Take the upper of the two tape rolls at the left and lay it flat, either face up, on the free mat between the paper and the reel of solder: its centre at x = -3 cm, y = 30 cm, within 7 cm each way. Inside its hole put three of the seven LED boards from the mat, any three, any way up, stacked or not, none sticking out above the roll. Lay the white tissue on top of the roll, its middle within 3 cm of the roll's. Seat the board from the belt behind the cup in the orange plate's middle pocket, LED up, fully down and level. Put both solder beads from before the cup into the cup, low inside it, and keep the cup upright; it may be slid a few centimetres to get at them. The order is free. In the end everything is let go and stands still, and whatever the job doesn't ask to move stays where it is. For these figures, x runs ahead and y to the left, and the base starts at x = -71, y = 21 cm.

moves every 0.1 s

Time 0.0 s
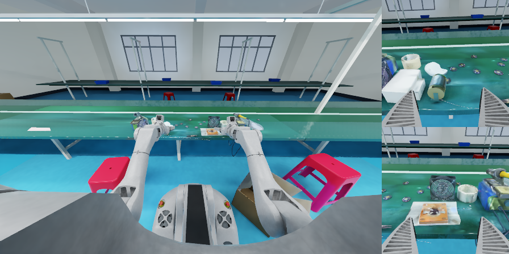C530 R565613440501544590600499500119e555592284 L450613442499545589600502500119e438591285 E500530

R511501493493499500488 L491502488494504502491 B500500497
R521502486486499500488 L484505477488508504491
R528496484484499500481 L476502473486510505487
R527495485484498500488 L474501473486510505492
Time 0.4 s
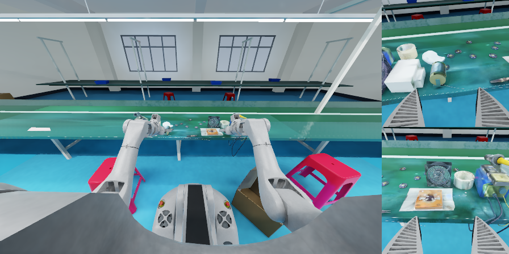C530 R572615434499560580600499502095e561588291 L445616433507559581599505488103e427587288 E500530

R531496483485498499481 L473501472485509505486
R519496491490500499489 L483500484491505504491
R527499488486501497495e576463524 L480499484491505505500
R532499483481501498488e581444530 L481504476487508504492
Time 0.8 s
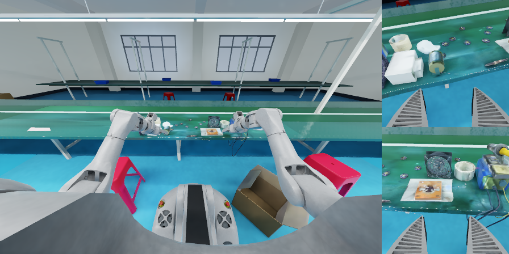C530 R574615431495569572600500506076e578581298 L442616427513568572597506477089e412575291 E500530

R547498477477501497488e581430534 L463505466483510507492e426412504
R559496473474502497481e576418535 L451504461481510509486e435404505
R571492471473504497489e566408534 L442500462481509509491e452406506
R568485481481506498495e550426523 L448489484491503507487e474439502
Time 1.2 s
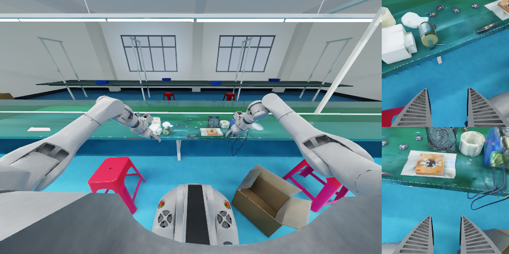C530 R580621422494586550599500512052e595564307 L431621412516584552592507461070e393547294 E500530

R558475497493508499500e532452510 L467486491493503504492
R529478507501505499500 L480498480489508504500
R505493504 L479492490494504503500
L480488494495503503491
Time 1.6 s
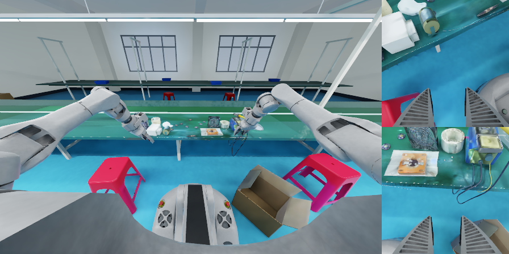C530 R591615422498588548600499506052e603553309 L424622405516591539588505453061e391533296 E500530

Re511492496 L485498486492506503491e501465509
Re513490495 L483493489493505503500e501465508
R504491505 L487484502
R499498501 L491489501499502501491
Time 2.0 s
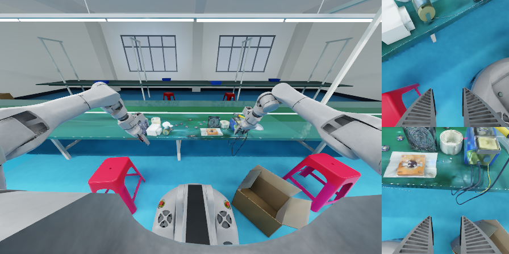C530 R592615423498587548600499505052e605550309 L420622400515594530585503447051e391524299 E500530

R498503498 L493499494496504501491
R499503498e511491495 L492497495496503501500
R499501499e513489495 L494495499498502501500
R504493504 L496497498498502501500
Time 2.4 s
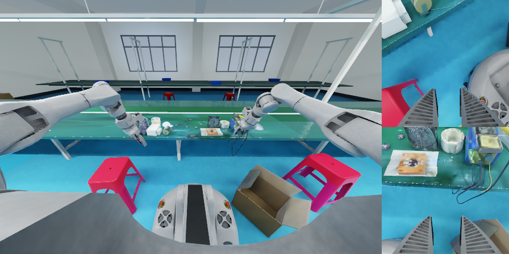C530 R591615422498588548600499506052e607548308 L417622398514596524583502445044e392521300 E500530

L496499497498503501500e503486504
R499504497 L496498497498503501500e503485504
R499503498 L495492501499502500500
R500502499e509491496 L497494502
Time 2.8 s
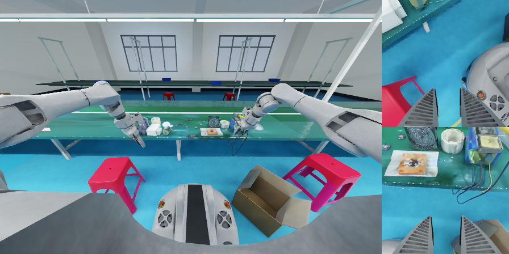C530 R591616422498588547600499506052e608548308 L415622395514597519581500442044e393516302 E500530

Re508491497 L499498502
R502493503
hold
R500506496
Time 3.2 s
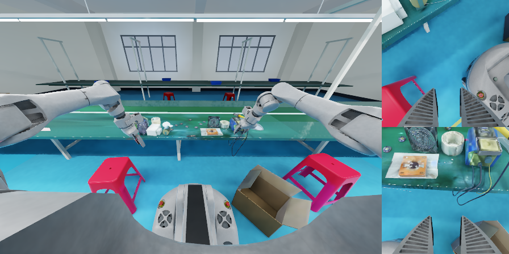C530 R591615423497587548600500506052e609546307 L415622395514597519581500441044e393516302 E500530

R501505497
hold
hold
hold
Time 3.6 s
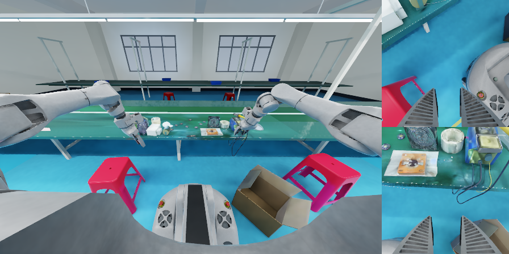C530 R591615422498588548600499506052e609546307 L415622395514597519581500441044e393516302 E500530

B505500500
B510500500
B515501500
B519501500
B521501500
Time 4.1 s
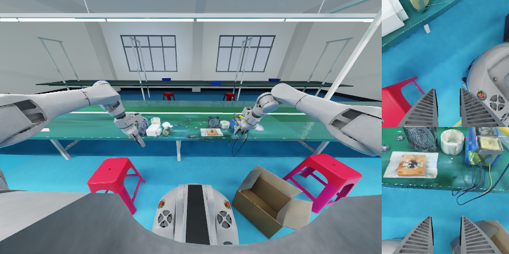C532 R593620418498588548600499505052e610550303 L417626394514597519580500440044e394520301 E500530

B522501500
B523501500
B523502500
B523502500
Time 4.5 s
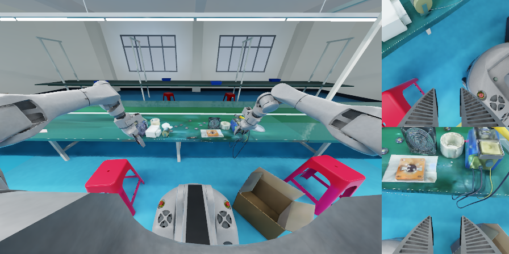C530 R590614421498588548600499506052e608545306 L414621395514597519581500441044e392515301 E500530

B523502500
B523502500
B522502500
B522502500
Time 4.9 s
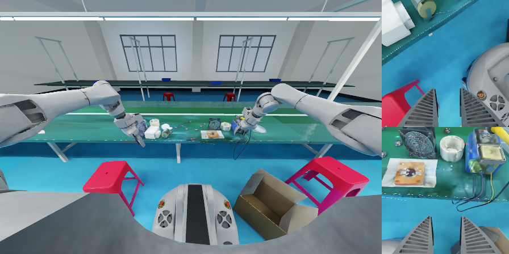C530 R594617422498588548600499506052e612548307 L418624395514597519581500441044e396518301 E500530

B522502500
B522502500
B523503500
B523503500
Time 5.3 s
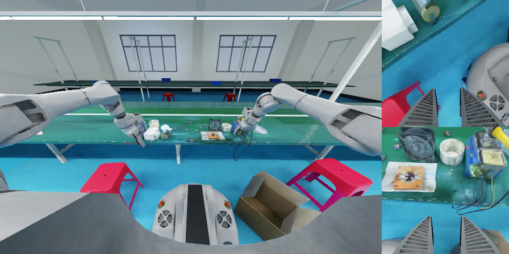C530 R592610419498588548600499506052e610540304 L416617392514597520581500442044e394511298 E500530

B523503500
B523503500
B523502500
B523502500
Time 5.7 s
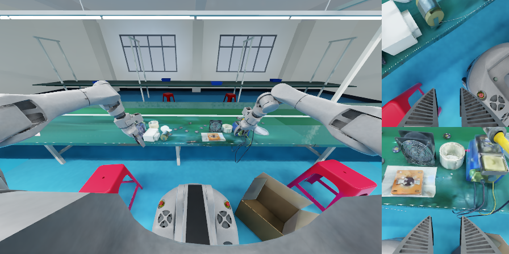C530 R591614423498588548600499506052e609544309 L415620398514597519581500441044e393514304 E500530

B522502500
B522502500
B522503500
B522503500
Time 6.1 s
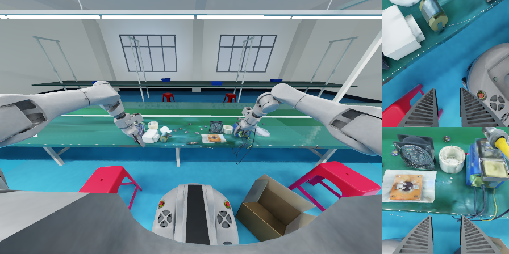C530 R593617420498588548600499506052e612548305 L417624392514597520581500442044e396518299 E500530

B523503500
B523503500
B523502500
B523502500
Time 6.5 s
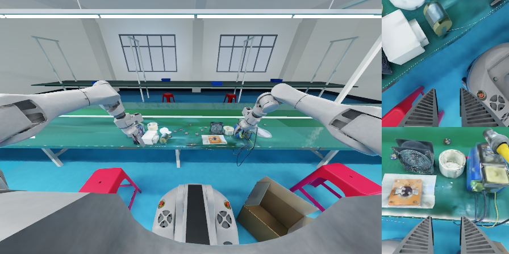C530 R588616427498588548600499505052e606546312 L412622401514597519581500441044e390517308 E500530

B523502500
B523502500
B523503500
B522503500
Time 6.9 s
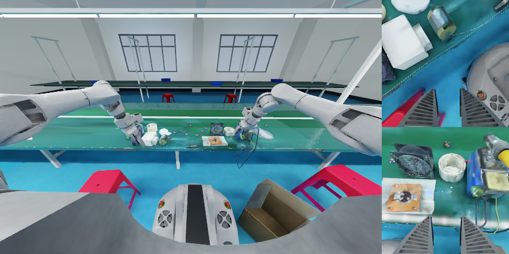C530 R591614425497588548600499506052e610545310 L415621397514597520581500442044e394515304 E500530

B522503500
B522503500
B522502500
B523502500
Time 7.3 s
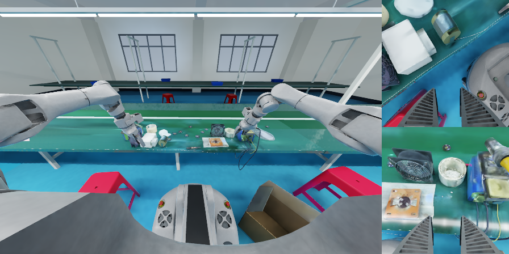C531 R590616421498588548600499505052e608546306 L414622396514597519581500441044e392516302 E500530

B523502500
B523502500
B523503500
B523503500
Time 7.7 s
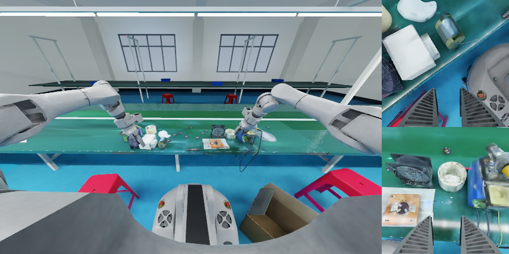C530 R592614423498588548600499505052e610544308 L416620397514597519581500441044e394514303 E500530

B523503500
B523503500
B522502500
B522502500
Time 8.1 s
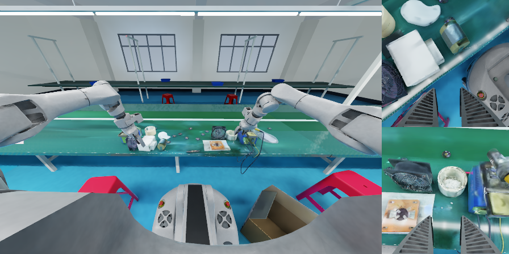C531 R593617423498588548600499506052e611547308 L417623396514597520581500442044e395517302 E500530

B522502500
B522502500
B523503500
B523503500
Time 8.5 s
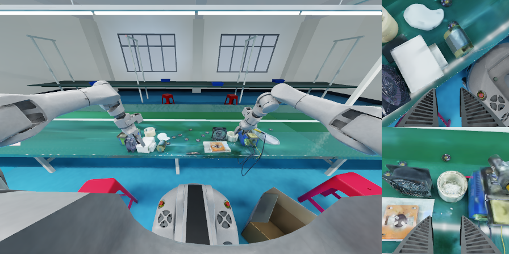C531 R590616420498588548600499505052e607546305 L414622395514597519581500441044e391516301 E500530

B523503500
B523503500
B523502500
B522502500
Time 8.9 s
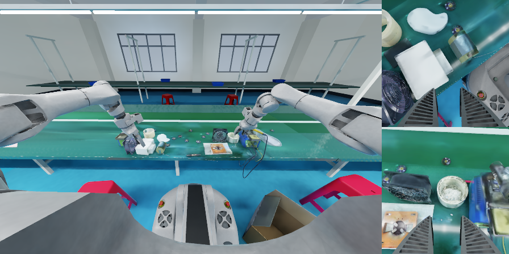C530 R590615422497588548600499507052e609546307 L414622394514597520581500442044e393516300 E500530

B522502500
B522502500
B523503500
B523503500
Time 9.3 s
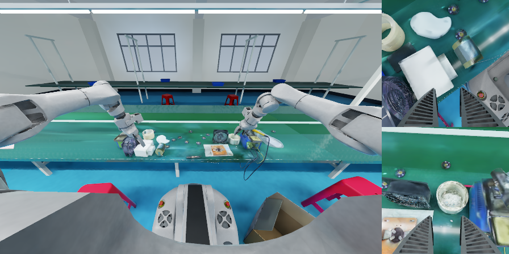C531 R590615421498588548600499505052e607545306 L413621395514597519581500441044e391516302 E500530

B523503500
B523502500
B523502500
B522502500
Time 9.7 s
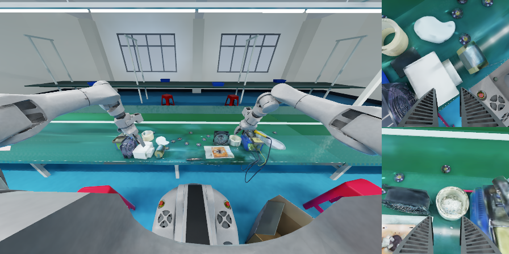C530 R592615421498588548600499504052e608545306 L415621397514597519580500440044e392516304 E500530

B522502500
B522503500
B523503500
B523503500
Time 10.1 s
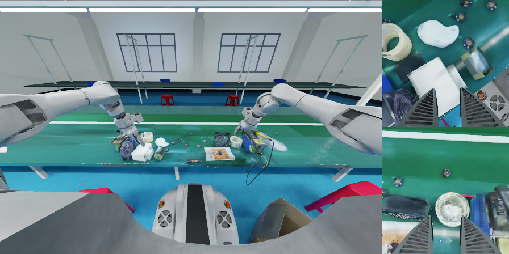C530 R593617422498588548600499506052e611547307 L417623396514597519581500441044e395518303 E500530

B523503500
B523502500
B523502500
B522502500
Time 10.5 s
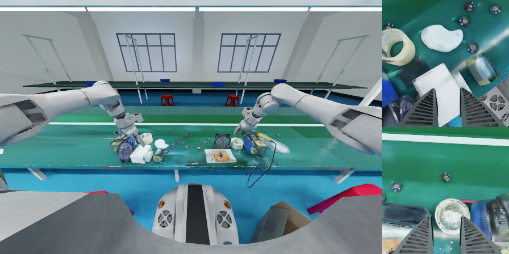C531 R590618421497588548600499506052e609548306 L414624393514597520581500442044e393518299 E500530

B522502500
B522503500
B522503500
B523503500
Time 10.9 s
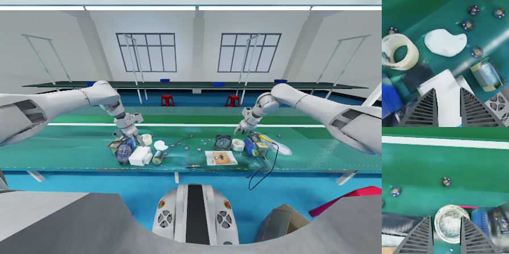C530 R590616421497588548600499507052e609547307 L414623393514597520582500442044e394517299 E500530

B523503500
B523502500
B523502500
B523502500
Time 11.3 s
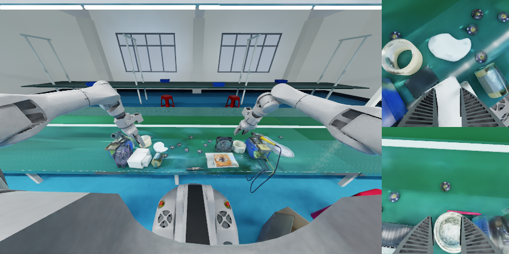C531 R593616421498588548600499505052e611546306 L417622396514597519581500441044e395517302 E500530

B523502500
B523503500
B522503500
B522503500
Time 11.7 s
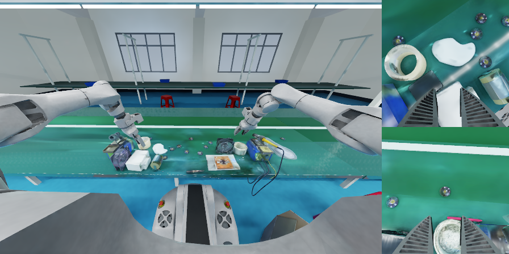C531 R590621422497588548600499507052e610552307 L415628393514597520582500442044e394522299 E500530

B522502500
B522502500
B523502500
B523502500
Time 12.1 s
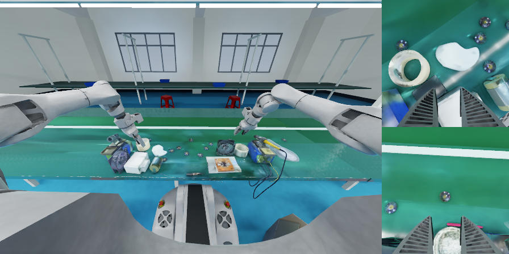C531 R590619420498588548600499506052e609549305 L414625393514597520581500441044e393519299 E500530

B523503500
B523503500
B523503500
B523503500
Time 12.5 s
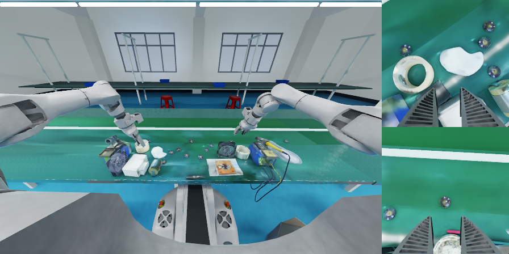C530 R592614422498588548600499506052e611544307 L416620396514597519581500441044e395515302 E500530

B522502500
B522502500
B522502500
B522502500
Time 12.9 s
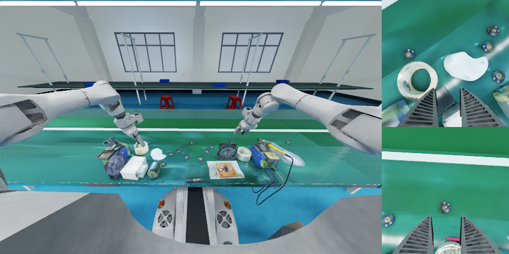C530 R590611421498588548600499506052e608541306 L414617395514597519581500441044e392511302 E500530

B523503500
B523503500
B523503500
B523503500
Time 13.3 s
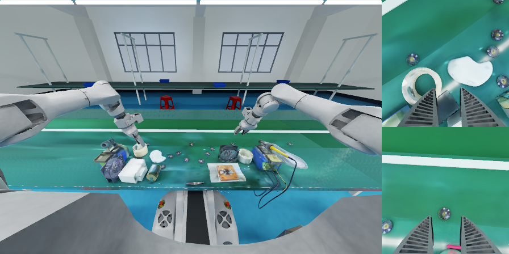C531 R592616423497588548600499507052e611546309 L416622395514597520582500442044e396516301 E500530

B523502500
B523502500
B522502500
B522502500
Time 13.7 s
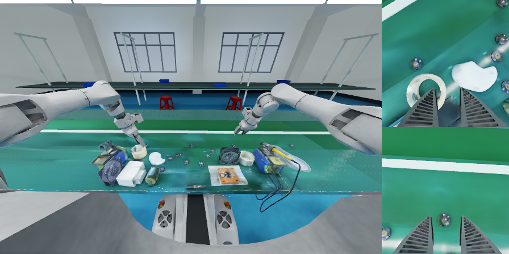C531 R593617420498588548600499506052e611547305 L417623394514597519581500441044e395518301 E500530

B517502500
B513502500
B508502500
B505502500
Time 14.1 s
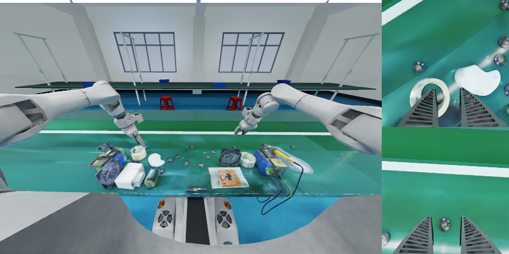C530 R590616421498588548600499504052e607547306 L414623397514597519580500440044e391517304 E500530

hold
hold
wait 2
L496513495
L493527491500499501500
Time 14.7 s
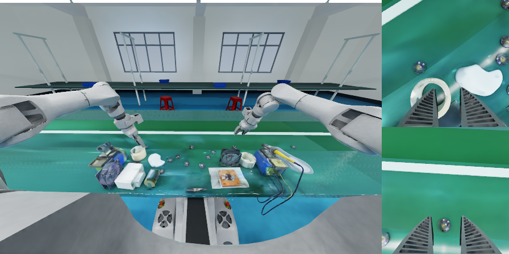C530 R590616421498588548600499504052e607547306 L413624397514597520580500440044e390518303 E500530

L495525490
L498524491
L499524495
L500528496
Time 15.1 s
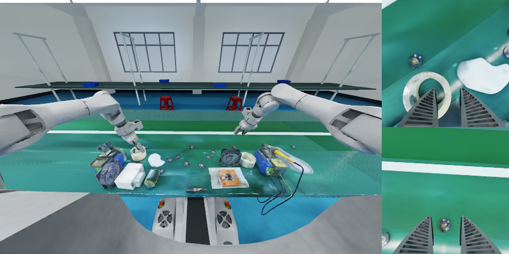C530 R590616421498588548600499504052e607547306 L411634394513597520580501441044e389522302 E500530

L500528498
L501518499500500499463
L502507499500500499463
L501501500500500500481e501497502
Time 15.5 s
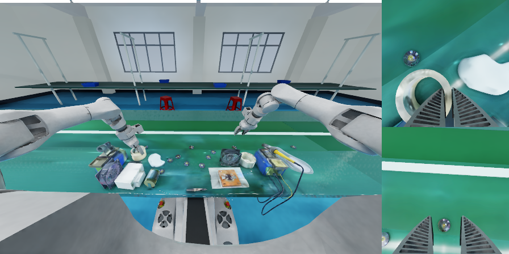C530 R590616421498588548600499504052e607547306 L411641394513597520580501441013e390525302 E500530

L501501500500500500494
L501500500500500500494
L501500500500500500494
L502489499
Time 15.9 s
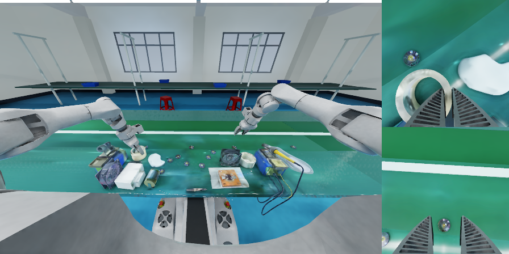C530 R590616421498588548600499504052e607547306 L411640394513597520580501440013e390524303 E500530

L502477499
L511478497
L519486496
L528495494
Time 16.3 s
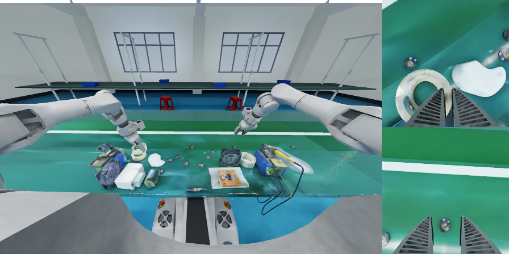C530 R590616421498588548600499504052e607547306 L417633393513597521581502441013e389522302 E500530

L533501491
L535504488
L535505487e505502506
L536506488e506501508
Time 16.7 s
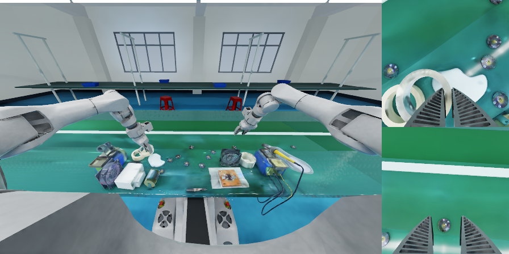C530 R590616421498588548600499504052e607547306 L429634390514597520581501441013e390524303 E500530

L536499493
L523498496
L524505489
L530503490e507501508
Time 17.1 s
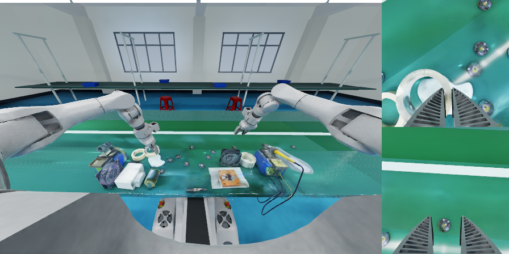C530 R590616421498588548600499504052e607547306 L441634387513597520581501441013e393525306 E500530

L538502489
L523500496
L524501493
L530502488e507495507
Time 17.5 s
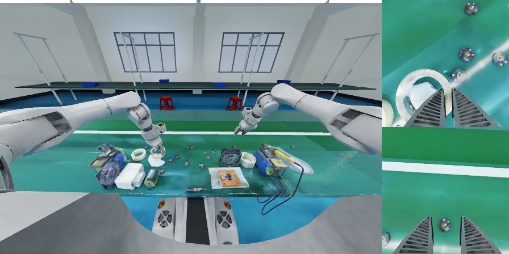C530 R590616421498588548600499504052e607547306 L452635383513597519581501441013e396527309 E500530

L537503485e508492509
L522495498
L522495496
L528500486
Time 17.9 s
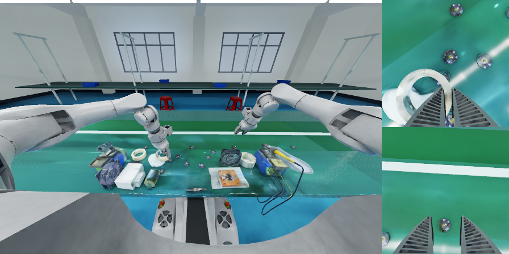C530 R590616421498588548600499504052e607547306 L462635379513597519581501441013e398525311 E500530

L535501482e508492508
L523500490e506488506
L522494493
L526497486
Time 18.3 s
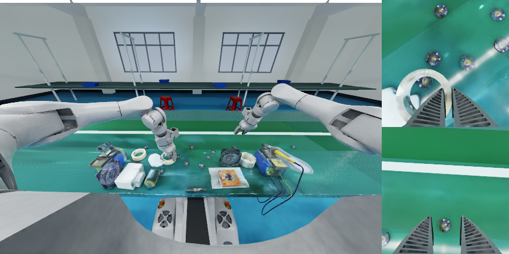C530 R590616421498588548600499504052e607547306 L472636373513597520581501441013e401523314 E500530

L532502477
L520501486e506492505
L519502483e506490505
L525496483
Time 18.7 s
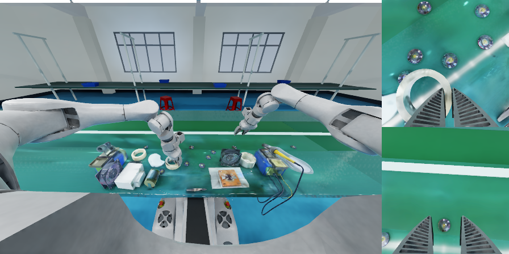C530 R590616421498588548600499504052e607547306 L479637366513597519581501441013e403521315 E500530

L530498476
L519501484
L519503482e509490507
L522504477e513487509
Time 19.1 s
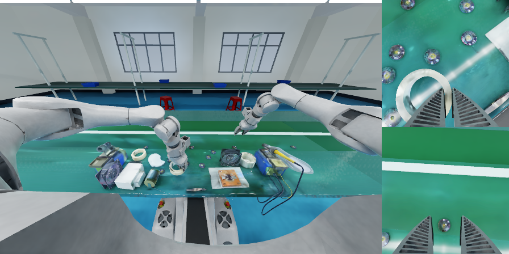C530 R590616421498588548600499504052e607547306 L487639357512597519581501441013e406521318 E500530

L528496480
L517496489
L512505488
L511510488e512491507
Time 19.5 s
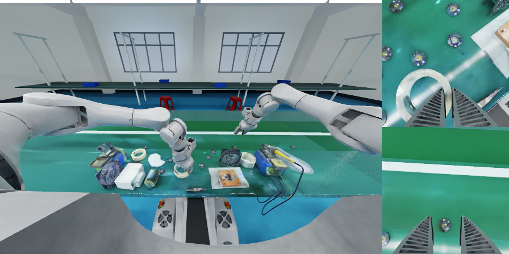C530 R590616421498588548600499504052e607547306 L495638352513597520581501441013e409520320 E500530

L510509488e514486508
L508502501
L505505503
L502509499e508492504
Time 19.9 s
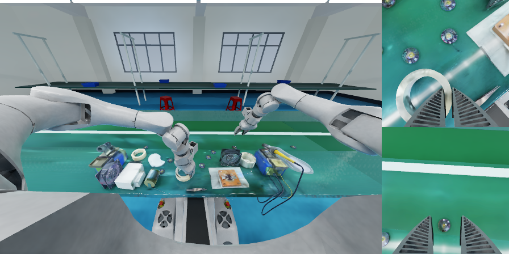C530 R590616421498588548600499504052e607547306 L497642349513597520580501441013e413517322 E500530

L501510498e510489504
L503503506
L503503505
L502506501
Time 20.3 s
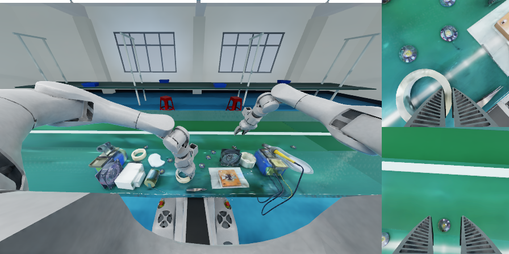C530 R590616421498588548600499504052e607547306 L497645349513597520580501441013e416515323 E500530

L501507499e509490503
L501505498e508489503
L503496505
L500500500 B500500500
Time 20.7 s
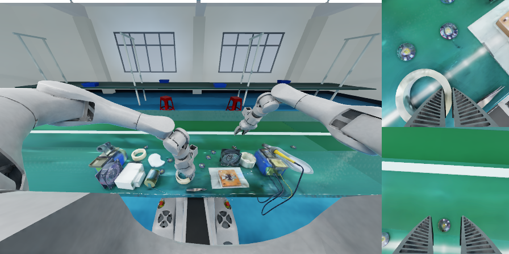C530 R590616421498588548600499504052e607547306 L497647349513597519581501441013e417515324 E500530

L500500500
hold
hold
hold
L501500499500500500518
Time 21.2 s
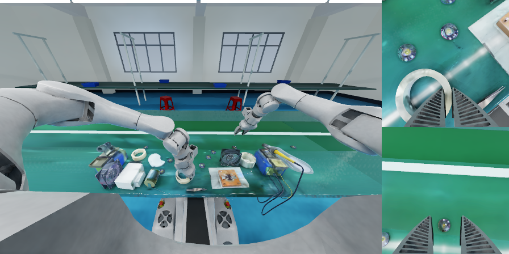C530 R590616421498588548600499504052e607547306 L497647349513597520581501441013e417515324 E500530

L501500499500500500518
L500500499500500500513
hold
hold
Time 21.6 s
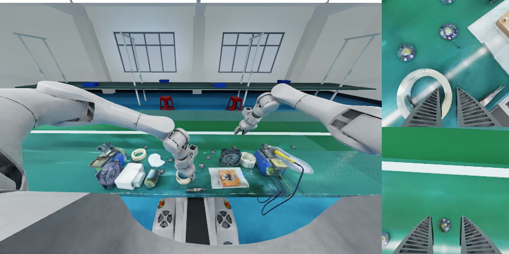C530 R590616421498588548600499504052e607547306 L497647349513597520581501441029e417514323 E500530

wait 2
L500487501
L500474501
L498475508499500501500
L497482514498500502500e514470501
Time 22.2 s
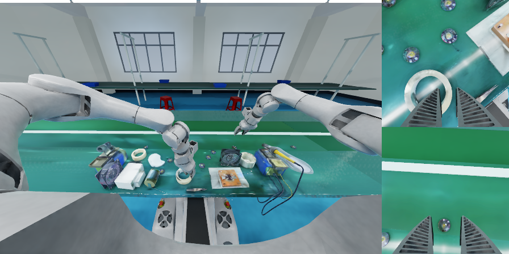C530 R590616421498588548600499504052e607547306 L497640349512598518581501441029e417510323 E500530

L495490526495500503509e526472506
L494492538495501504509
L495496528497500503505
L497498524496500503509
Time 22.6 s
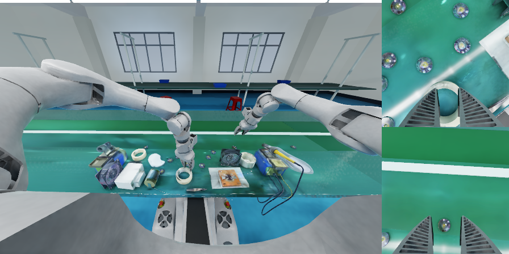C530 R590616421498588548600499504052e607547306 L495638360508599513581501441037e425504325 E500530

L496499529494500504509
L495499533494500504505
L496502530493500504507
L495503530493501504506
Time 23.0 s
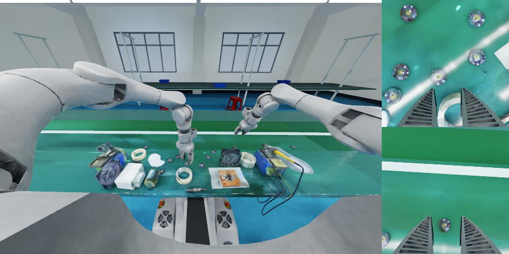C530 R590616421498588548600499504052e607547306 L492638374503600503581500441048e440505328 E500530

L497502519495501503500
L499508509497500502500
L500513508498500502500
L500509505e524505499
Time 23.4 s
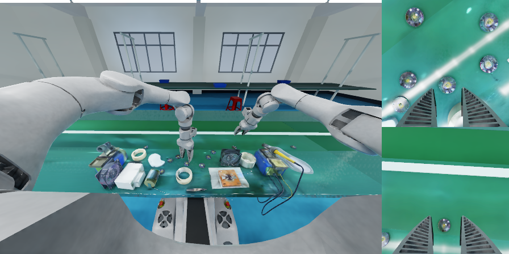C530 R590616421498588548600499504052e607547306 L491641379499600500581501441050e451510329 E500530

L502509500e517501499
L503508504
L502509504
L500510502
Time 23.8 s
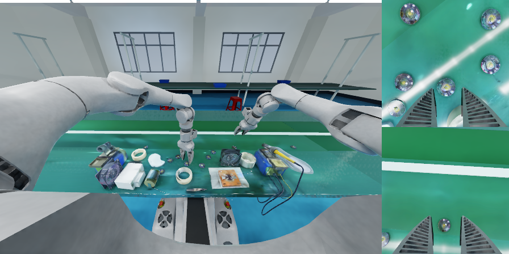C530 R590616421498588548600499504052e607547306 L492644379499600499580500440050e455511329 E500530

L500509501
L500508502
L500508502e510501499
L500509501e510500499
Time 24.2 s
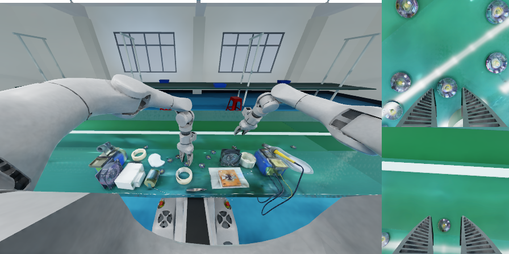C530 R590616421498588548600499504052e607547306 L491649378498600498580500440050e457513329 E500530

L504502504
L503499504
L501498503
L500499502
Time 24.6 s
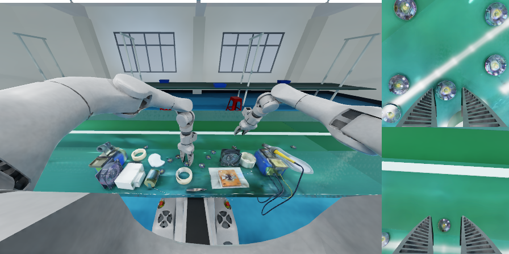C530 R590616421498588548600499504052e607547306 L492649378499600499580500440050e459513328 E500530

L500499502
L500499502
hold
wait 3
L500502501
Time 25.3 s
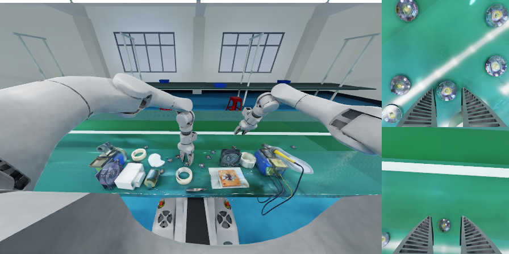C530 R590616421498588548600499504052e607547306 L492649379499600499580500441050e459513328 E500530

L500503501
L499503502
L499504500
L499504500
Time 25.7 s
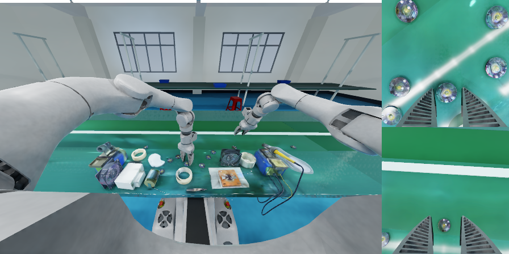C530 R590616421498588548600499504052e607547306 L492649380500600499581500441050e459513328 E500530

L498504499
L498503500
L498503500e508498498
L498503500e508498498
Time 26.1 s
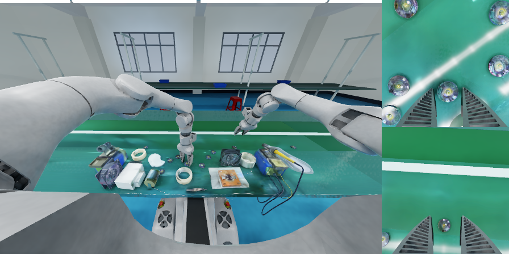C530 R590616421498588548600499504052e607547306 L491651379499600499581500441050e460513328 E500530

L500500500
L500500500
hold
L498500501
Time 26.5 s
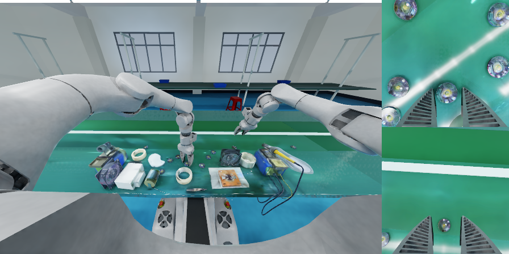C530 R590616421498588548600499504052e607547306 L492651379500600499581500441050e461513328 E500530

L498500500500500501479
L498500500500500501479
L499500500500500500490
L499500499499500500492
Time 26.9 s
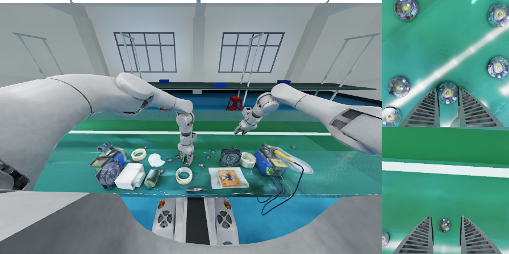C530 R590616421498588548600499504052e607547306 L492651380499600499581500441037e461513328 E500530

L499500499499500500492
L500501500500500500492
L500486499
L500470500
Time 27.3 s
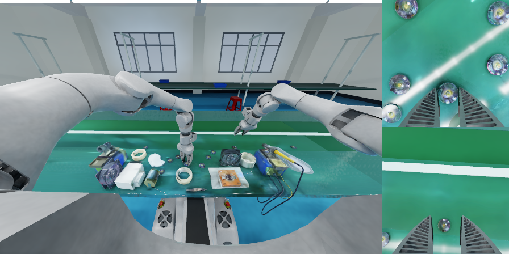C530 R590616421498588548600499504052e607547306 L491650379499600499581500441037e460512328 E500530

L500468499
L500475495
L500486487
L500492482
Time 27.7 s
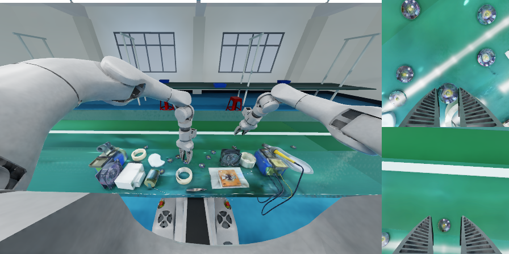C530 R590616421498588548600499504052e607547306 L491640374499600498580500441037e455503327 E500530

L498497474
L496498472
L498499475
L499499481
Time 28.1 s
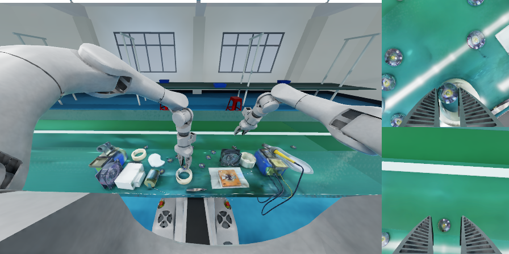C530 R590616421498588548600499504052e607547306 L489641363499600498580500440037e447498327 E500530

L499499485
L499499489
L500499492
L500499493
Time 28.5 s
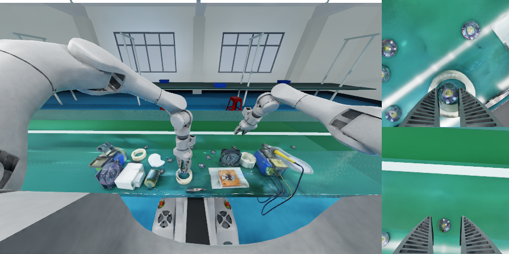C530 R590616421498588548600499504052e607547306 L488641357499600499580500440037e443496326 E500530

L500499494
L500499495
L500499496
L500499496
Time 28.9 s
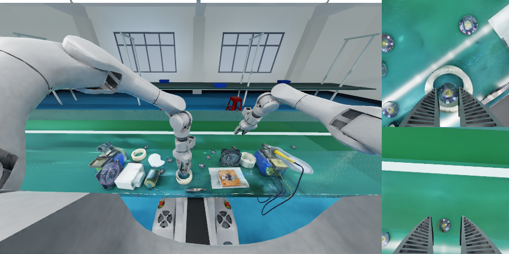C530 R590616421498588548600499504052e607547306 L488641354499600499580500440037e442495325 E500530

L500499497
hold
L501499502
L501499503
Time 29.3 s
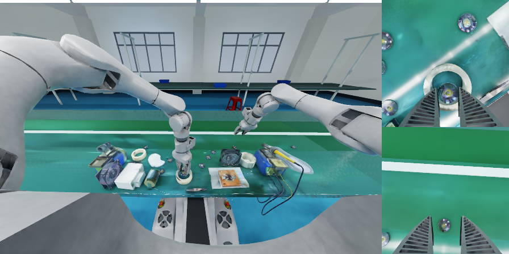C530 R590616421498588548600499504052e607547306 L488641354499600499580500440037e441494325 E500530

L501499503
L501500502
hold
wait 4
L501505500
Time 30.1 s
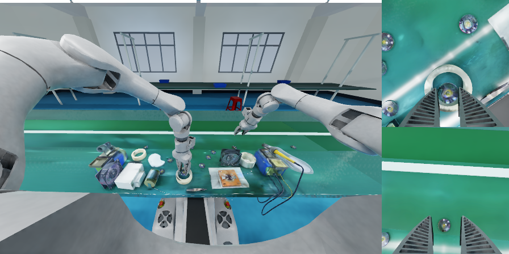C530 R590616421498588548600499504052e607547306 L488641354499600499581500441037e441495325 E500530

L501511500
L500515499
L500516499
L500511499500500501514
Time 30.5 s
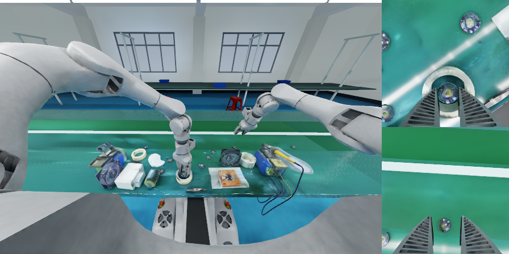C530 R590616421498588548600499504052e607547306 L488645355499600499581500441038e442497326 E500530

L500505498500500501506
L500502499
L499501499
L499501499
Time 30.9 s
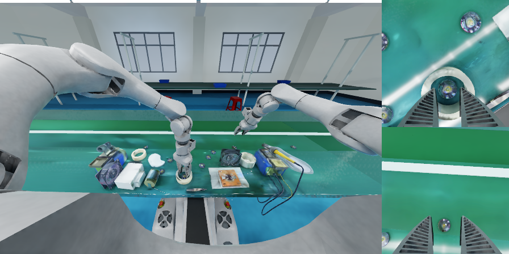C530 R590616421498588548600499504052e607547306 L488646355499600499581500441043e443498326 E500530

L499501498
L499501499
L500490499
L501478500
L507477506
L514483511
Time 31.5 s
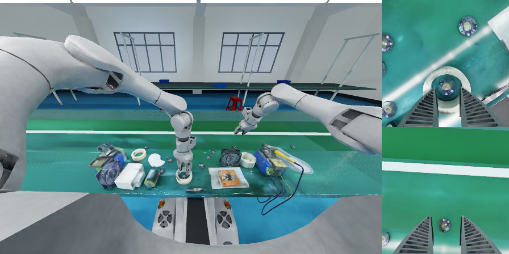C530 R590616421498588548600499504052e607547306 L489641355499600499581500442043e443495326 E500530

L522492517
L528496521e525513504
L527500516e523516504
L525502514499501500507
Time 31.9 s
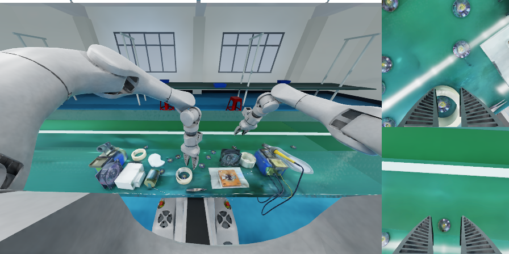C530 R590616421498588548600499504052e607547306 L498638363499600500581501442043e451498327 E500530

L528501517499501500507
L531500518499501499505
L531502517
L529502517
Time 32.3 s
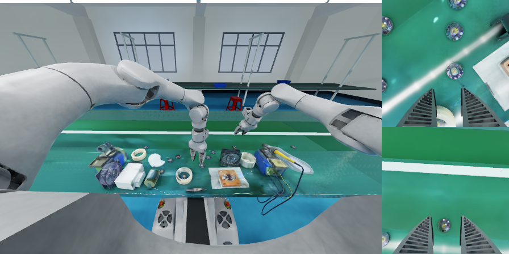C530 R590616421498588548600499504052e607547306 L511638372500600500581500442049e467507325 E500530

L523502511
L517508505
L514512504
L510509500
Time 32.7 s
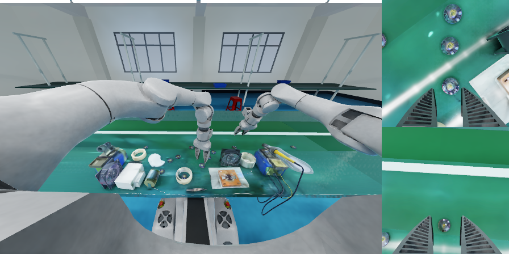C530 R590616421498588548600499504052e607547306 L517641376500600500581500441049e480516321 E500530

L505510496
L500512497
L499513497
L499511497
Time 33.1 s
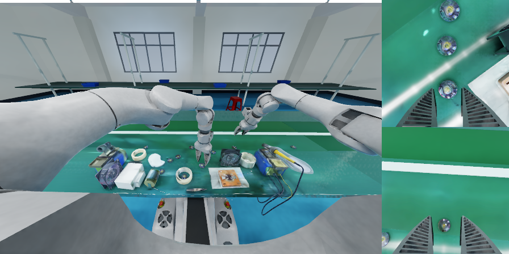C530 R590616421498588548600499504052e607547306 L518645375500600499581500441049e483520319 E500530

L499508499
L500507499
L500508498
L499508497
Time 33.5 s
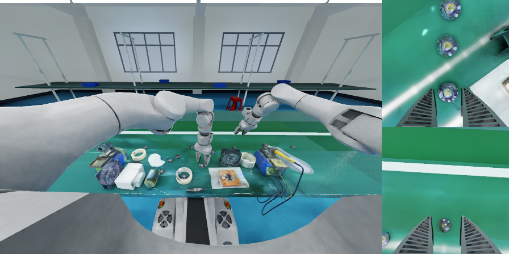C530 R590616421498588548600499504052e607547306 L518648376500600500581500441049e486523318 E500530

L499506497
L499503498
L499501498
L498500498
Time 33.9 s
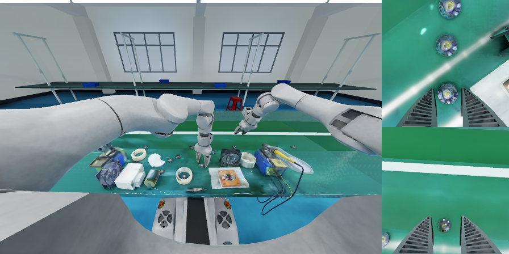C530 R590616421498588548600499504052e607547306 L518649376500600499581499441049e487525317 E500530

L498500498
L498500499
hold
hold
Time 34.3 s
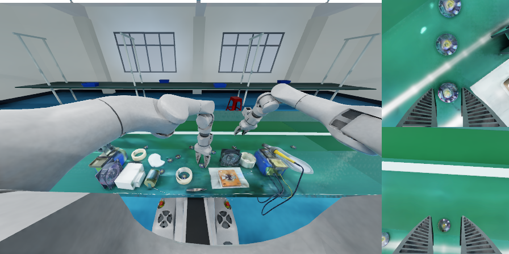C530 R590616421498588548600499504052e607547306 L518649375500600499581500441049e488525317 E500530

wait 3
L500502499
L500504498
L500504498
L500502500
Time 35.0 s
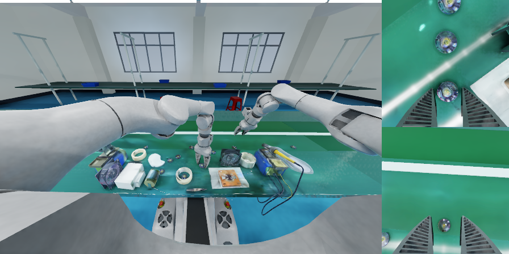C530 R590616421498588548600499504052e607547306 L518650374499600499581500441049e488526316 E500530

L501502501
L502502501
L502502501
L501502503
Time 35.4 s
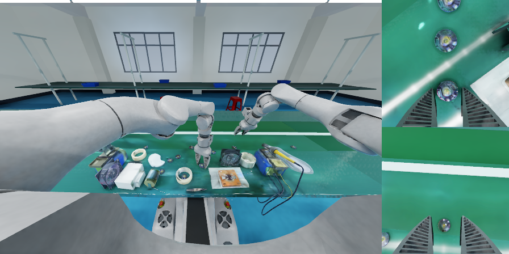C530 R590616421498588548600499504052e607547306 L517651374499600498581500441049e488526316 E500530

L500500500
hold
L500499500
L500498501
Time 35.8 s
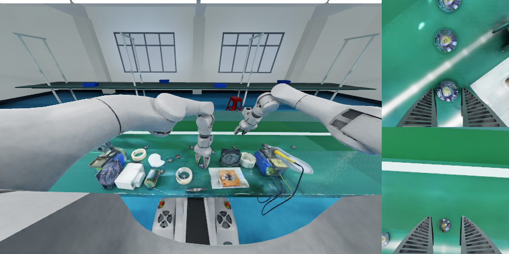C530 R590616421498588548600499504052e607547306 L517651374499600499581500441049e486524318 E500530

L501497501
L502498501
L503498502500500500479
L503498502500500499479e516510489
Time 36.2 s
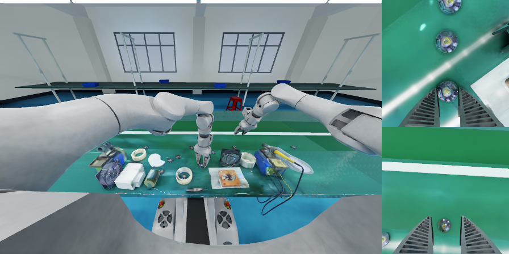C530 R590616421498588548600499504052e607547306 L517650375499600499581500441037e485524318 E500530

L502500499499500500491e512508491
L500500500500500500493
L500500500500500500493
L501500500500500500493
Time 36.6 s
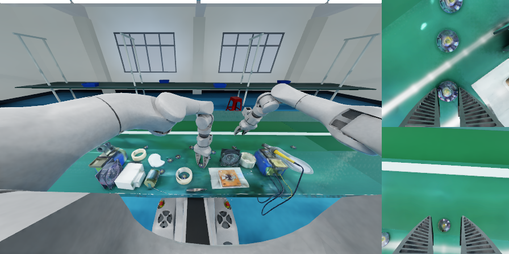C530 R590616421498588548600499504052e607547306 L517650375499600499581500441036e486524318 E500530

hold
hold
hold
hold
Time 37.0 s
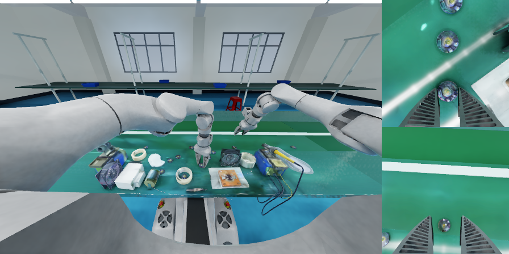C530 R590616421498588548600499504052e607547306 L517650375499600499581500441036e486523318 E500530

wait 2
L500483499
L499466499501501500490
L494466499e460455519
L487475501
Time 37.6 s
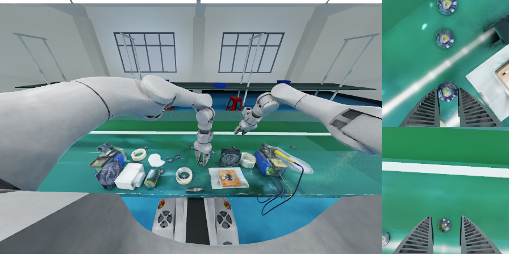C530 R590616421498588548600499504052e607547306 L516642372498600498580500440036e478514322 E500530

L479488492
L474494486
L479496489
L478497489
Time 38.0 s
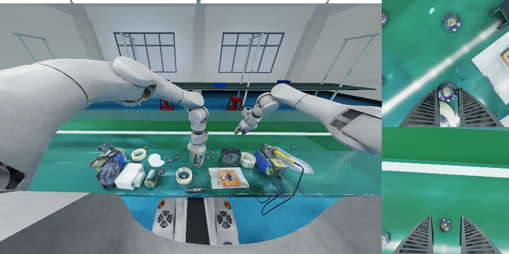C530 R590616421498588548600499504052e607547306 L507640366499600499580500440036e462503326 E500530

L475499484
L472499483
L481498491e471493501
L484498494e476496500
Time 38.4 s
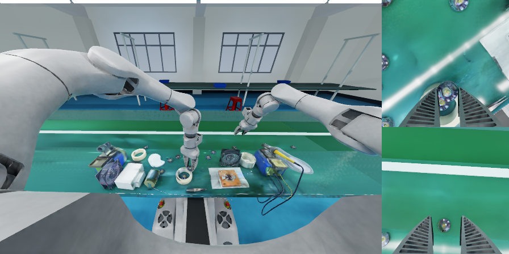C530 R590616421498588548600499504052e607547306 L498640361498600499580501440036e451499327 E500530

L487500492
L487500492
L488499496
L490498498
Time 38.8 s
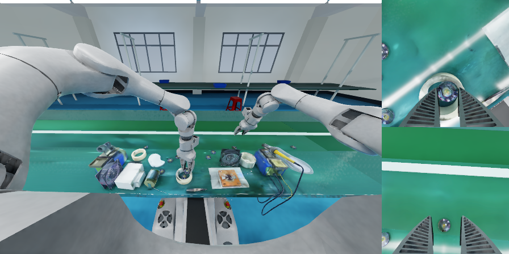C530 R590616421498588548600499504052e607547306 L493641356499600498580500440036e444498327 E500530

L492499499
L494499500
L494499499
L494499499
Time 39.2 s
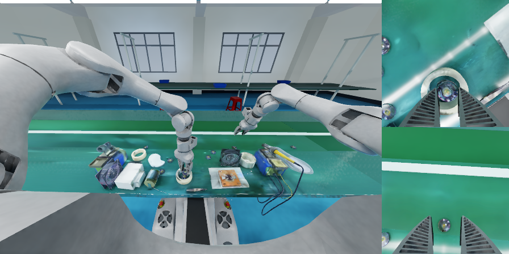C530 R590616421498588548600499504052e607547306 L490641354499600498580500440036e441497326 E500530

L494499500
L496499502
L498499503
L499499503
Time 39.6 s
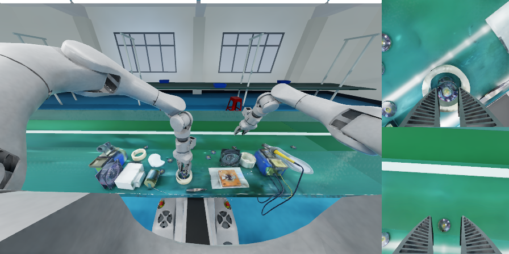C530 R590616421498588548600499504052e607547306 L489641354499600499580500440036e440496326 E500530

L500499503
L500499504
L500498504
L500499502
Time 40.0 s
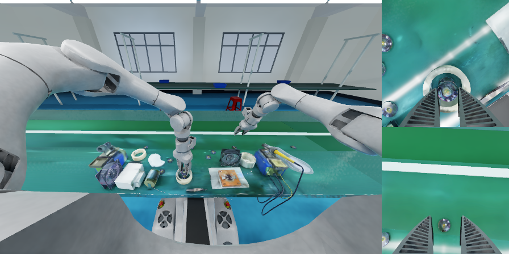C530 R590616421498588548600499504052e607547306 L489641354499600499580500440036e440496326 E500530

hold
hold
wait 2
L500505500
L499511499
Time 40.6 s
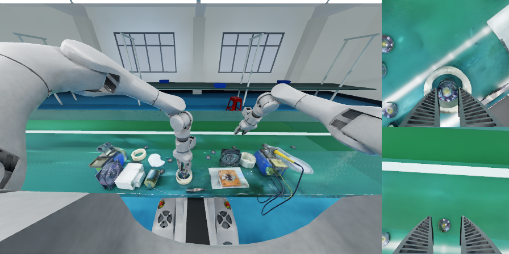C530 R590616421498588548600499504052e607547306 L488641355499600500580501440036e440496326 E500530

L499515498
L500516497
L501510498499500499514
L501505498499500499507
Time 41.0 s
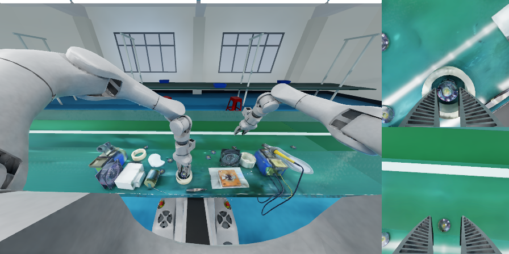C530 R590616421498588548600499504052e607547306 L488645355499600500580500441038e440499327 E500530

L500502499
L500501498
L500501498
L501501498
L501501498
L499489500
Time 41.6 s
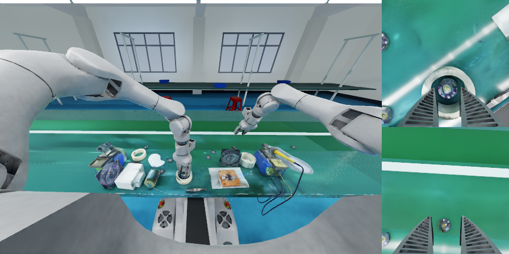C530 R590616421498588548600499504052e607547306 L488646355500600500581500441043e440499327 E500530

L499477501
L493477509
L488484517
L482492525
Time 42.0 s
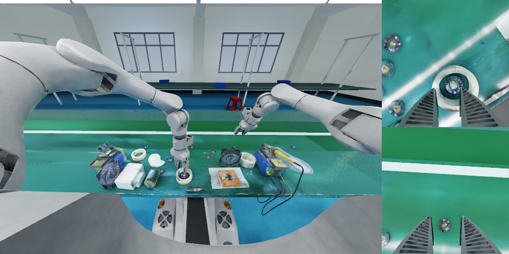C530 R590616421498588548600499504052e607547306 L484639359500600499580500440043e438496326 E500530

L479495528
L477498528
L477500527500500500507e495511503
L477500527500500500507e497512503
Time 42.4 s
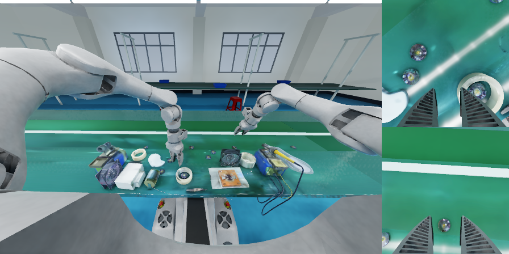C530 R590616421498588548600499504052e607547306 L475638371500600500580500440047e436498326 E500530

L476501525
L485500516
L486500517
L483500522
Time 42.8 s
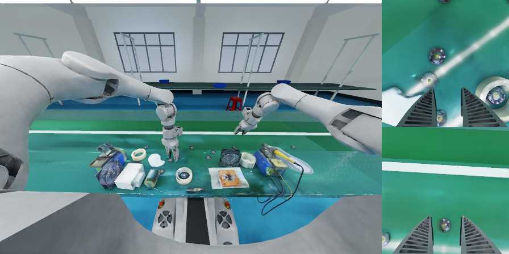C530 R590616421498588548600499504052e607547306 L468638380500600500580500440049e437501327 E500530

L481501523
L487506516e516507504
L491510512e518508504
L497505512
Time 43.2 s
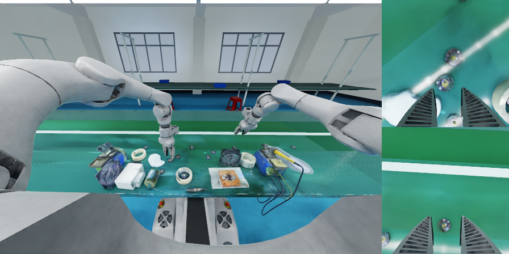C530 R590616421498588548600499504052e607547306 L462641385499600499580500441049e441504328 E500530

L501507507
L501512502
L500513501
L501511501
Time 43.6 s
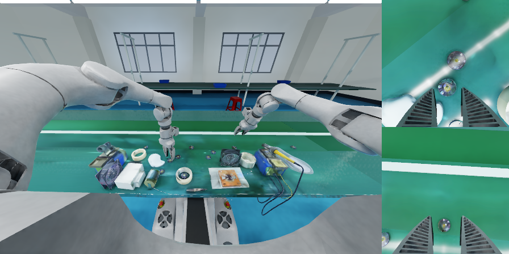C530 R590616421498588548600499504052e607547306 L462644387500600499580500440049e443507329 E500530

L501509501
L501508502e509504501
L501508502e510504501
L505505503
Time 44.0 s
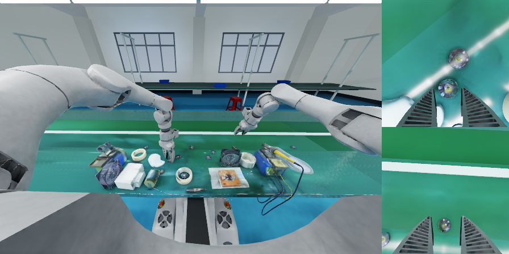C530 R590616421498588548600499504052e607547306 L461648386499600499580500440049e445508329 E500530

L504503503
L502502502
L502502501
L502501501
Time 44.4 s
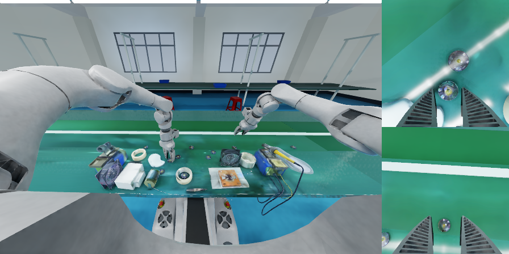C530 R590616421498588548600499504052e607547306 L462649387499600499580500440049e445509329 E500530

L502500501
L502500501
L502500501
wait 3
L501502500
L501505501
L501505500
L500503499
L499502500
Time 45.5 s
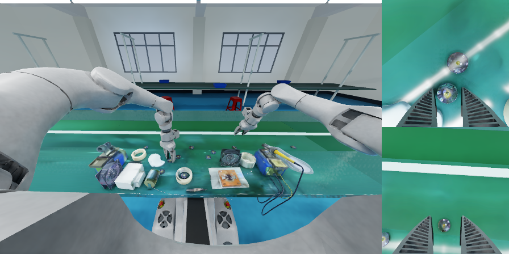C530 R590616421498588548600499504052e607547306 L462650387500600500580500440049e446510329 E500530

L499502500
L499503500
L500502500e506501500
L499502500e506501500
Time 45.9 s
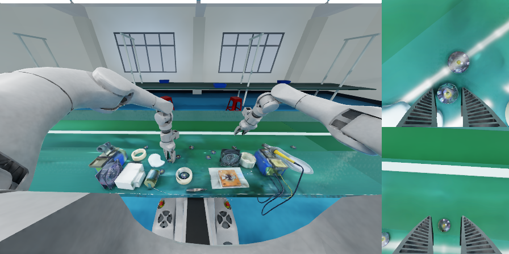C530 R590616421498588548600499504053e607547306 L462651387500600500580500440049e447510329 E500530

L500500500
hold
L500499500
L500498500
hold
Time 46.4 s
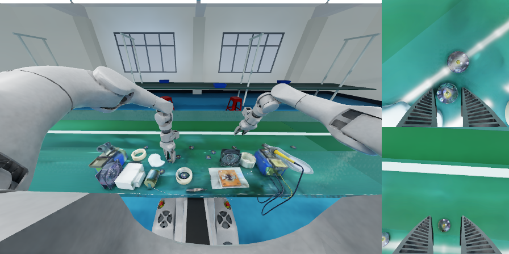C530 R590616421498588548600499504053e607547306 L462651387500600500580500440049e447510329 E500530

L500499500500500500480
L500499500500500500480
L500499500500500500491
L500499500500500500492
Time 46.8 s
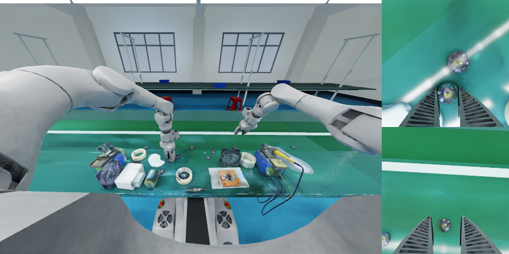C530 R590616421498588548600499504053e607547306 L462651387500600500580500440037e447509329 E500530

L500500500500500500492
L500500500500500500492
L500484499
L500467499
L502467497
L507476494
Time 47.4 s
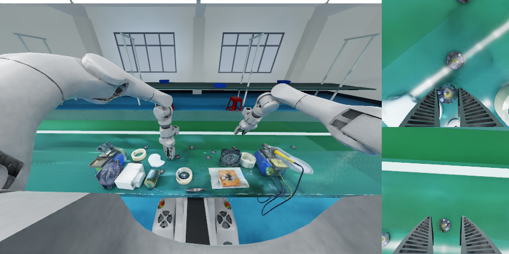C530 R590616421498588548600499504053e607547306 L463641386500600500580500440037e445502328 E500530

L514489483
L519495477
L524499474
L525499474
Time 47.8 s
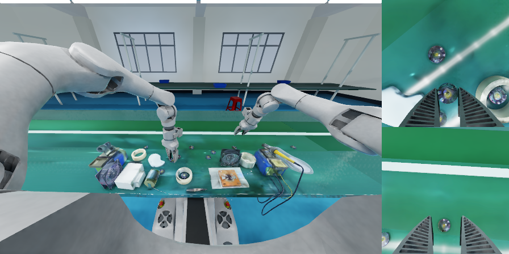C530 R590616421498588548600499504053e607547306 L469640377499600499580500441037e442498327 E500530

L524500475
L524500476
L525500475
L523500476
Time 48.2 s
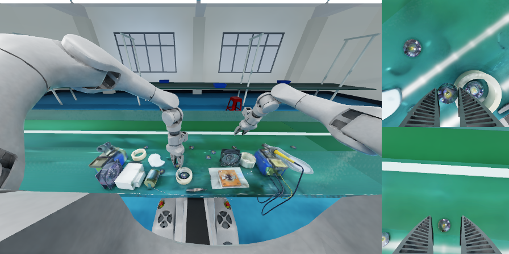C530 R590616421498588548600499504053e607547306 L478641365499600499581500441037e441495325 E500530

L515499486
L513499489e498501500
L513499489e498501500
L512502487
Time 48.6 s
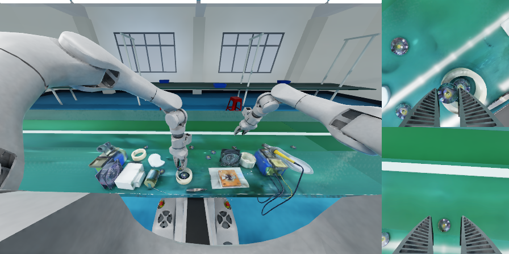C530 R590616421498588548600499504053e607547306 L483640360499600500580500440037e441494325 E500530

L510502489
L510501492
L509500494
L508500495
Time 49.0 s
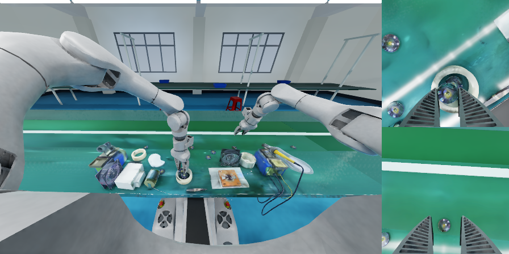C530 R590616421498588548600499504053e607547306 L485641357499600499580500441037e442493325 E500530

L507500495
L507499495
L507499496
L506499498
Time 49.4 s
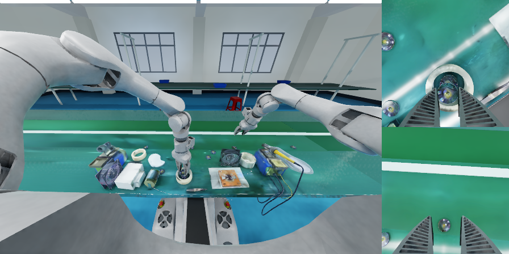C530 R590616421498588548600499504053e607547306 L487641354499600499580500440037e442493325 E500530

L504499500
L503499501
L503499501
L503499501
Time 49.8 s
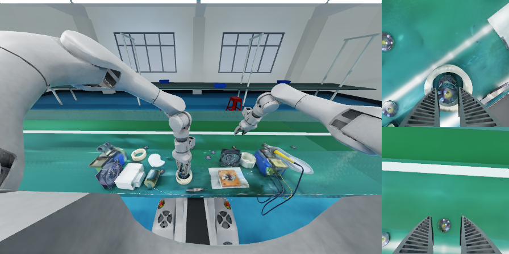C530 R590616421498588548600499504053e607547306 L488641354500600499580500440037e442493325 E500530

hold
hold
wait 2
L500505500
L500511501
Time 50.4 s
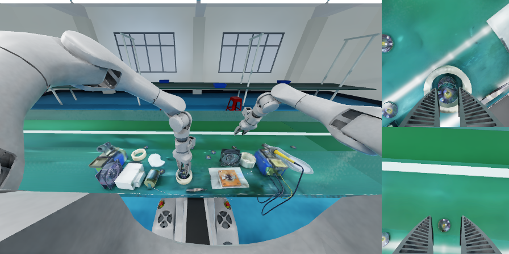C530 R590616421498588548600499504053e607547306 L488641354500600500580500440037e442493325 E500530

L499515500
L499516500
L499511499499500500514
L498506499499500500506
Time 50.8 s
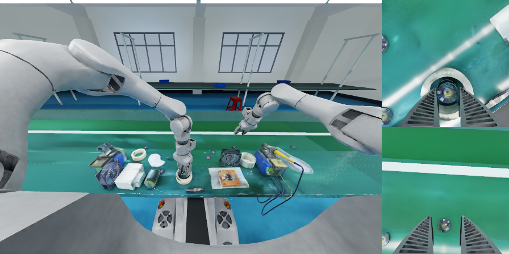C530 R590616421498588548600499504053e607547306 L489645355500600500580500440042e443496326 E500530

L497503499
L497503498
L497503498
L497502498
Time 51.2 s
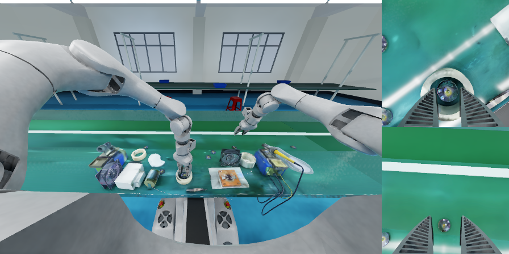C530 R590616421498588548600499504053e607547306 L489646355500600500580500440043e443497326 E500530

L498501499
L497489500
L497477501
L492477506501495500506
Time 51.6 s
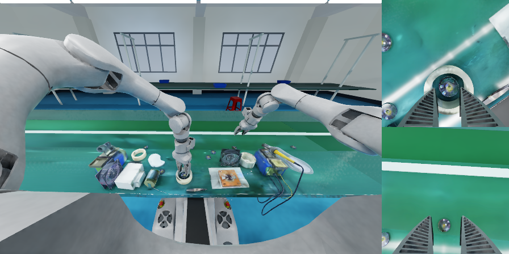C530 R590616421498588548600499504053e607547306 L487641355500600499581499441043e442494325 E500530

L486484510503491500506
L477491517504487499515
L472493521505484499512e469499494
L481495516503488499507e476502496
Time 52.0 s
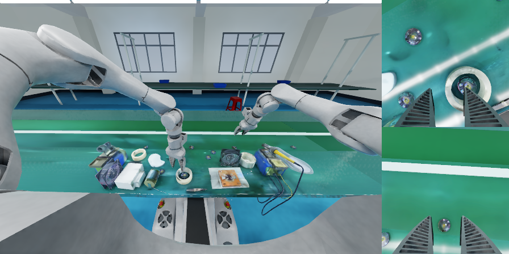C530 R590616421498588548600499504053e607547306 L478638361500600504589502455058e433492323 E500530

L482497514503488499513
L476497517504485499512
L480497514503488499507
L480495516503488499512
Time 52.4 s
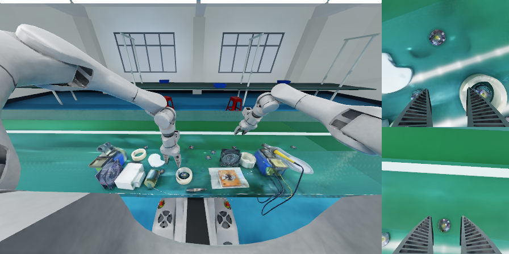C530 R590616421498588548600499504053e607547306 L471638365500600507595502469070e427492322 E500530

L474495519504485499512
L480496515503488499507e479504494
L480496515503488499512e479505493
L475498517503485499512
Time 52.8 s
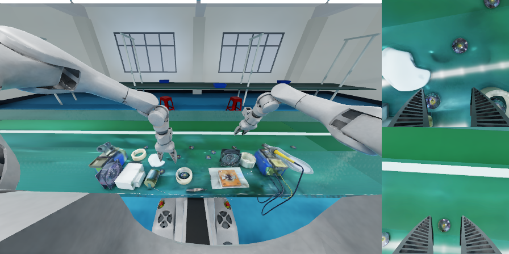C530 R590616421498588548600499504053e607547306 L463636372499599511599502485085e420493320 E500530

L480498513503488499507
L478497515503487499513
L473496518504484499512
L479497515503488500506
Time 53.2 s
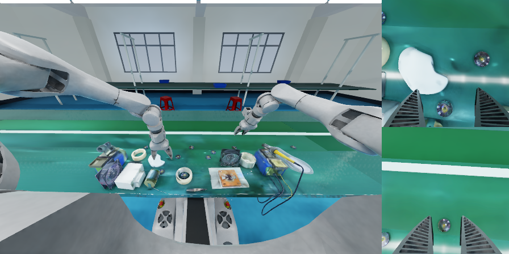C530 R590616421498588548600499504053e607547306 L452636378498599515600501506102e414494317 E500530

L480499513503491499508
L476500514503491499508
L477500514502491500505
L483502512501495500500
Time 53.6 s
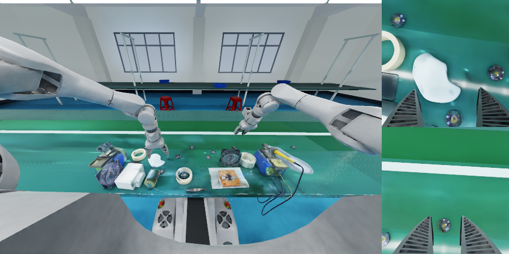C530 R590616421498588548600499504053e607547306 L444636383497598518599500516109e411495316 E500530

L485505507e493508498
L486506503e492508498
L489505502
L492504503
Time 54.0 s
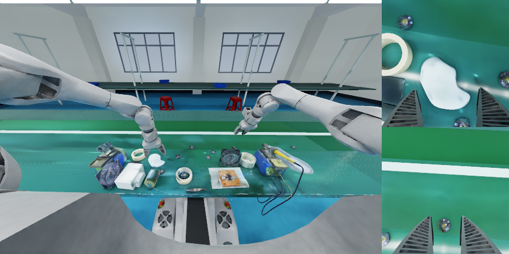C530 R590616421498588548600499504053e607547306 L439638385496598518598500517109e409498316 E500530

L494503503
L494502502
L494502502
L493503502
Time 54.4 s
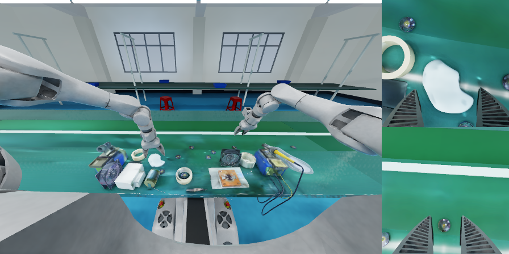C530 R590616421498588548600499504053e607547306 L437639386497598518598500517109e409498316 E500530

L494503501
L497502500
hold
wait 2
L499512499500501500500
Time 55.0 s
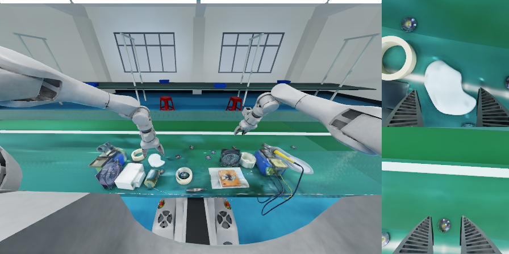C530 R590616421498588548600499504053e607547306 L436640386497598518599500517109e409499316 E500530

L499524499
L499528498
L500525500
L500515500501500500495e498512502
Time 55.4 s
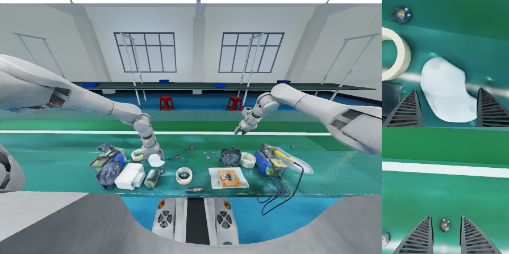C530 R590616421498588548600499504053e607547306 L435650385497598517599500516109e410504318 E500530

L500506501501500500495e496507499
L500500501500499500492
L500499501500499500492
L501499502500500500492
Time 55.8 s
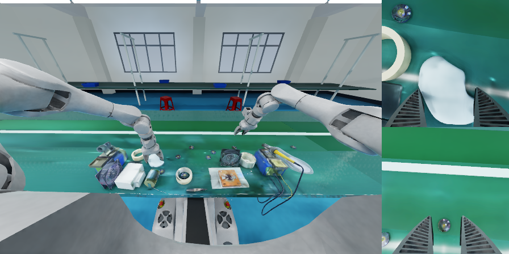C530 R590616421498588548600499504053e607547306 L435651386497598518599500516097e409506318 E500530

L502499501500500500492
L501499500500500500492
L501500500500500500492
L501500501500500500492
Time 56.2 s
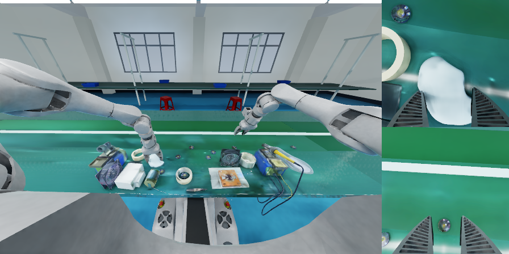C530 R590616421498588548600499504053e607547306 L435650386497598518599500516087e409506318 E500530

L501500500500500500492
L500500500500500500492
L500500500500500500492
L500500500500500500495
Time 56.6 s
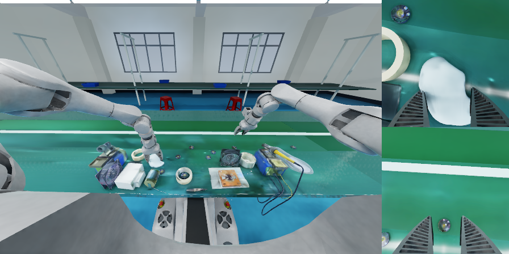C530 R590616421498588548600499504053e607547306 L435650386497598518599500516084e409505318 E500530

L500500500500500500495
L501487500500500500506
L501474500
L510472501
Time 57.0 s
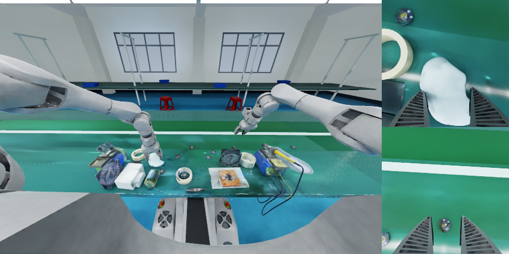C530 R590616421498588548600499504053e607547306 L436645385496598517599501517081e409503317 E500530

L518478502501500500506
L529487502
L535491503
L534494502e511501507
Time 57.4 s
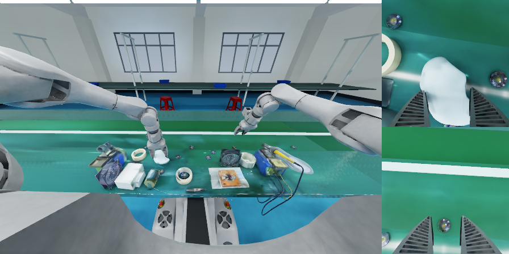C530 R590616421498588548600499504053e607547306 L447639386497598518599500517081e412500318 E500530

L534497496e510502506
L534499491
L536498490
L535498487500506500500
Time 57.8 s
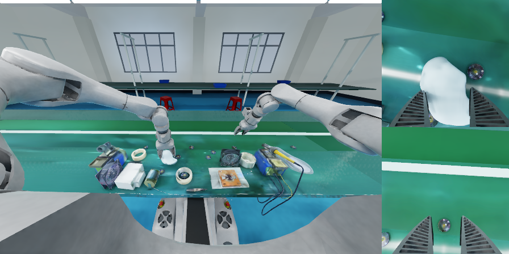C530 R590616421498588548600499504053e607547306 L461638382497598518599500515080e416500320 E500530

L533499481500512500500
L521498487500510500500
L521497486501511499500
L524497481501515500500
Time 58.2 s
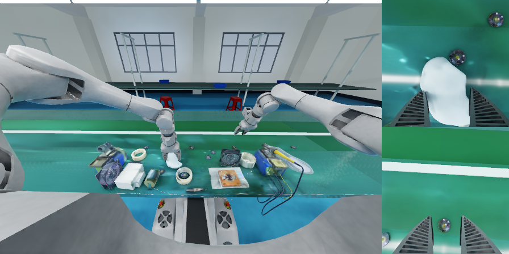C530 R590616421498588548600499504053e607547306 L470638375500598518600500500080e418499321 E500530

L519498482500512500500
L517498481500512500500
L520498477500515500500e508488499
L518499478500513500500e510487500
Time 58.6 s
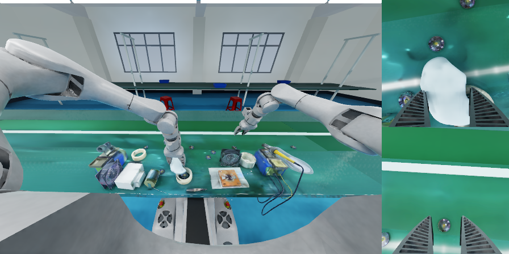C530 R590616421498588548600499504053e607547306 L478638366503598517598500483080e420496321 E500530

L518497480501513500500
L519498479501513500500
L517499478500512500500
L510499487500508500500
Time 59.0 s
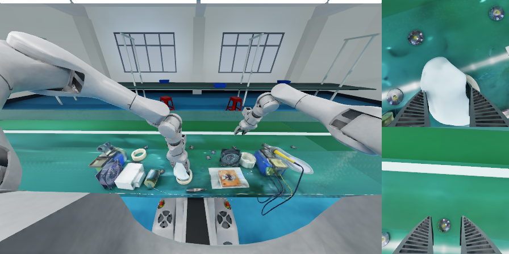C530 R590616421498588548600499504053e607547306 L484638358506598517595500468080e422494321 E500530

L508500490500507500500
L508501490500507500500e510492501
L509502489500507500500e511492501
L506500495501506500500
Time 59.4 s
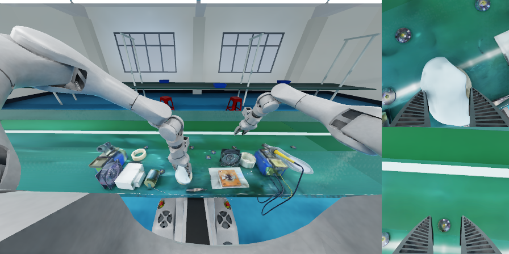C530 R590616421498588548600499504053e607547306 L487638353507598516591500459079e425492321 E500530

L504503499501503500500
L501506499
L500508500
L500509500
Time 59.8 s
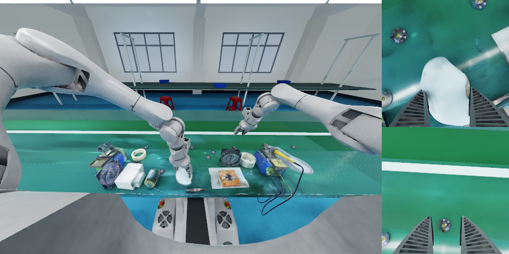C530 R590616421498588548600499504053e607547306 L488640353507598516591500458079e426493322 E500530

L500509500
L500507501e506500502
L500504501e505498501
hold
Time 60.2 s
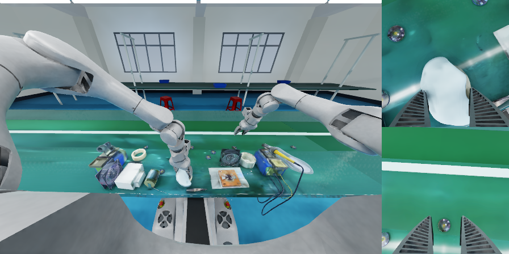C530 R590616421498588548600499504053e607547306 L488643352507598516591500457079e428494323 E500530

hold
hold
hold
R499515501 L500500501500500500518
R498530502 L500500501500500500518
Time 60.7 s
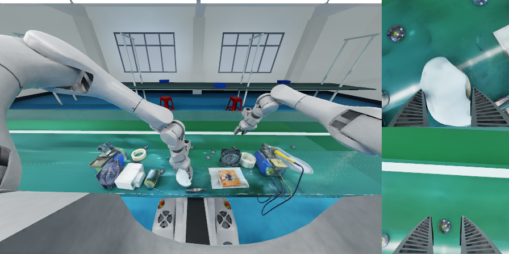C530 R590619422498587549600499504053e606548305 L488643352507598516590500457090e428493323 E500530

R497536501 L500500501500500500511
R497536501 L500487501
R497536501 L500475500
R497535500 L500472500
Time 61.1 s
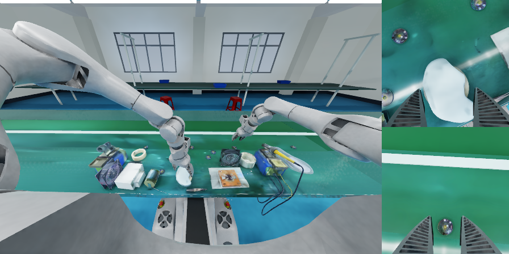C530 R589632422498587548600499504053e605553305 L488637353507598516591500458096e427490321 E500530

R498523500 L500481501
R499518500 L499485500
R500518501 L500485499
R500519499 L500485499
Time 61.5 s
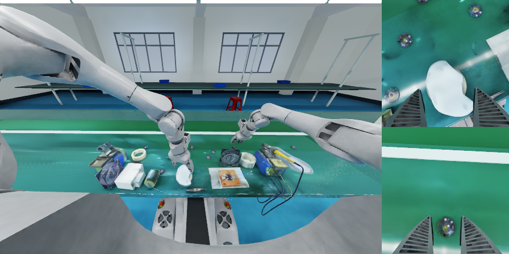C530 R588639423498588548600500504053e603555304 L488631353508598516591500458096e425486319 E500530

R499515499 L500488499
R500512500 L500490499
R500511500 L500491499
R500510500 L500492499
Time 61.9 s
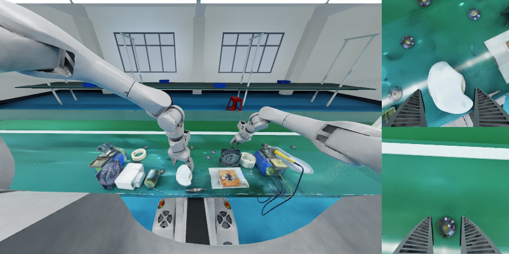C530 R588643423498588548600500504053e602557304 L488628353508598516591500458096e425484317 E500530

R500510499 L500493499
R500510499 L500493499e503491496
R500509500 L500493499e503492496
R500506500 L500496499
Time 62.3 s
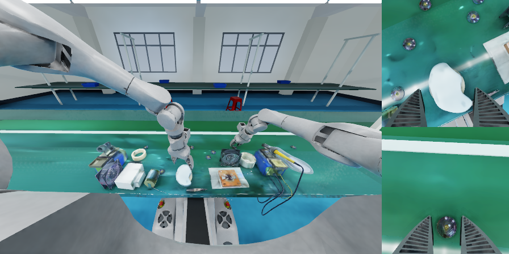C530 R588646423498588548600500504053e602558304 L488625354508598517591500458096e425481316 E500530

R500503500 L500499498
R500502499 L500500497
R500502499 L500500497
R501502499 L500500497
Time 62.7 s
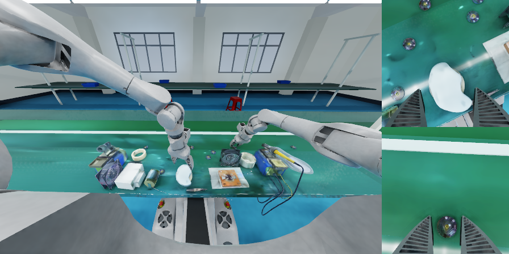C530 R588646423498588548600500504053e602558304 L488625353507598517591500458096e425481316 E500530

hold
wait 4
R500502499
R501504498
R501504498
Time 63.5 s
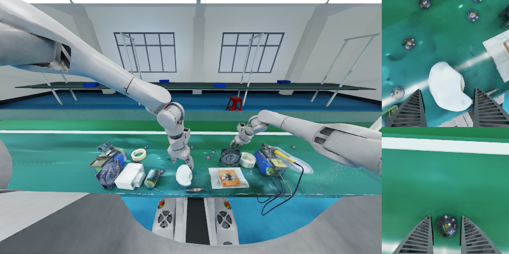C530 R588647422498588548600499504053e602558304 L488625353507598516591500458096e425481316 E500530

R500503499
hold
R500501500
R500502500
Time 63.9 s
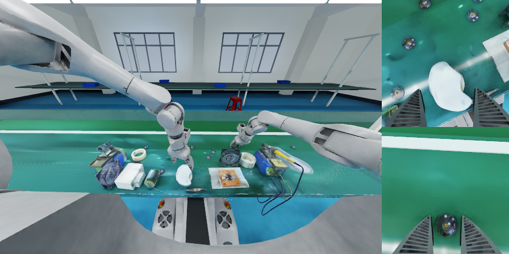C530 R588648422498588548600499505053e602559303 L488625353507598516591500458096e425481316 E500530

R500502500
R500502500
R500502500
R500503500
R500503500
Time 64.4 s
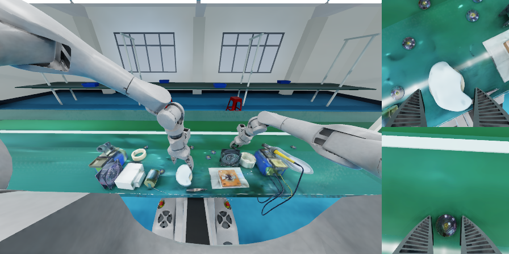C530 R588648422498588548600499505053e602559303 L488625353507598516591500458096e425481316 E500530

R500502500
R500500500
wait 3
R500501500500500500476
R500502500500500500476
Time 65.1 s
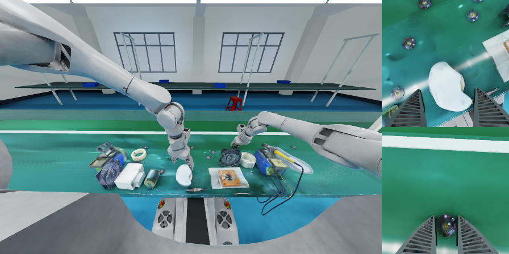C530 R588648422498588548600500505038e602558303 L488625353507598516591500458096e425481316 E500530

R500480499500500500490
R500457497500500500493
R497443493500500500493
R496443488500500500493
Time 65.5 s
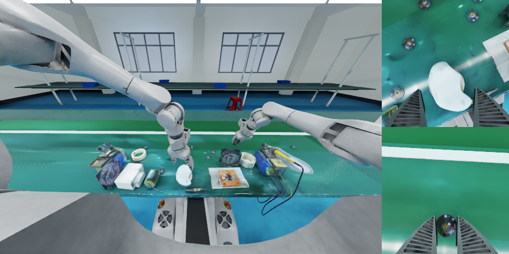C530 R588636420499588548600499504037e605555303 L488625353507598516591500458096e425481316 E500530

R497465491
R500487497
R499497499
R498497500
R499498500
R499498500
R499498500
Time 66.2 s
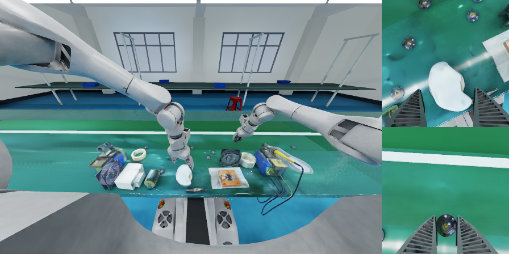C530 R587628418499588548600499505037e608552302 L488625353507598516591500458096e425481316 E500530

R499498500
hold
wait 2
R492486484
R484473468
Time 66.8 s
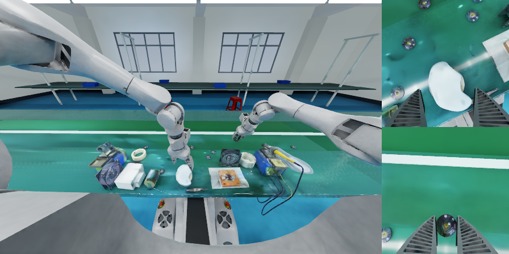C530 R584623415498587548600500504037e610552300 L488625353507598516591500458096e425481316 E500530

R485477462
R489485465
R490486469
R488490469
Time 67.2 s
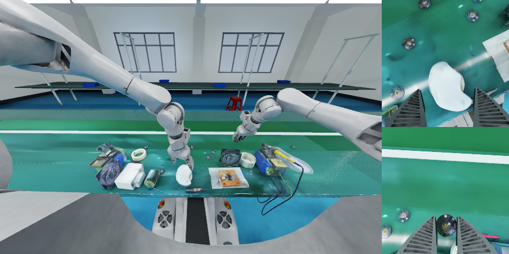C530 R578615401498588548600500505037e617550292 L488625353507598516591500458096e425481316 E500530

R488493468e519488479
R487496466e518486478
R488493469
R487496468
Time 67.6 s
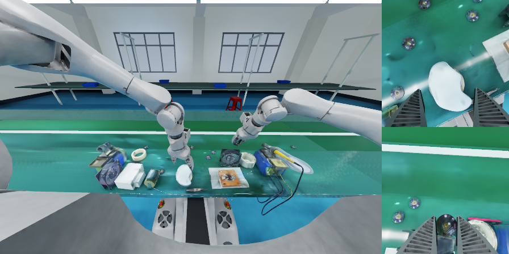C530 R573612390498587548600499505037e622546285 L488625353507598516591500458096e425481316 E500530

R486502464
R493502478
R493496482
R489498474
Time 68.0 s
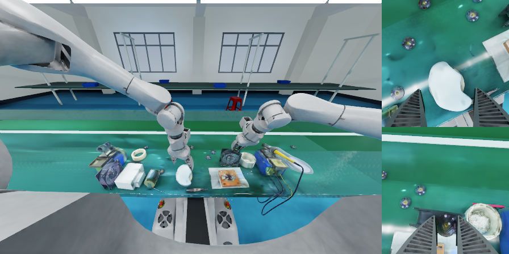C530 R568614378498588547600499505037e626542279 L488625353507598516591500458096e425481316 E500530

R485494470
R492490488
R492492492
R489503480500501500490
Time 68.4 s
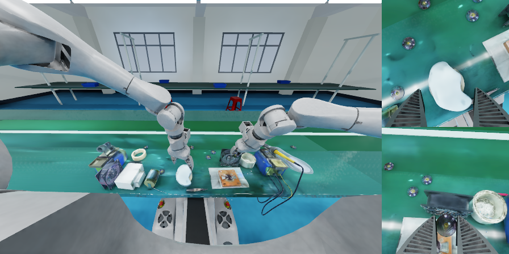C530 R563615368498589546600500505037e629536274 L488625353507598516591500458096e425481316 E500530

R487503478
R489500492499500499490
R489507494495500499490e495480522
R491510494494500499490
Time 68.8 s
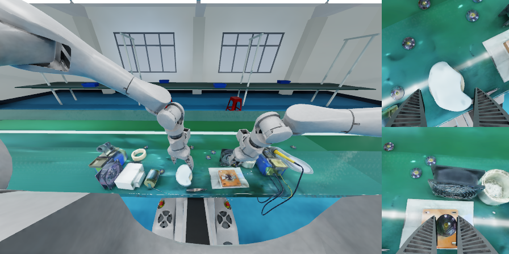C530 R559623356499592538600500505037e629530276 L488625353507598516591500458096e425481316 E500530

R492516495494500499490
R493527490491500499490
R493530487490500500490e490489525
R494524489492500500490e491486521
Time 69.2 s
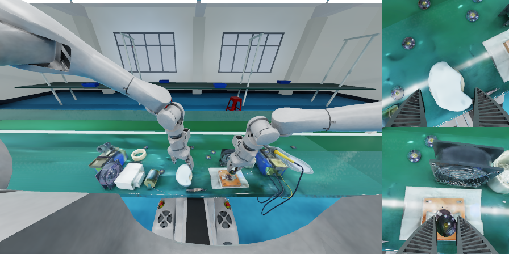C530 R556633352499597526600499505037e626527285 L488625353507598516591500458096e425481316 E500530

R496512501
R497512503
R499514500
R500514499e497492506
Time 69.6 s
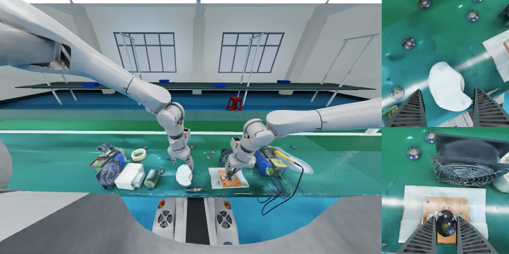C530 R555638351499597524600500505037e624525288 L488625353507598516591500458096e425481316 E500530

R500512499e497489507
R499504507
R499505506
R500508502
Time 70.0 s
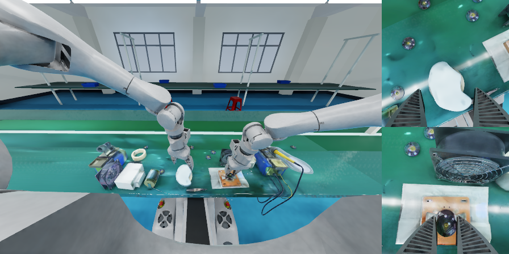C530 R555640352499597525600500505037e623523290 L488625353507598516591500458096e425481316 E500530

R500508500e497491506
R500506499e497490506
R499498506
R499499503
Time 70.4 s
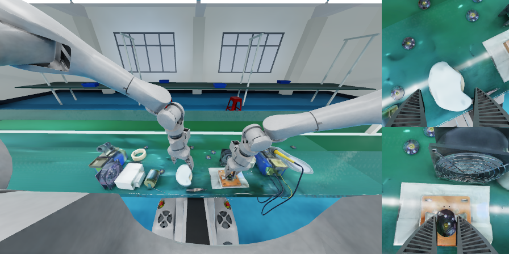C530 R555641351500597525600499505037e622521291 L488625353507598516591500458096e425481316 E500530

hold
hold
hold
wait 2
R500504502
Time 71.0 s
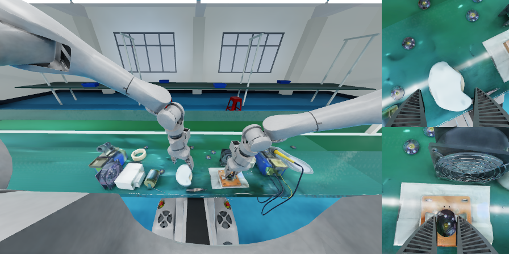C530 R555642351499597525600499505037e622521291 L488625353507598516591500458096e425481316 E500530

R501506503
R501507503
R500506503e495492508
R500506502e495490508
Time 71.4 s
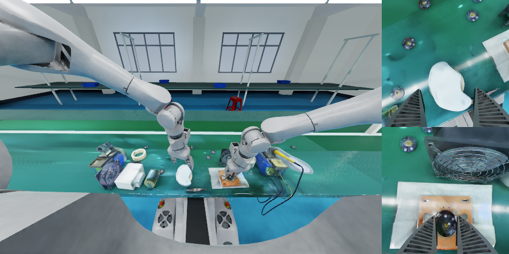C530 R555644352499597524600500504037e621521293 L488625353507598516591500458096e425481316 E500530

R499502504
R499502503
R500503501
R500503499
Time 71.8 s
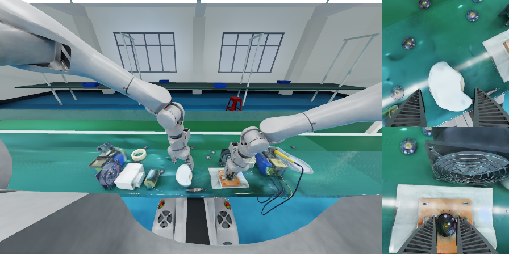C530 R555645353499597525600499505037e620519295 L488625353507598516591500458096e425481316 E500530

R500502499e498494503
Re498494503
hold
hold
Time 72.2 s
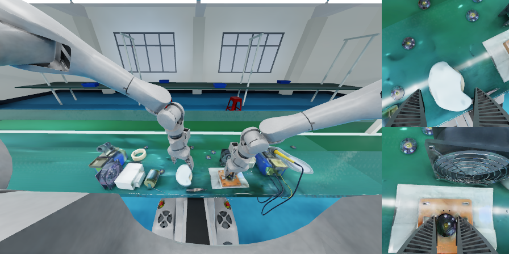C530 R555645353499597525600499505037e620518295 L488625353507598516591500458096e425481316 E500530

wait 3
R500500499
R500499500
R500499500
R500499501
R499500502e495490506
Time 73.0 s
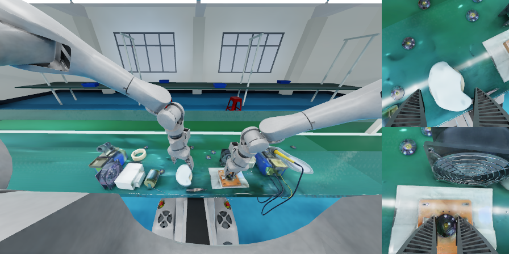C530 R555645354499597525600500504037e620517296 L488625353507598516591500458096e425481316 E500530

R499500503e494489508
R499499503
R499499502
hold
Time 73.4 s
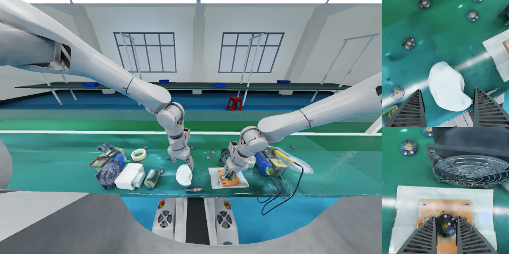C530 R555645354499597525600499505037e618515297 L488625353507598516591500458096e425481316 E500530

hold
R500500500500500500514
R500500500500500500509
R500500500500500500506
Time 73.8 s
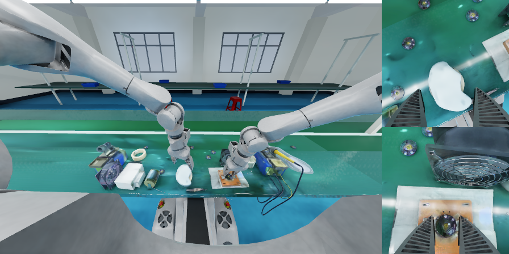C530 R555645354499597525600499505045e618515297 L488625353507598516591500458096e425481316 E500530

hold
hold
hold
R500494500507500500500
R500487501513501501500
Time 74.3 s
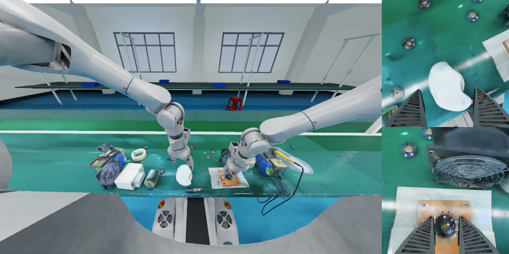C530 R555645355500596528600499505045e619515296 L488625353507598516591500458096e425481316 E500530

R498484500517501502500
R497484502519501502500
R496490500511501502500
R497497498503501501500
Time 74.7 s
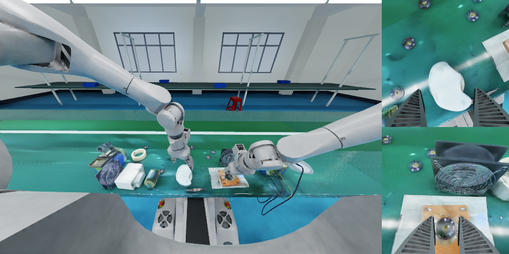C530 R555639355499588548600500503045e625519286 L488625353507598516591500458096e425481316 E500530

hold
hold
hold
hold
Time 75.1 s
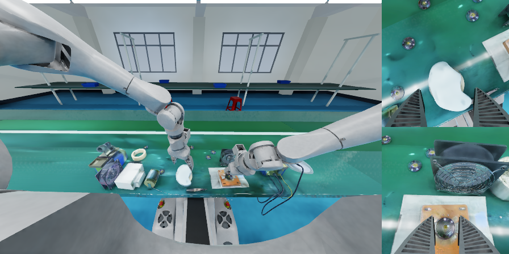C530 R555639355499588548600499503045e625519286 L488625353507598516591500458096e425481316 E500530

hold
hold
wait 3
R507490500
R515480500
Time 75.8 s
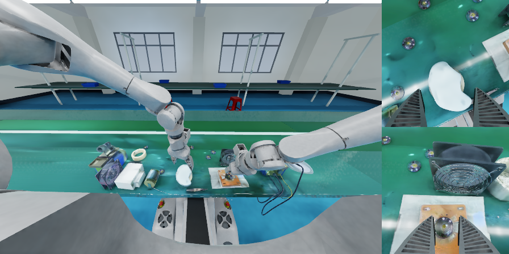C530 R556638354499588548600499503045e626518285 L488625353507598516591500458096e425481316 E500530

R522479501499498500500
R525483503498496501500e514500457
R532490504496495500490e511505458
R536494504495495499490
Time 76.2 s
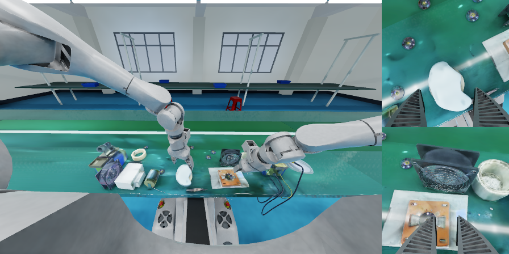C530 R568634352497590543600499509036e630518269 L488625353507598516591500458096e425481316 E500530

R533496503496495499500
R533497504496494499495e501531470
R534502498494494500494
R532501499494495500500
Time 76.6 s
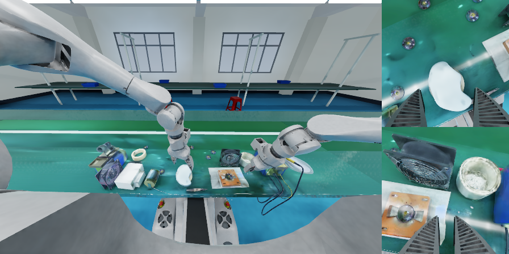C530 R580634352496593537598498518027e631525260 L488625353507598516591500458096e425481316 E500530

R533501498494495500494
R534502496494494499494
R533503495494495499500
R520502496496498500500
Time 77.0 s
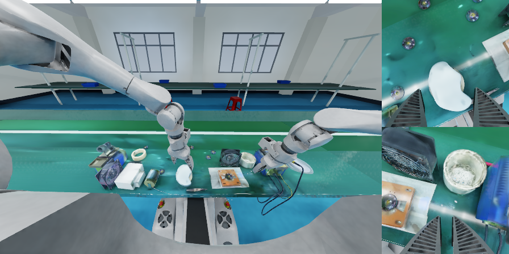C530 R592634351493595529597499525020e630525259 L488625353507598516591500458096e425481316 E500530

R517501497497498499494
R517501497497497499494
R517502496497497499500e500502502
R514502497497498500500e499505501
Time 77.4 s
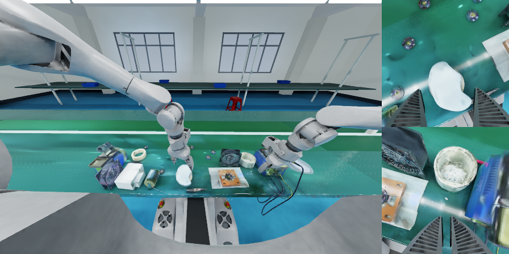C530 R599634352494596526595498530014e631524261 L488625353507598516591500458096e425481316 E500530

R510504495496499501500
R509505493496499500500
R509503495e500504500
R508501497498499500500e499507499
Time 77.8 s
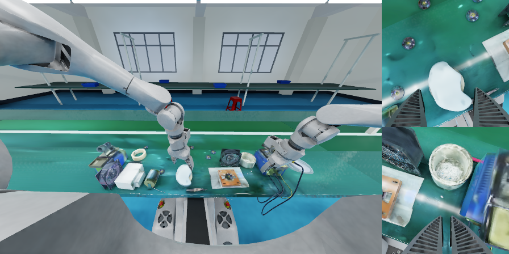C530 R602634352494597524595498531014e631524262 L488625353507598516591500458096e425481316 E500530

R507505493
R506505493497499500500
R503502495
R502501497
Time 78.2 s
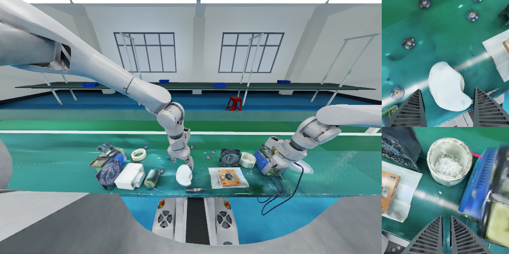C530 R604635350494597522594499533014e631524262 L488625353507598516591500458096e425481316 E500530

hold
hold
hold
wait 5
R487498506496498498500
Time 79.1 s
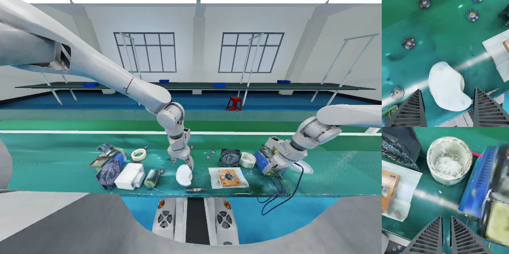C530 R603635350493598520595500533014e630522265 L488625353507598516591500458096e425481316 E500530

R474496513492495496500
R475499513491494495500
R476503508489493495500
R471500511489493495500
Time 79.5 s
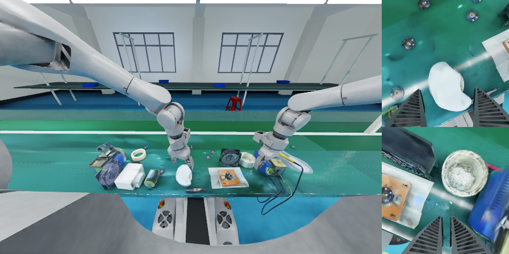C530 R593632357497600509592499540014e624509286 L488625353507598516591500458096e425481316 E500530

R480501505493495496500e477494538
R488506500495497497500e485502523
R491508500495498498500
R491516502497499499500
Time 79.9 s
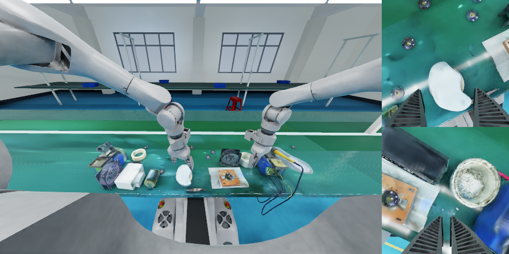C530 R589633359501600503590498544014e617508297 L488625353507598516591500458096e425481316 E500530

R494524499
R495518498
R497515500
R498516502
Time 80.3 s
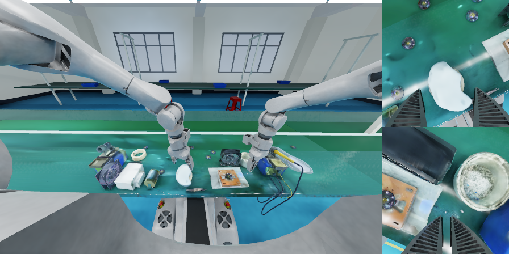C530 R588640358501600501590499544014e616511300 L488625353507598516591500458096e425481316 E500530

R498516502
R498513502
R498511502
R498509502
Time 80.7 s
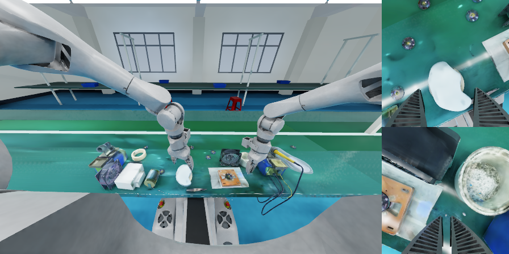C530 R588645358501600500590499544014e615513301 L488625353507598516591500458096e425481316 E500530

R498508502
R498508503
R499508503
R499506503
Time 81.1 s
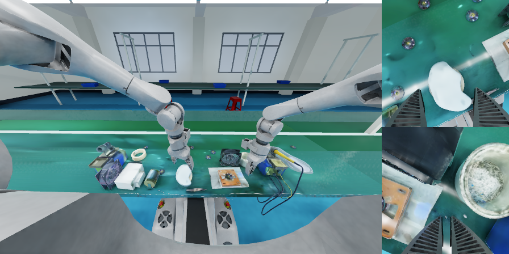C530 R588648358501600500590499544014e615515302 L488625353507598516591500458096e425481316 E500530

R498503503
R497501503
R497500502
R497500502
R497500502
R498500501
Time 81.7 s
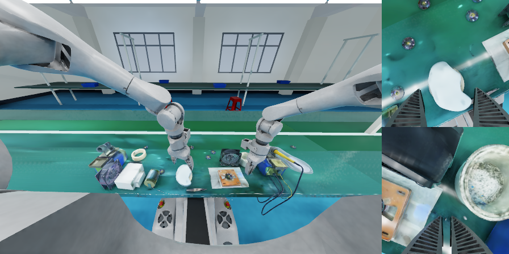C530 R588649359501600501590499544014e615515302 L488625353507598516591500458096e425481316 E500530

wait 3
R499502500
R499503500
R500503500
R500503500
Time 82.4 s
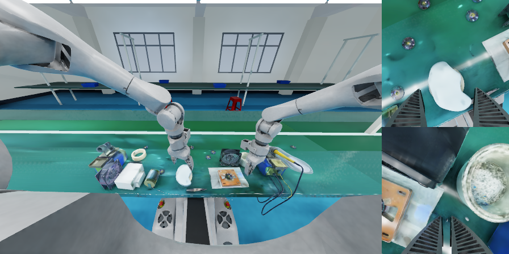C530 R587650358501600501590499544014e615516302 L488625353507598516591500458096e425481316 E500530

R500502501
hold
R500500500
hold
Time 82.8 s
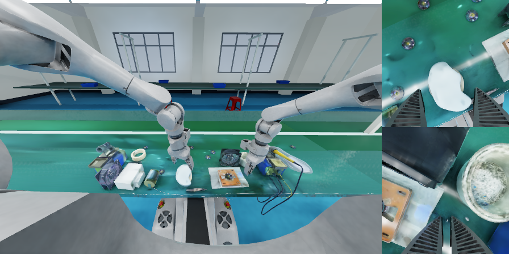C530 R587650359501600501590499544014e615516302 L488625353507598516591500458096e425481316 E500530

hold
hold
R501501501
R501501501
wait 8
R501501501500500500487
R501501501500500500486
hold
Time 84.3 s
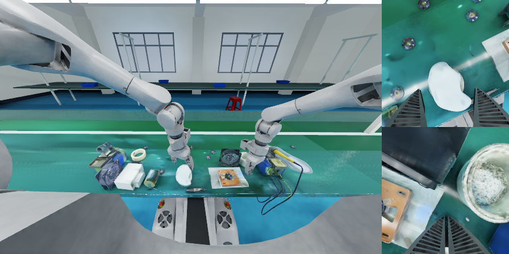C530 R587650359501600501590499544001e615515302 L488625353507598516591500458096e425481316 E500530

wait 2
R502497500
R502493500
R502473500
R502455498
R501457501
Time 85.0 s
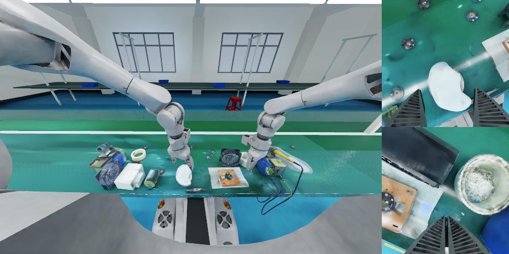C530 R587639360501600502590499544001e615511301 L488625353507598516591500458096e425481316 E500530

R502468502
R503482508499494501499
R503489515499487501499
R507494524499483500499
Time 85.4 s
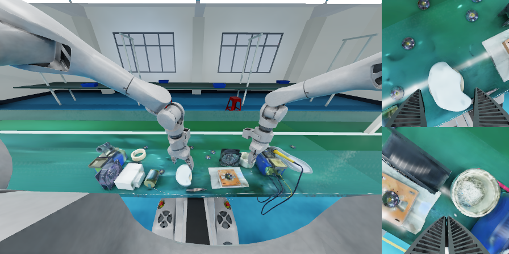C530 R588632363500600502585499552001e615507301 L488625353507598516591500458096e425481316 E500530

R507497525499482500499
R506497528500481500499
R507498527500481499499
R507499526500481499499
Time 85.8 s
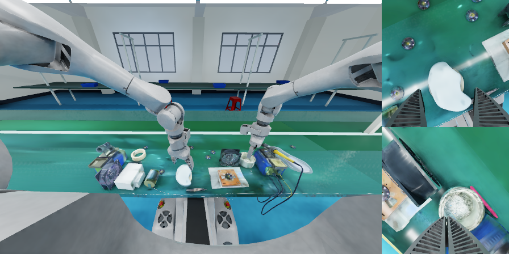C530 R591631375500600501566499575001e609507306 L488625353507598516591500458096e425481316 E500530

R507500525499481500499e491508510
R506508518499487500499e494514508
R503517511500494500500
R502521504
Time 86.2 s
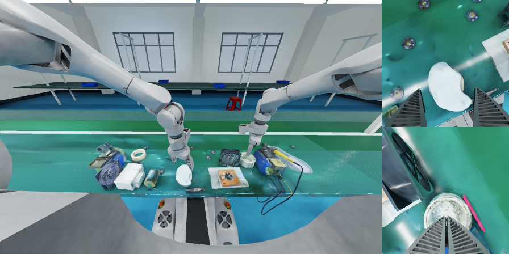C530 R593635381500600501554499584001e607511310 L488625353507598516591500458096e425481316 E500530

R501518501
R502515500
R502512500
R501510501
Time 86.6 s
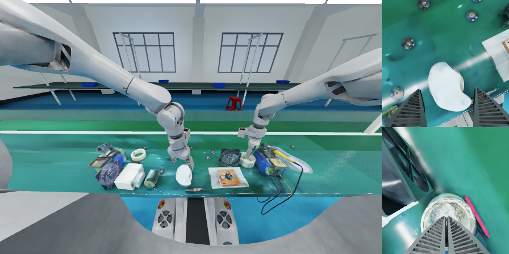C530 R593640381500600501553500585001e606515311 L488625353507598516591500458096e425481316 E500530

R501508501
R500507501
R500507501
R500507501
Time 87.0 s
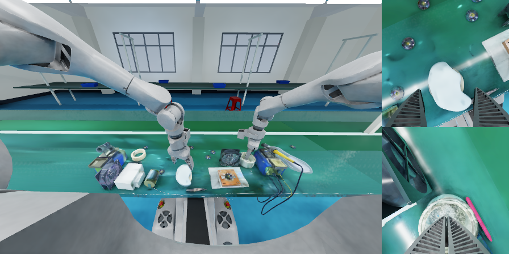C530 R594643381500600501553499585001e606517311 L488625353507598516591500458096e425481316 E500530

R501506501
R500503501
hold
hold
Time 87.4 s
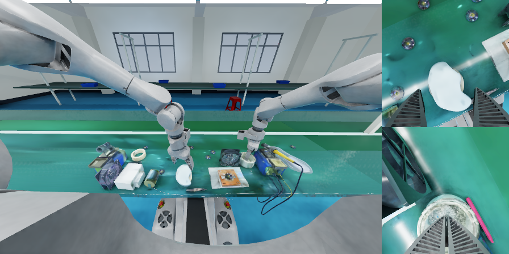C530 R594644381500600501553499585001e605518311 L488625353507598516591500458096e425481316 E500530

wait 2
R500499501500500500514
R500500500500500500514
R500500500500500500511
hold
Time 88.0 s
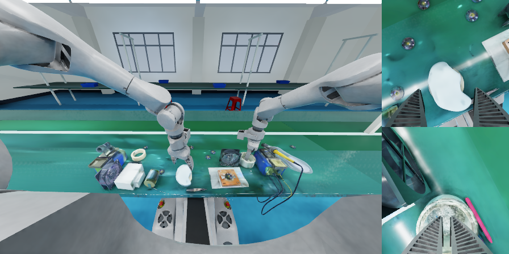C530 R594644382500600501553499585013e605518311 L488625353507598516591500458096e425481316 E500530

hold
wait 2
R492499500
R484498500
R482498501
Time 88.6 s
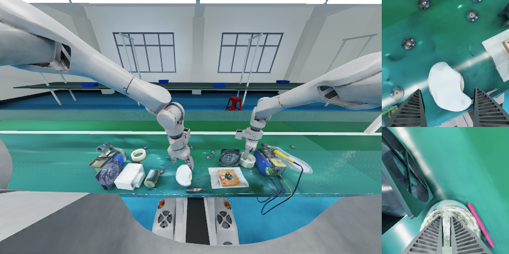C530 R590644382500600501553499585013e604517312 L488625353507598516591500458096e425481316 E500530

R486499501
R488500504
R490501505
R497495500
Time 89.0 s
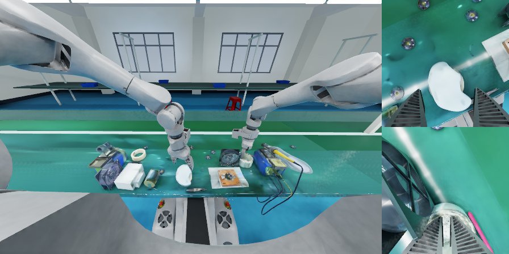C530 R586644384500600502553498585013e602518314 L488625353507598516591500458096e425481316 E500530

R504488494
R507474492
R511464491
R509474496
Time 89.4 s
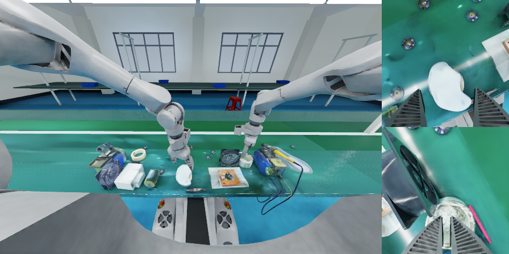C530 R587634382499600501553499585013e604512311 L488625353507598516591500458096e425481316 E500530

R506489500e505498496
R505499498e503504499
R504502496
R504501496
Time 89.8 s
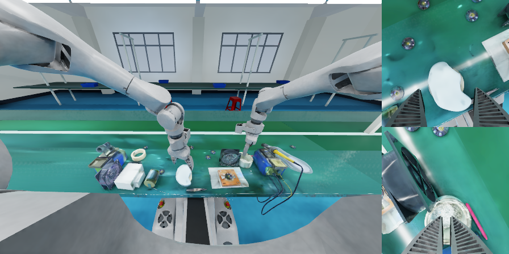C530 R587633382499600502553499585013e606511311 L488625353507598516591500458096e425481316 E500530

R503501498
R503501498
R502500499
hold
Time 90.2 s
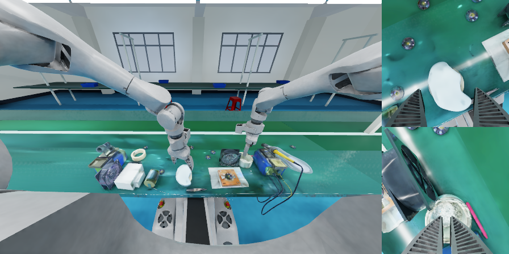C530 R588633382500600501553499585013e606511310 L488625353507598516591500458096e425481316 E500530

hold
hold
R506500486500503500500
R512499472500506500500
R514497467500508501500
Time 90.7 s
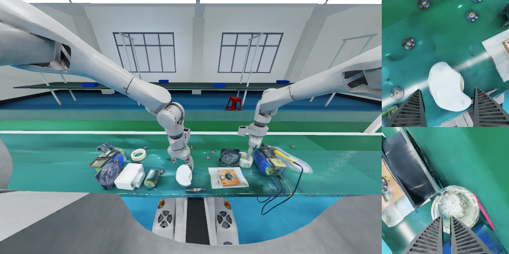C530 R591633376501600501556499583013e609510307 L488625353507598516591500458096e425481316 E500530

R508496480500505501500
R508497480500505501500
R510499474501507501500
R508505479500506501500
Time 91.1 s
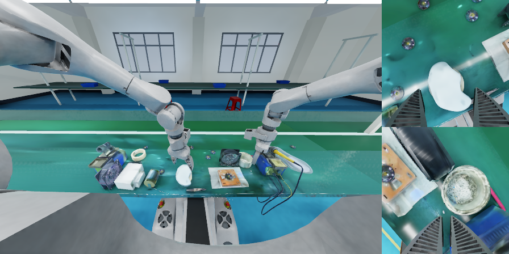C530 R595633365500600500562500578013e616509299 L488625353507598516591500458096e425481316 E500530

R503510490500503501500
R500517496e504515498
R498522497e502518500
R500523498
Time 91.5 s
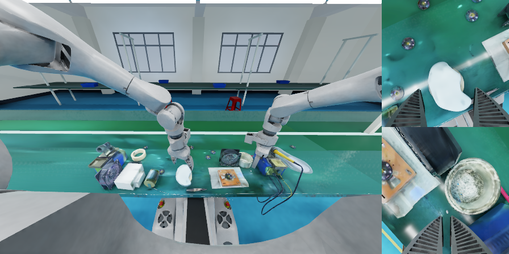C530 R596640362500600500564501577013e618513298 L488625353507598516591500458096e425481316 E500530

R501519500
R499514503
R498508504
R498506504
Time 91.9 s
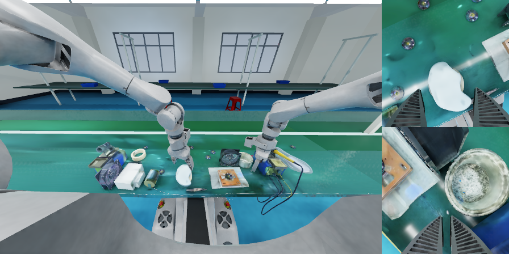C530 R596645361500600499564501577013e618516298 L488625353507598516591500458096e425481316 E500530

R498506505
R497507505
R497507505
R497507504
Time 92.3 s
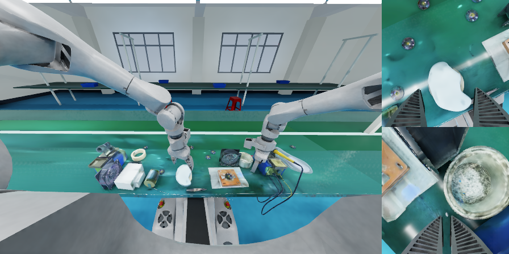C530 R597648362500600499564500577013e617518299 L488625353507598516591500458096e425481316 E500530

R497507503
R496504503
R496501504
R496499504
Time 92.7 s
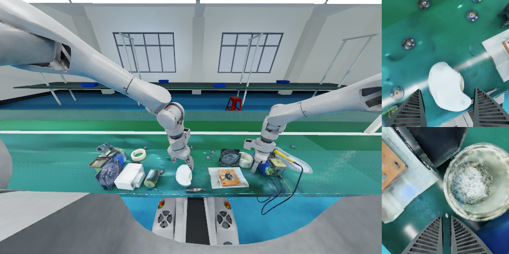C530 R597649361500600499564500577013e617519299 L488625353507598516591500458096e425481316 E500530

R496499504
R496499504
R496499504
R498499503
hold
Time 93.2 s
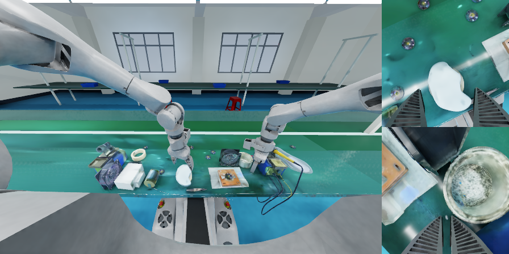C530 R596649362500600500564500577013e617519299 L488625353507598516591500458096e425481316 E500530

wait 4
R499502501
R498503502
R499504501
R500504499
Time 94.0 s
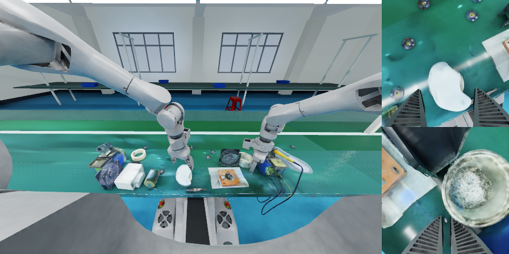C530 R596650363500600500564500577013e617519300 L488625353507598516591500458096e425481316 E500530

R500503499
hold
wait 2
R500501499500500500493
R500501499500500500493
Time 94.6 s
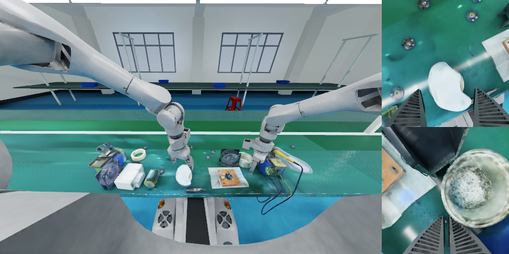C530 R596650363500600501564500577005e616519300 L488625353507598516591500458096e425481316 E500530

hold
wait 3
R500497499
R500493499
R500475499
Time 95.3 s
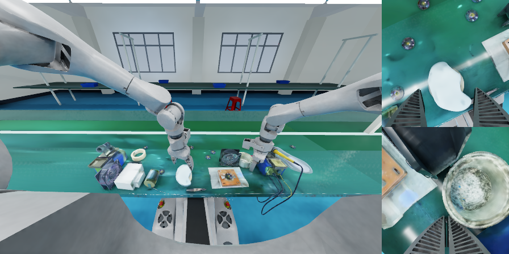C530 R595648363499600501564500577003e617518300 L488625353507598516591500458096e425481316 E500530

R502458499
R502461503
R503472507
R501485516
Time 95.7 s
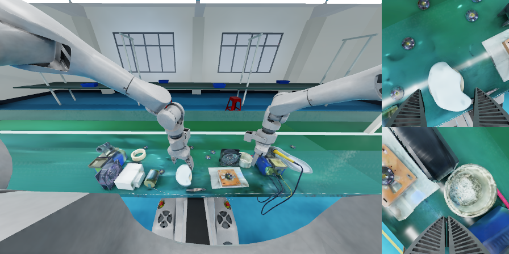C530 R594636365498600501565501576003e617512299 L488625353507598516591500458096e425481316 E500530

R498491525
R495494533
R494496533
R496498524e485510516
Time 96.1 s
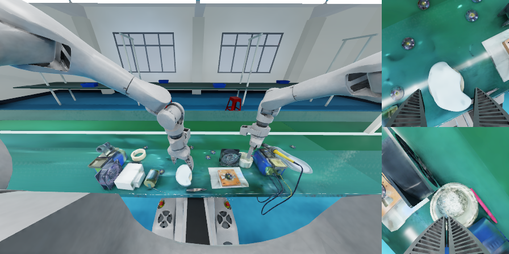C530 R592633375499600501565500576003e611513306 L488625353507598516591500458096e425481316 E500530

R498505516e490513511
R501513509
R502516505
R501515503
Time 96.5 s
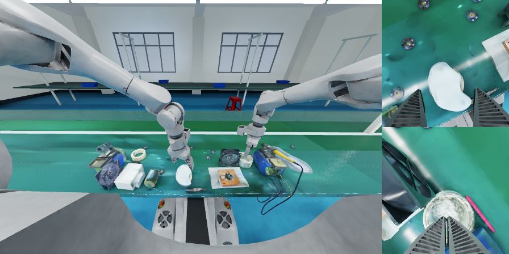C530 R590637380499600500565501576003e607518310 L488625353507598516591500458096e425481316 E500530

R502513501
R503510502
R503508502
R502507502
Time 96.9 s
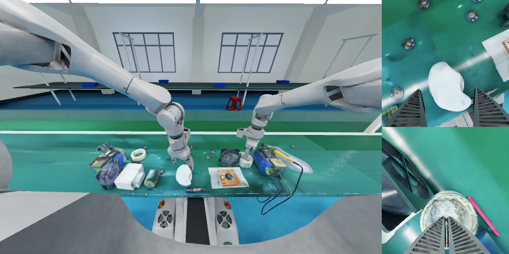C530 R591642380499600500564501576003e606520311 L488625353507598516591500458096e425481316 E500530

R502507502
R502507502
R502506502
R501503502
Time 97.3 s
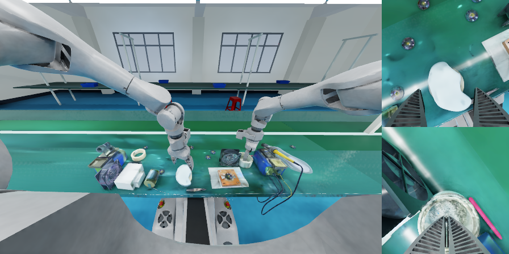C530 R591644380499600500564500576003e606522311 L488625353507598516591500458096e425481316 E500530

R501500502
R501499502
R502499502
R502499502
hold
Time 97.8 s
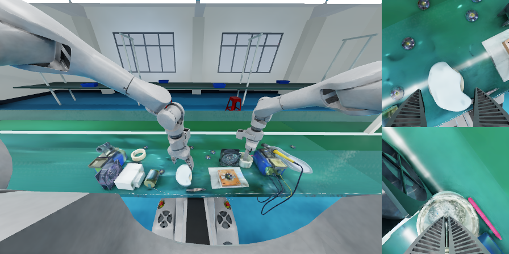C530 R591644381499600500564500576003e606522311 L488625353507598516591500458096e425481316 E500530

hold
hold
R500500500501500499512
R500500500500500499512
R500500498500500500507
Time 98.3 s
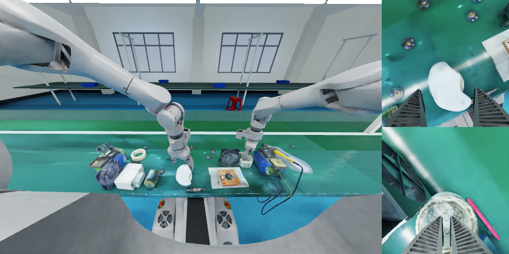C530 R591644381500600501564499577013e606522311 L488625353507598516591500458096e425481316 E500530

hold
hold
hold
R500478500
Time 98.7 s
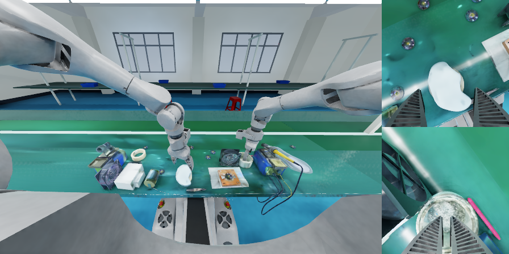C530 R591644381500600501564499577013e606522311 L488625353507598516591500458096e425481316 E500530

R500456500
R501448501500500500532
R502450501500500499532
R502471501500500499517
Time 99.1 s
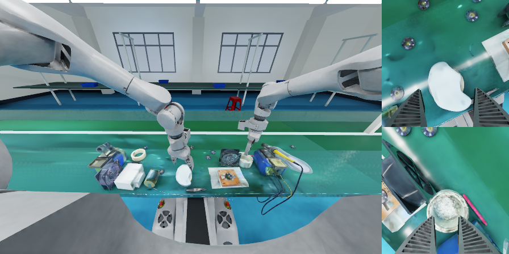C530 R590626381500600501564499577043e607512309 L488625353507598516591500458096e425481316 E500530

R502489501e503498498
R502500499e503504498
R500502497
R501503497
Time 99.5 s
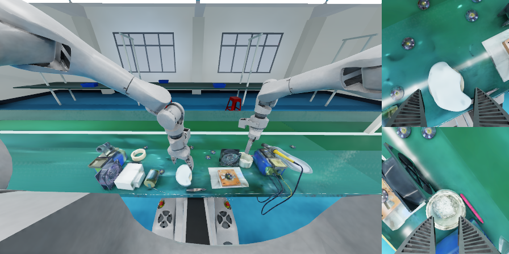C530 R591624382501600501564499577044e608511309 L488625353507598516591500458096e425481316 E500530

R500501498
hold
hold
hold
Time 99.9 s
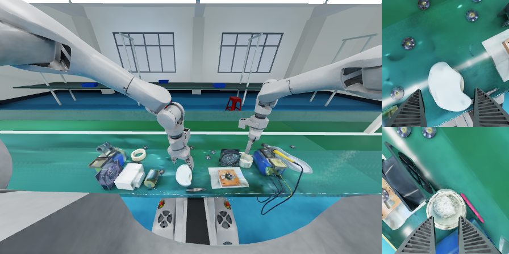C530 R591624381501600501564499577044e608511309 L488625353507598516591500458096e425481316 E500530

hold
hold
hold
hold
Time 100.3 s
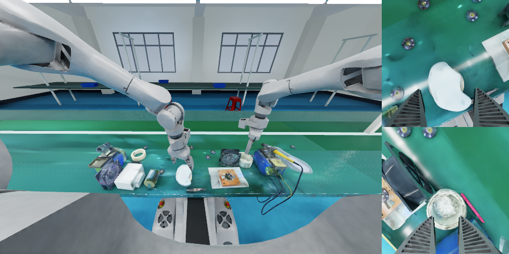C530 R591624381501600501564499577044e608511309 L488625353507598516591500458096e425481316 E500530

hold
hold
hold
hold
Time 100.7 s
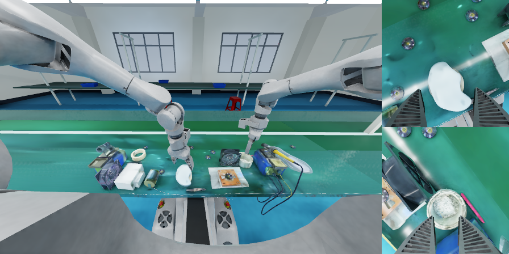C530 R591624381501600501564499577044e608511309 L488625353507598516591500458096e425481316 E500530

hold
hold
hold
hold
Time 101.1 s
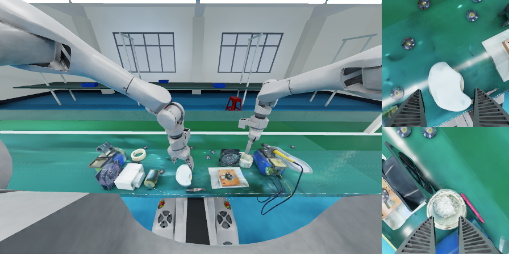C530 R591624381501600501564499577044e608511309 L488625353507598516591500458096e425481316 E500530

done
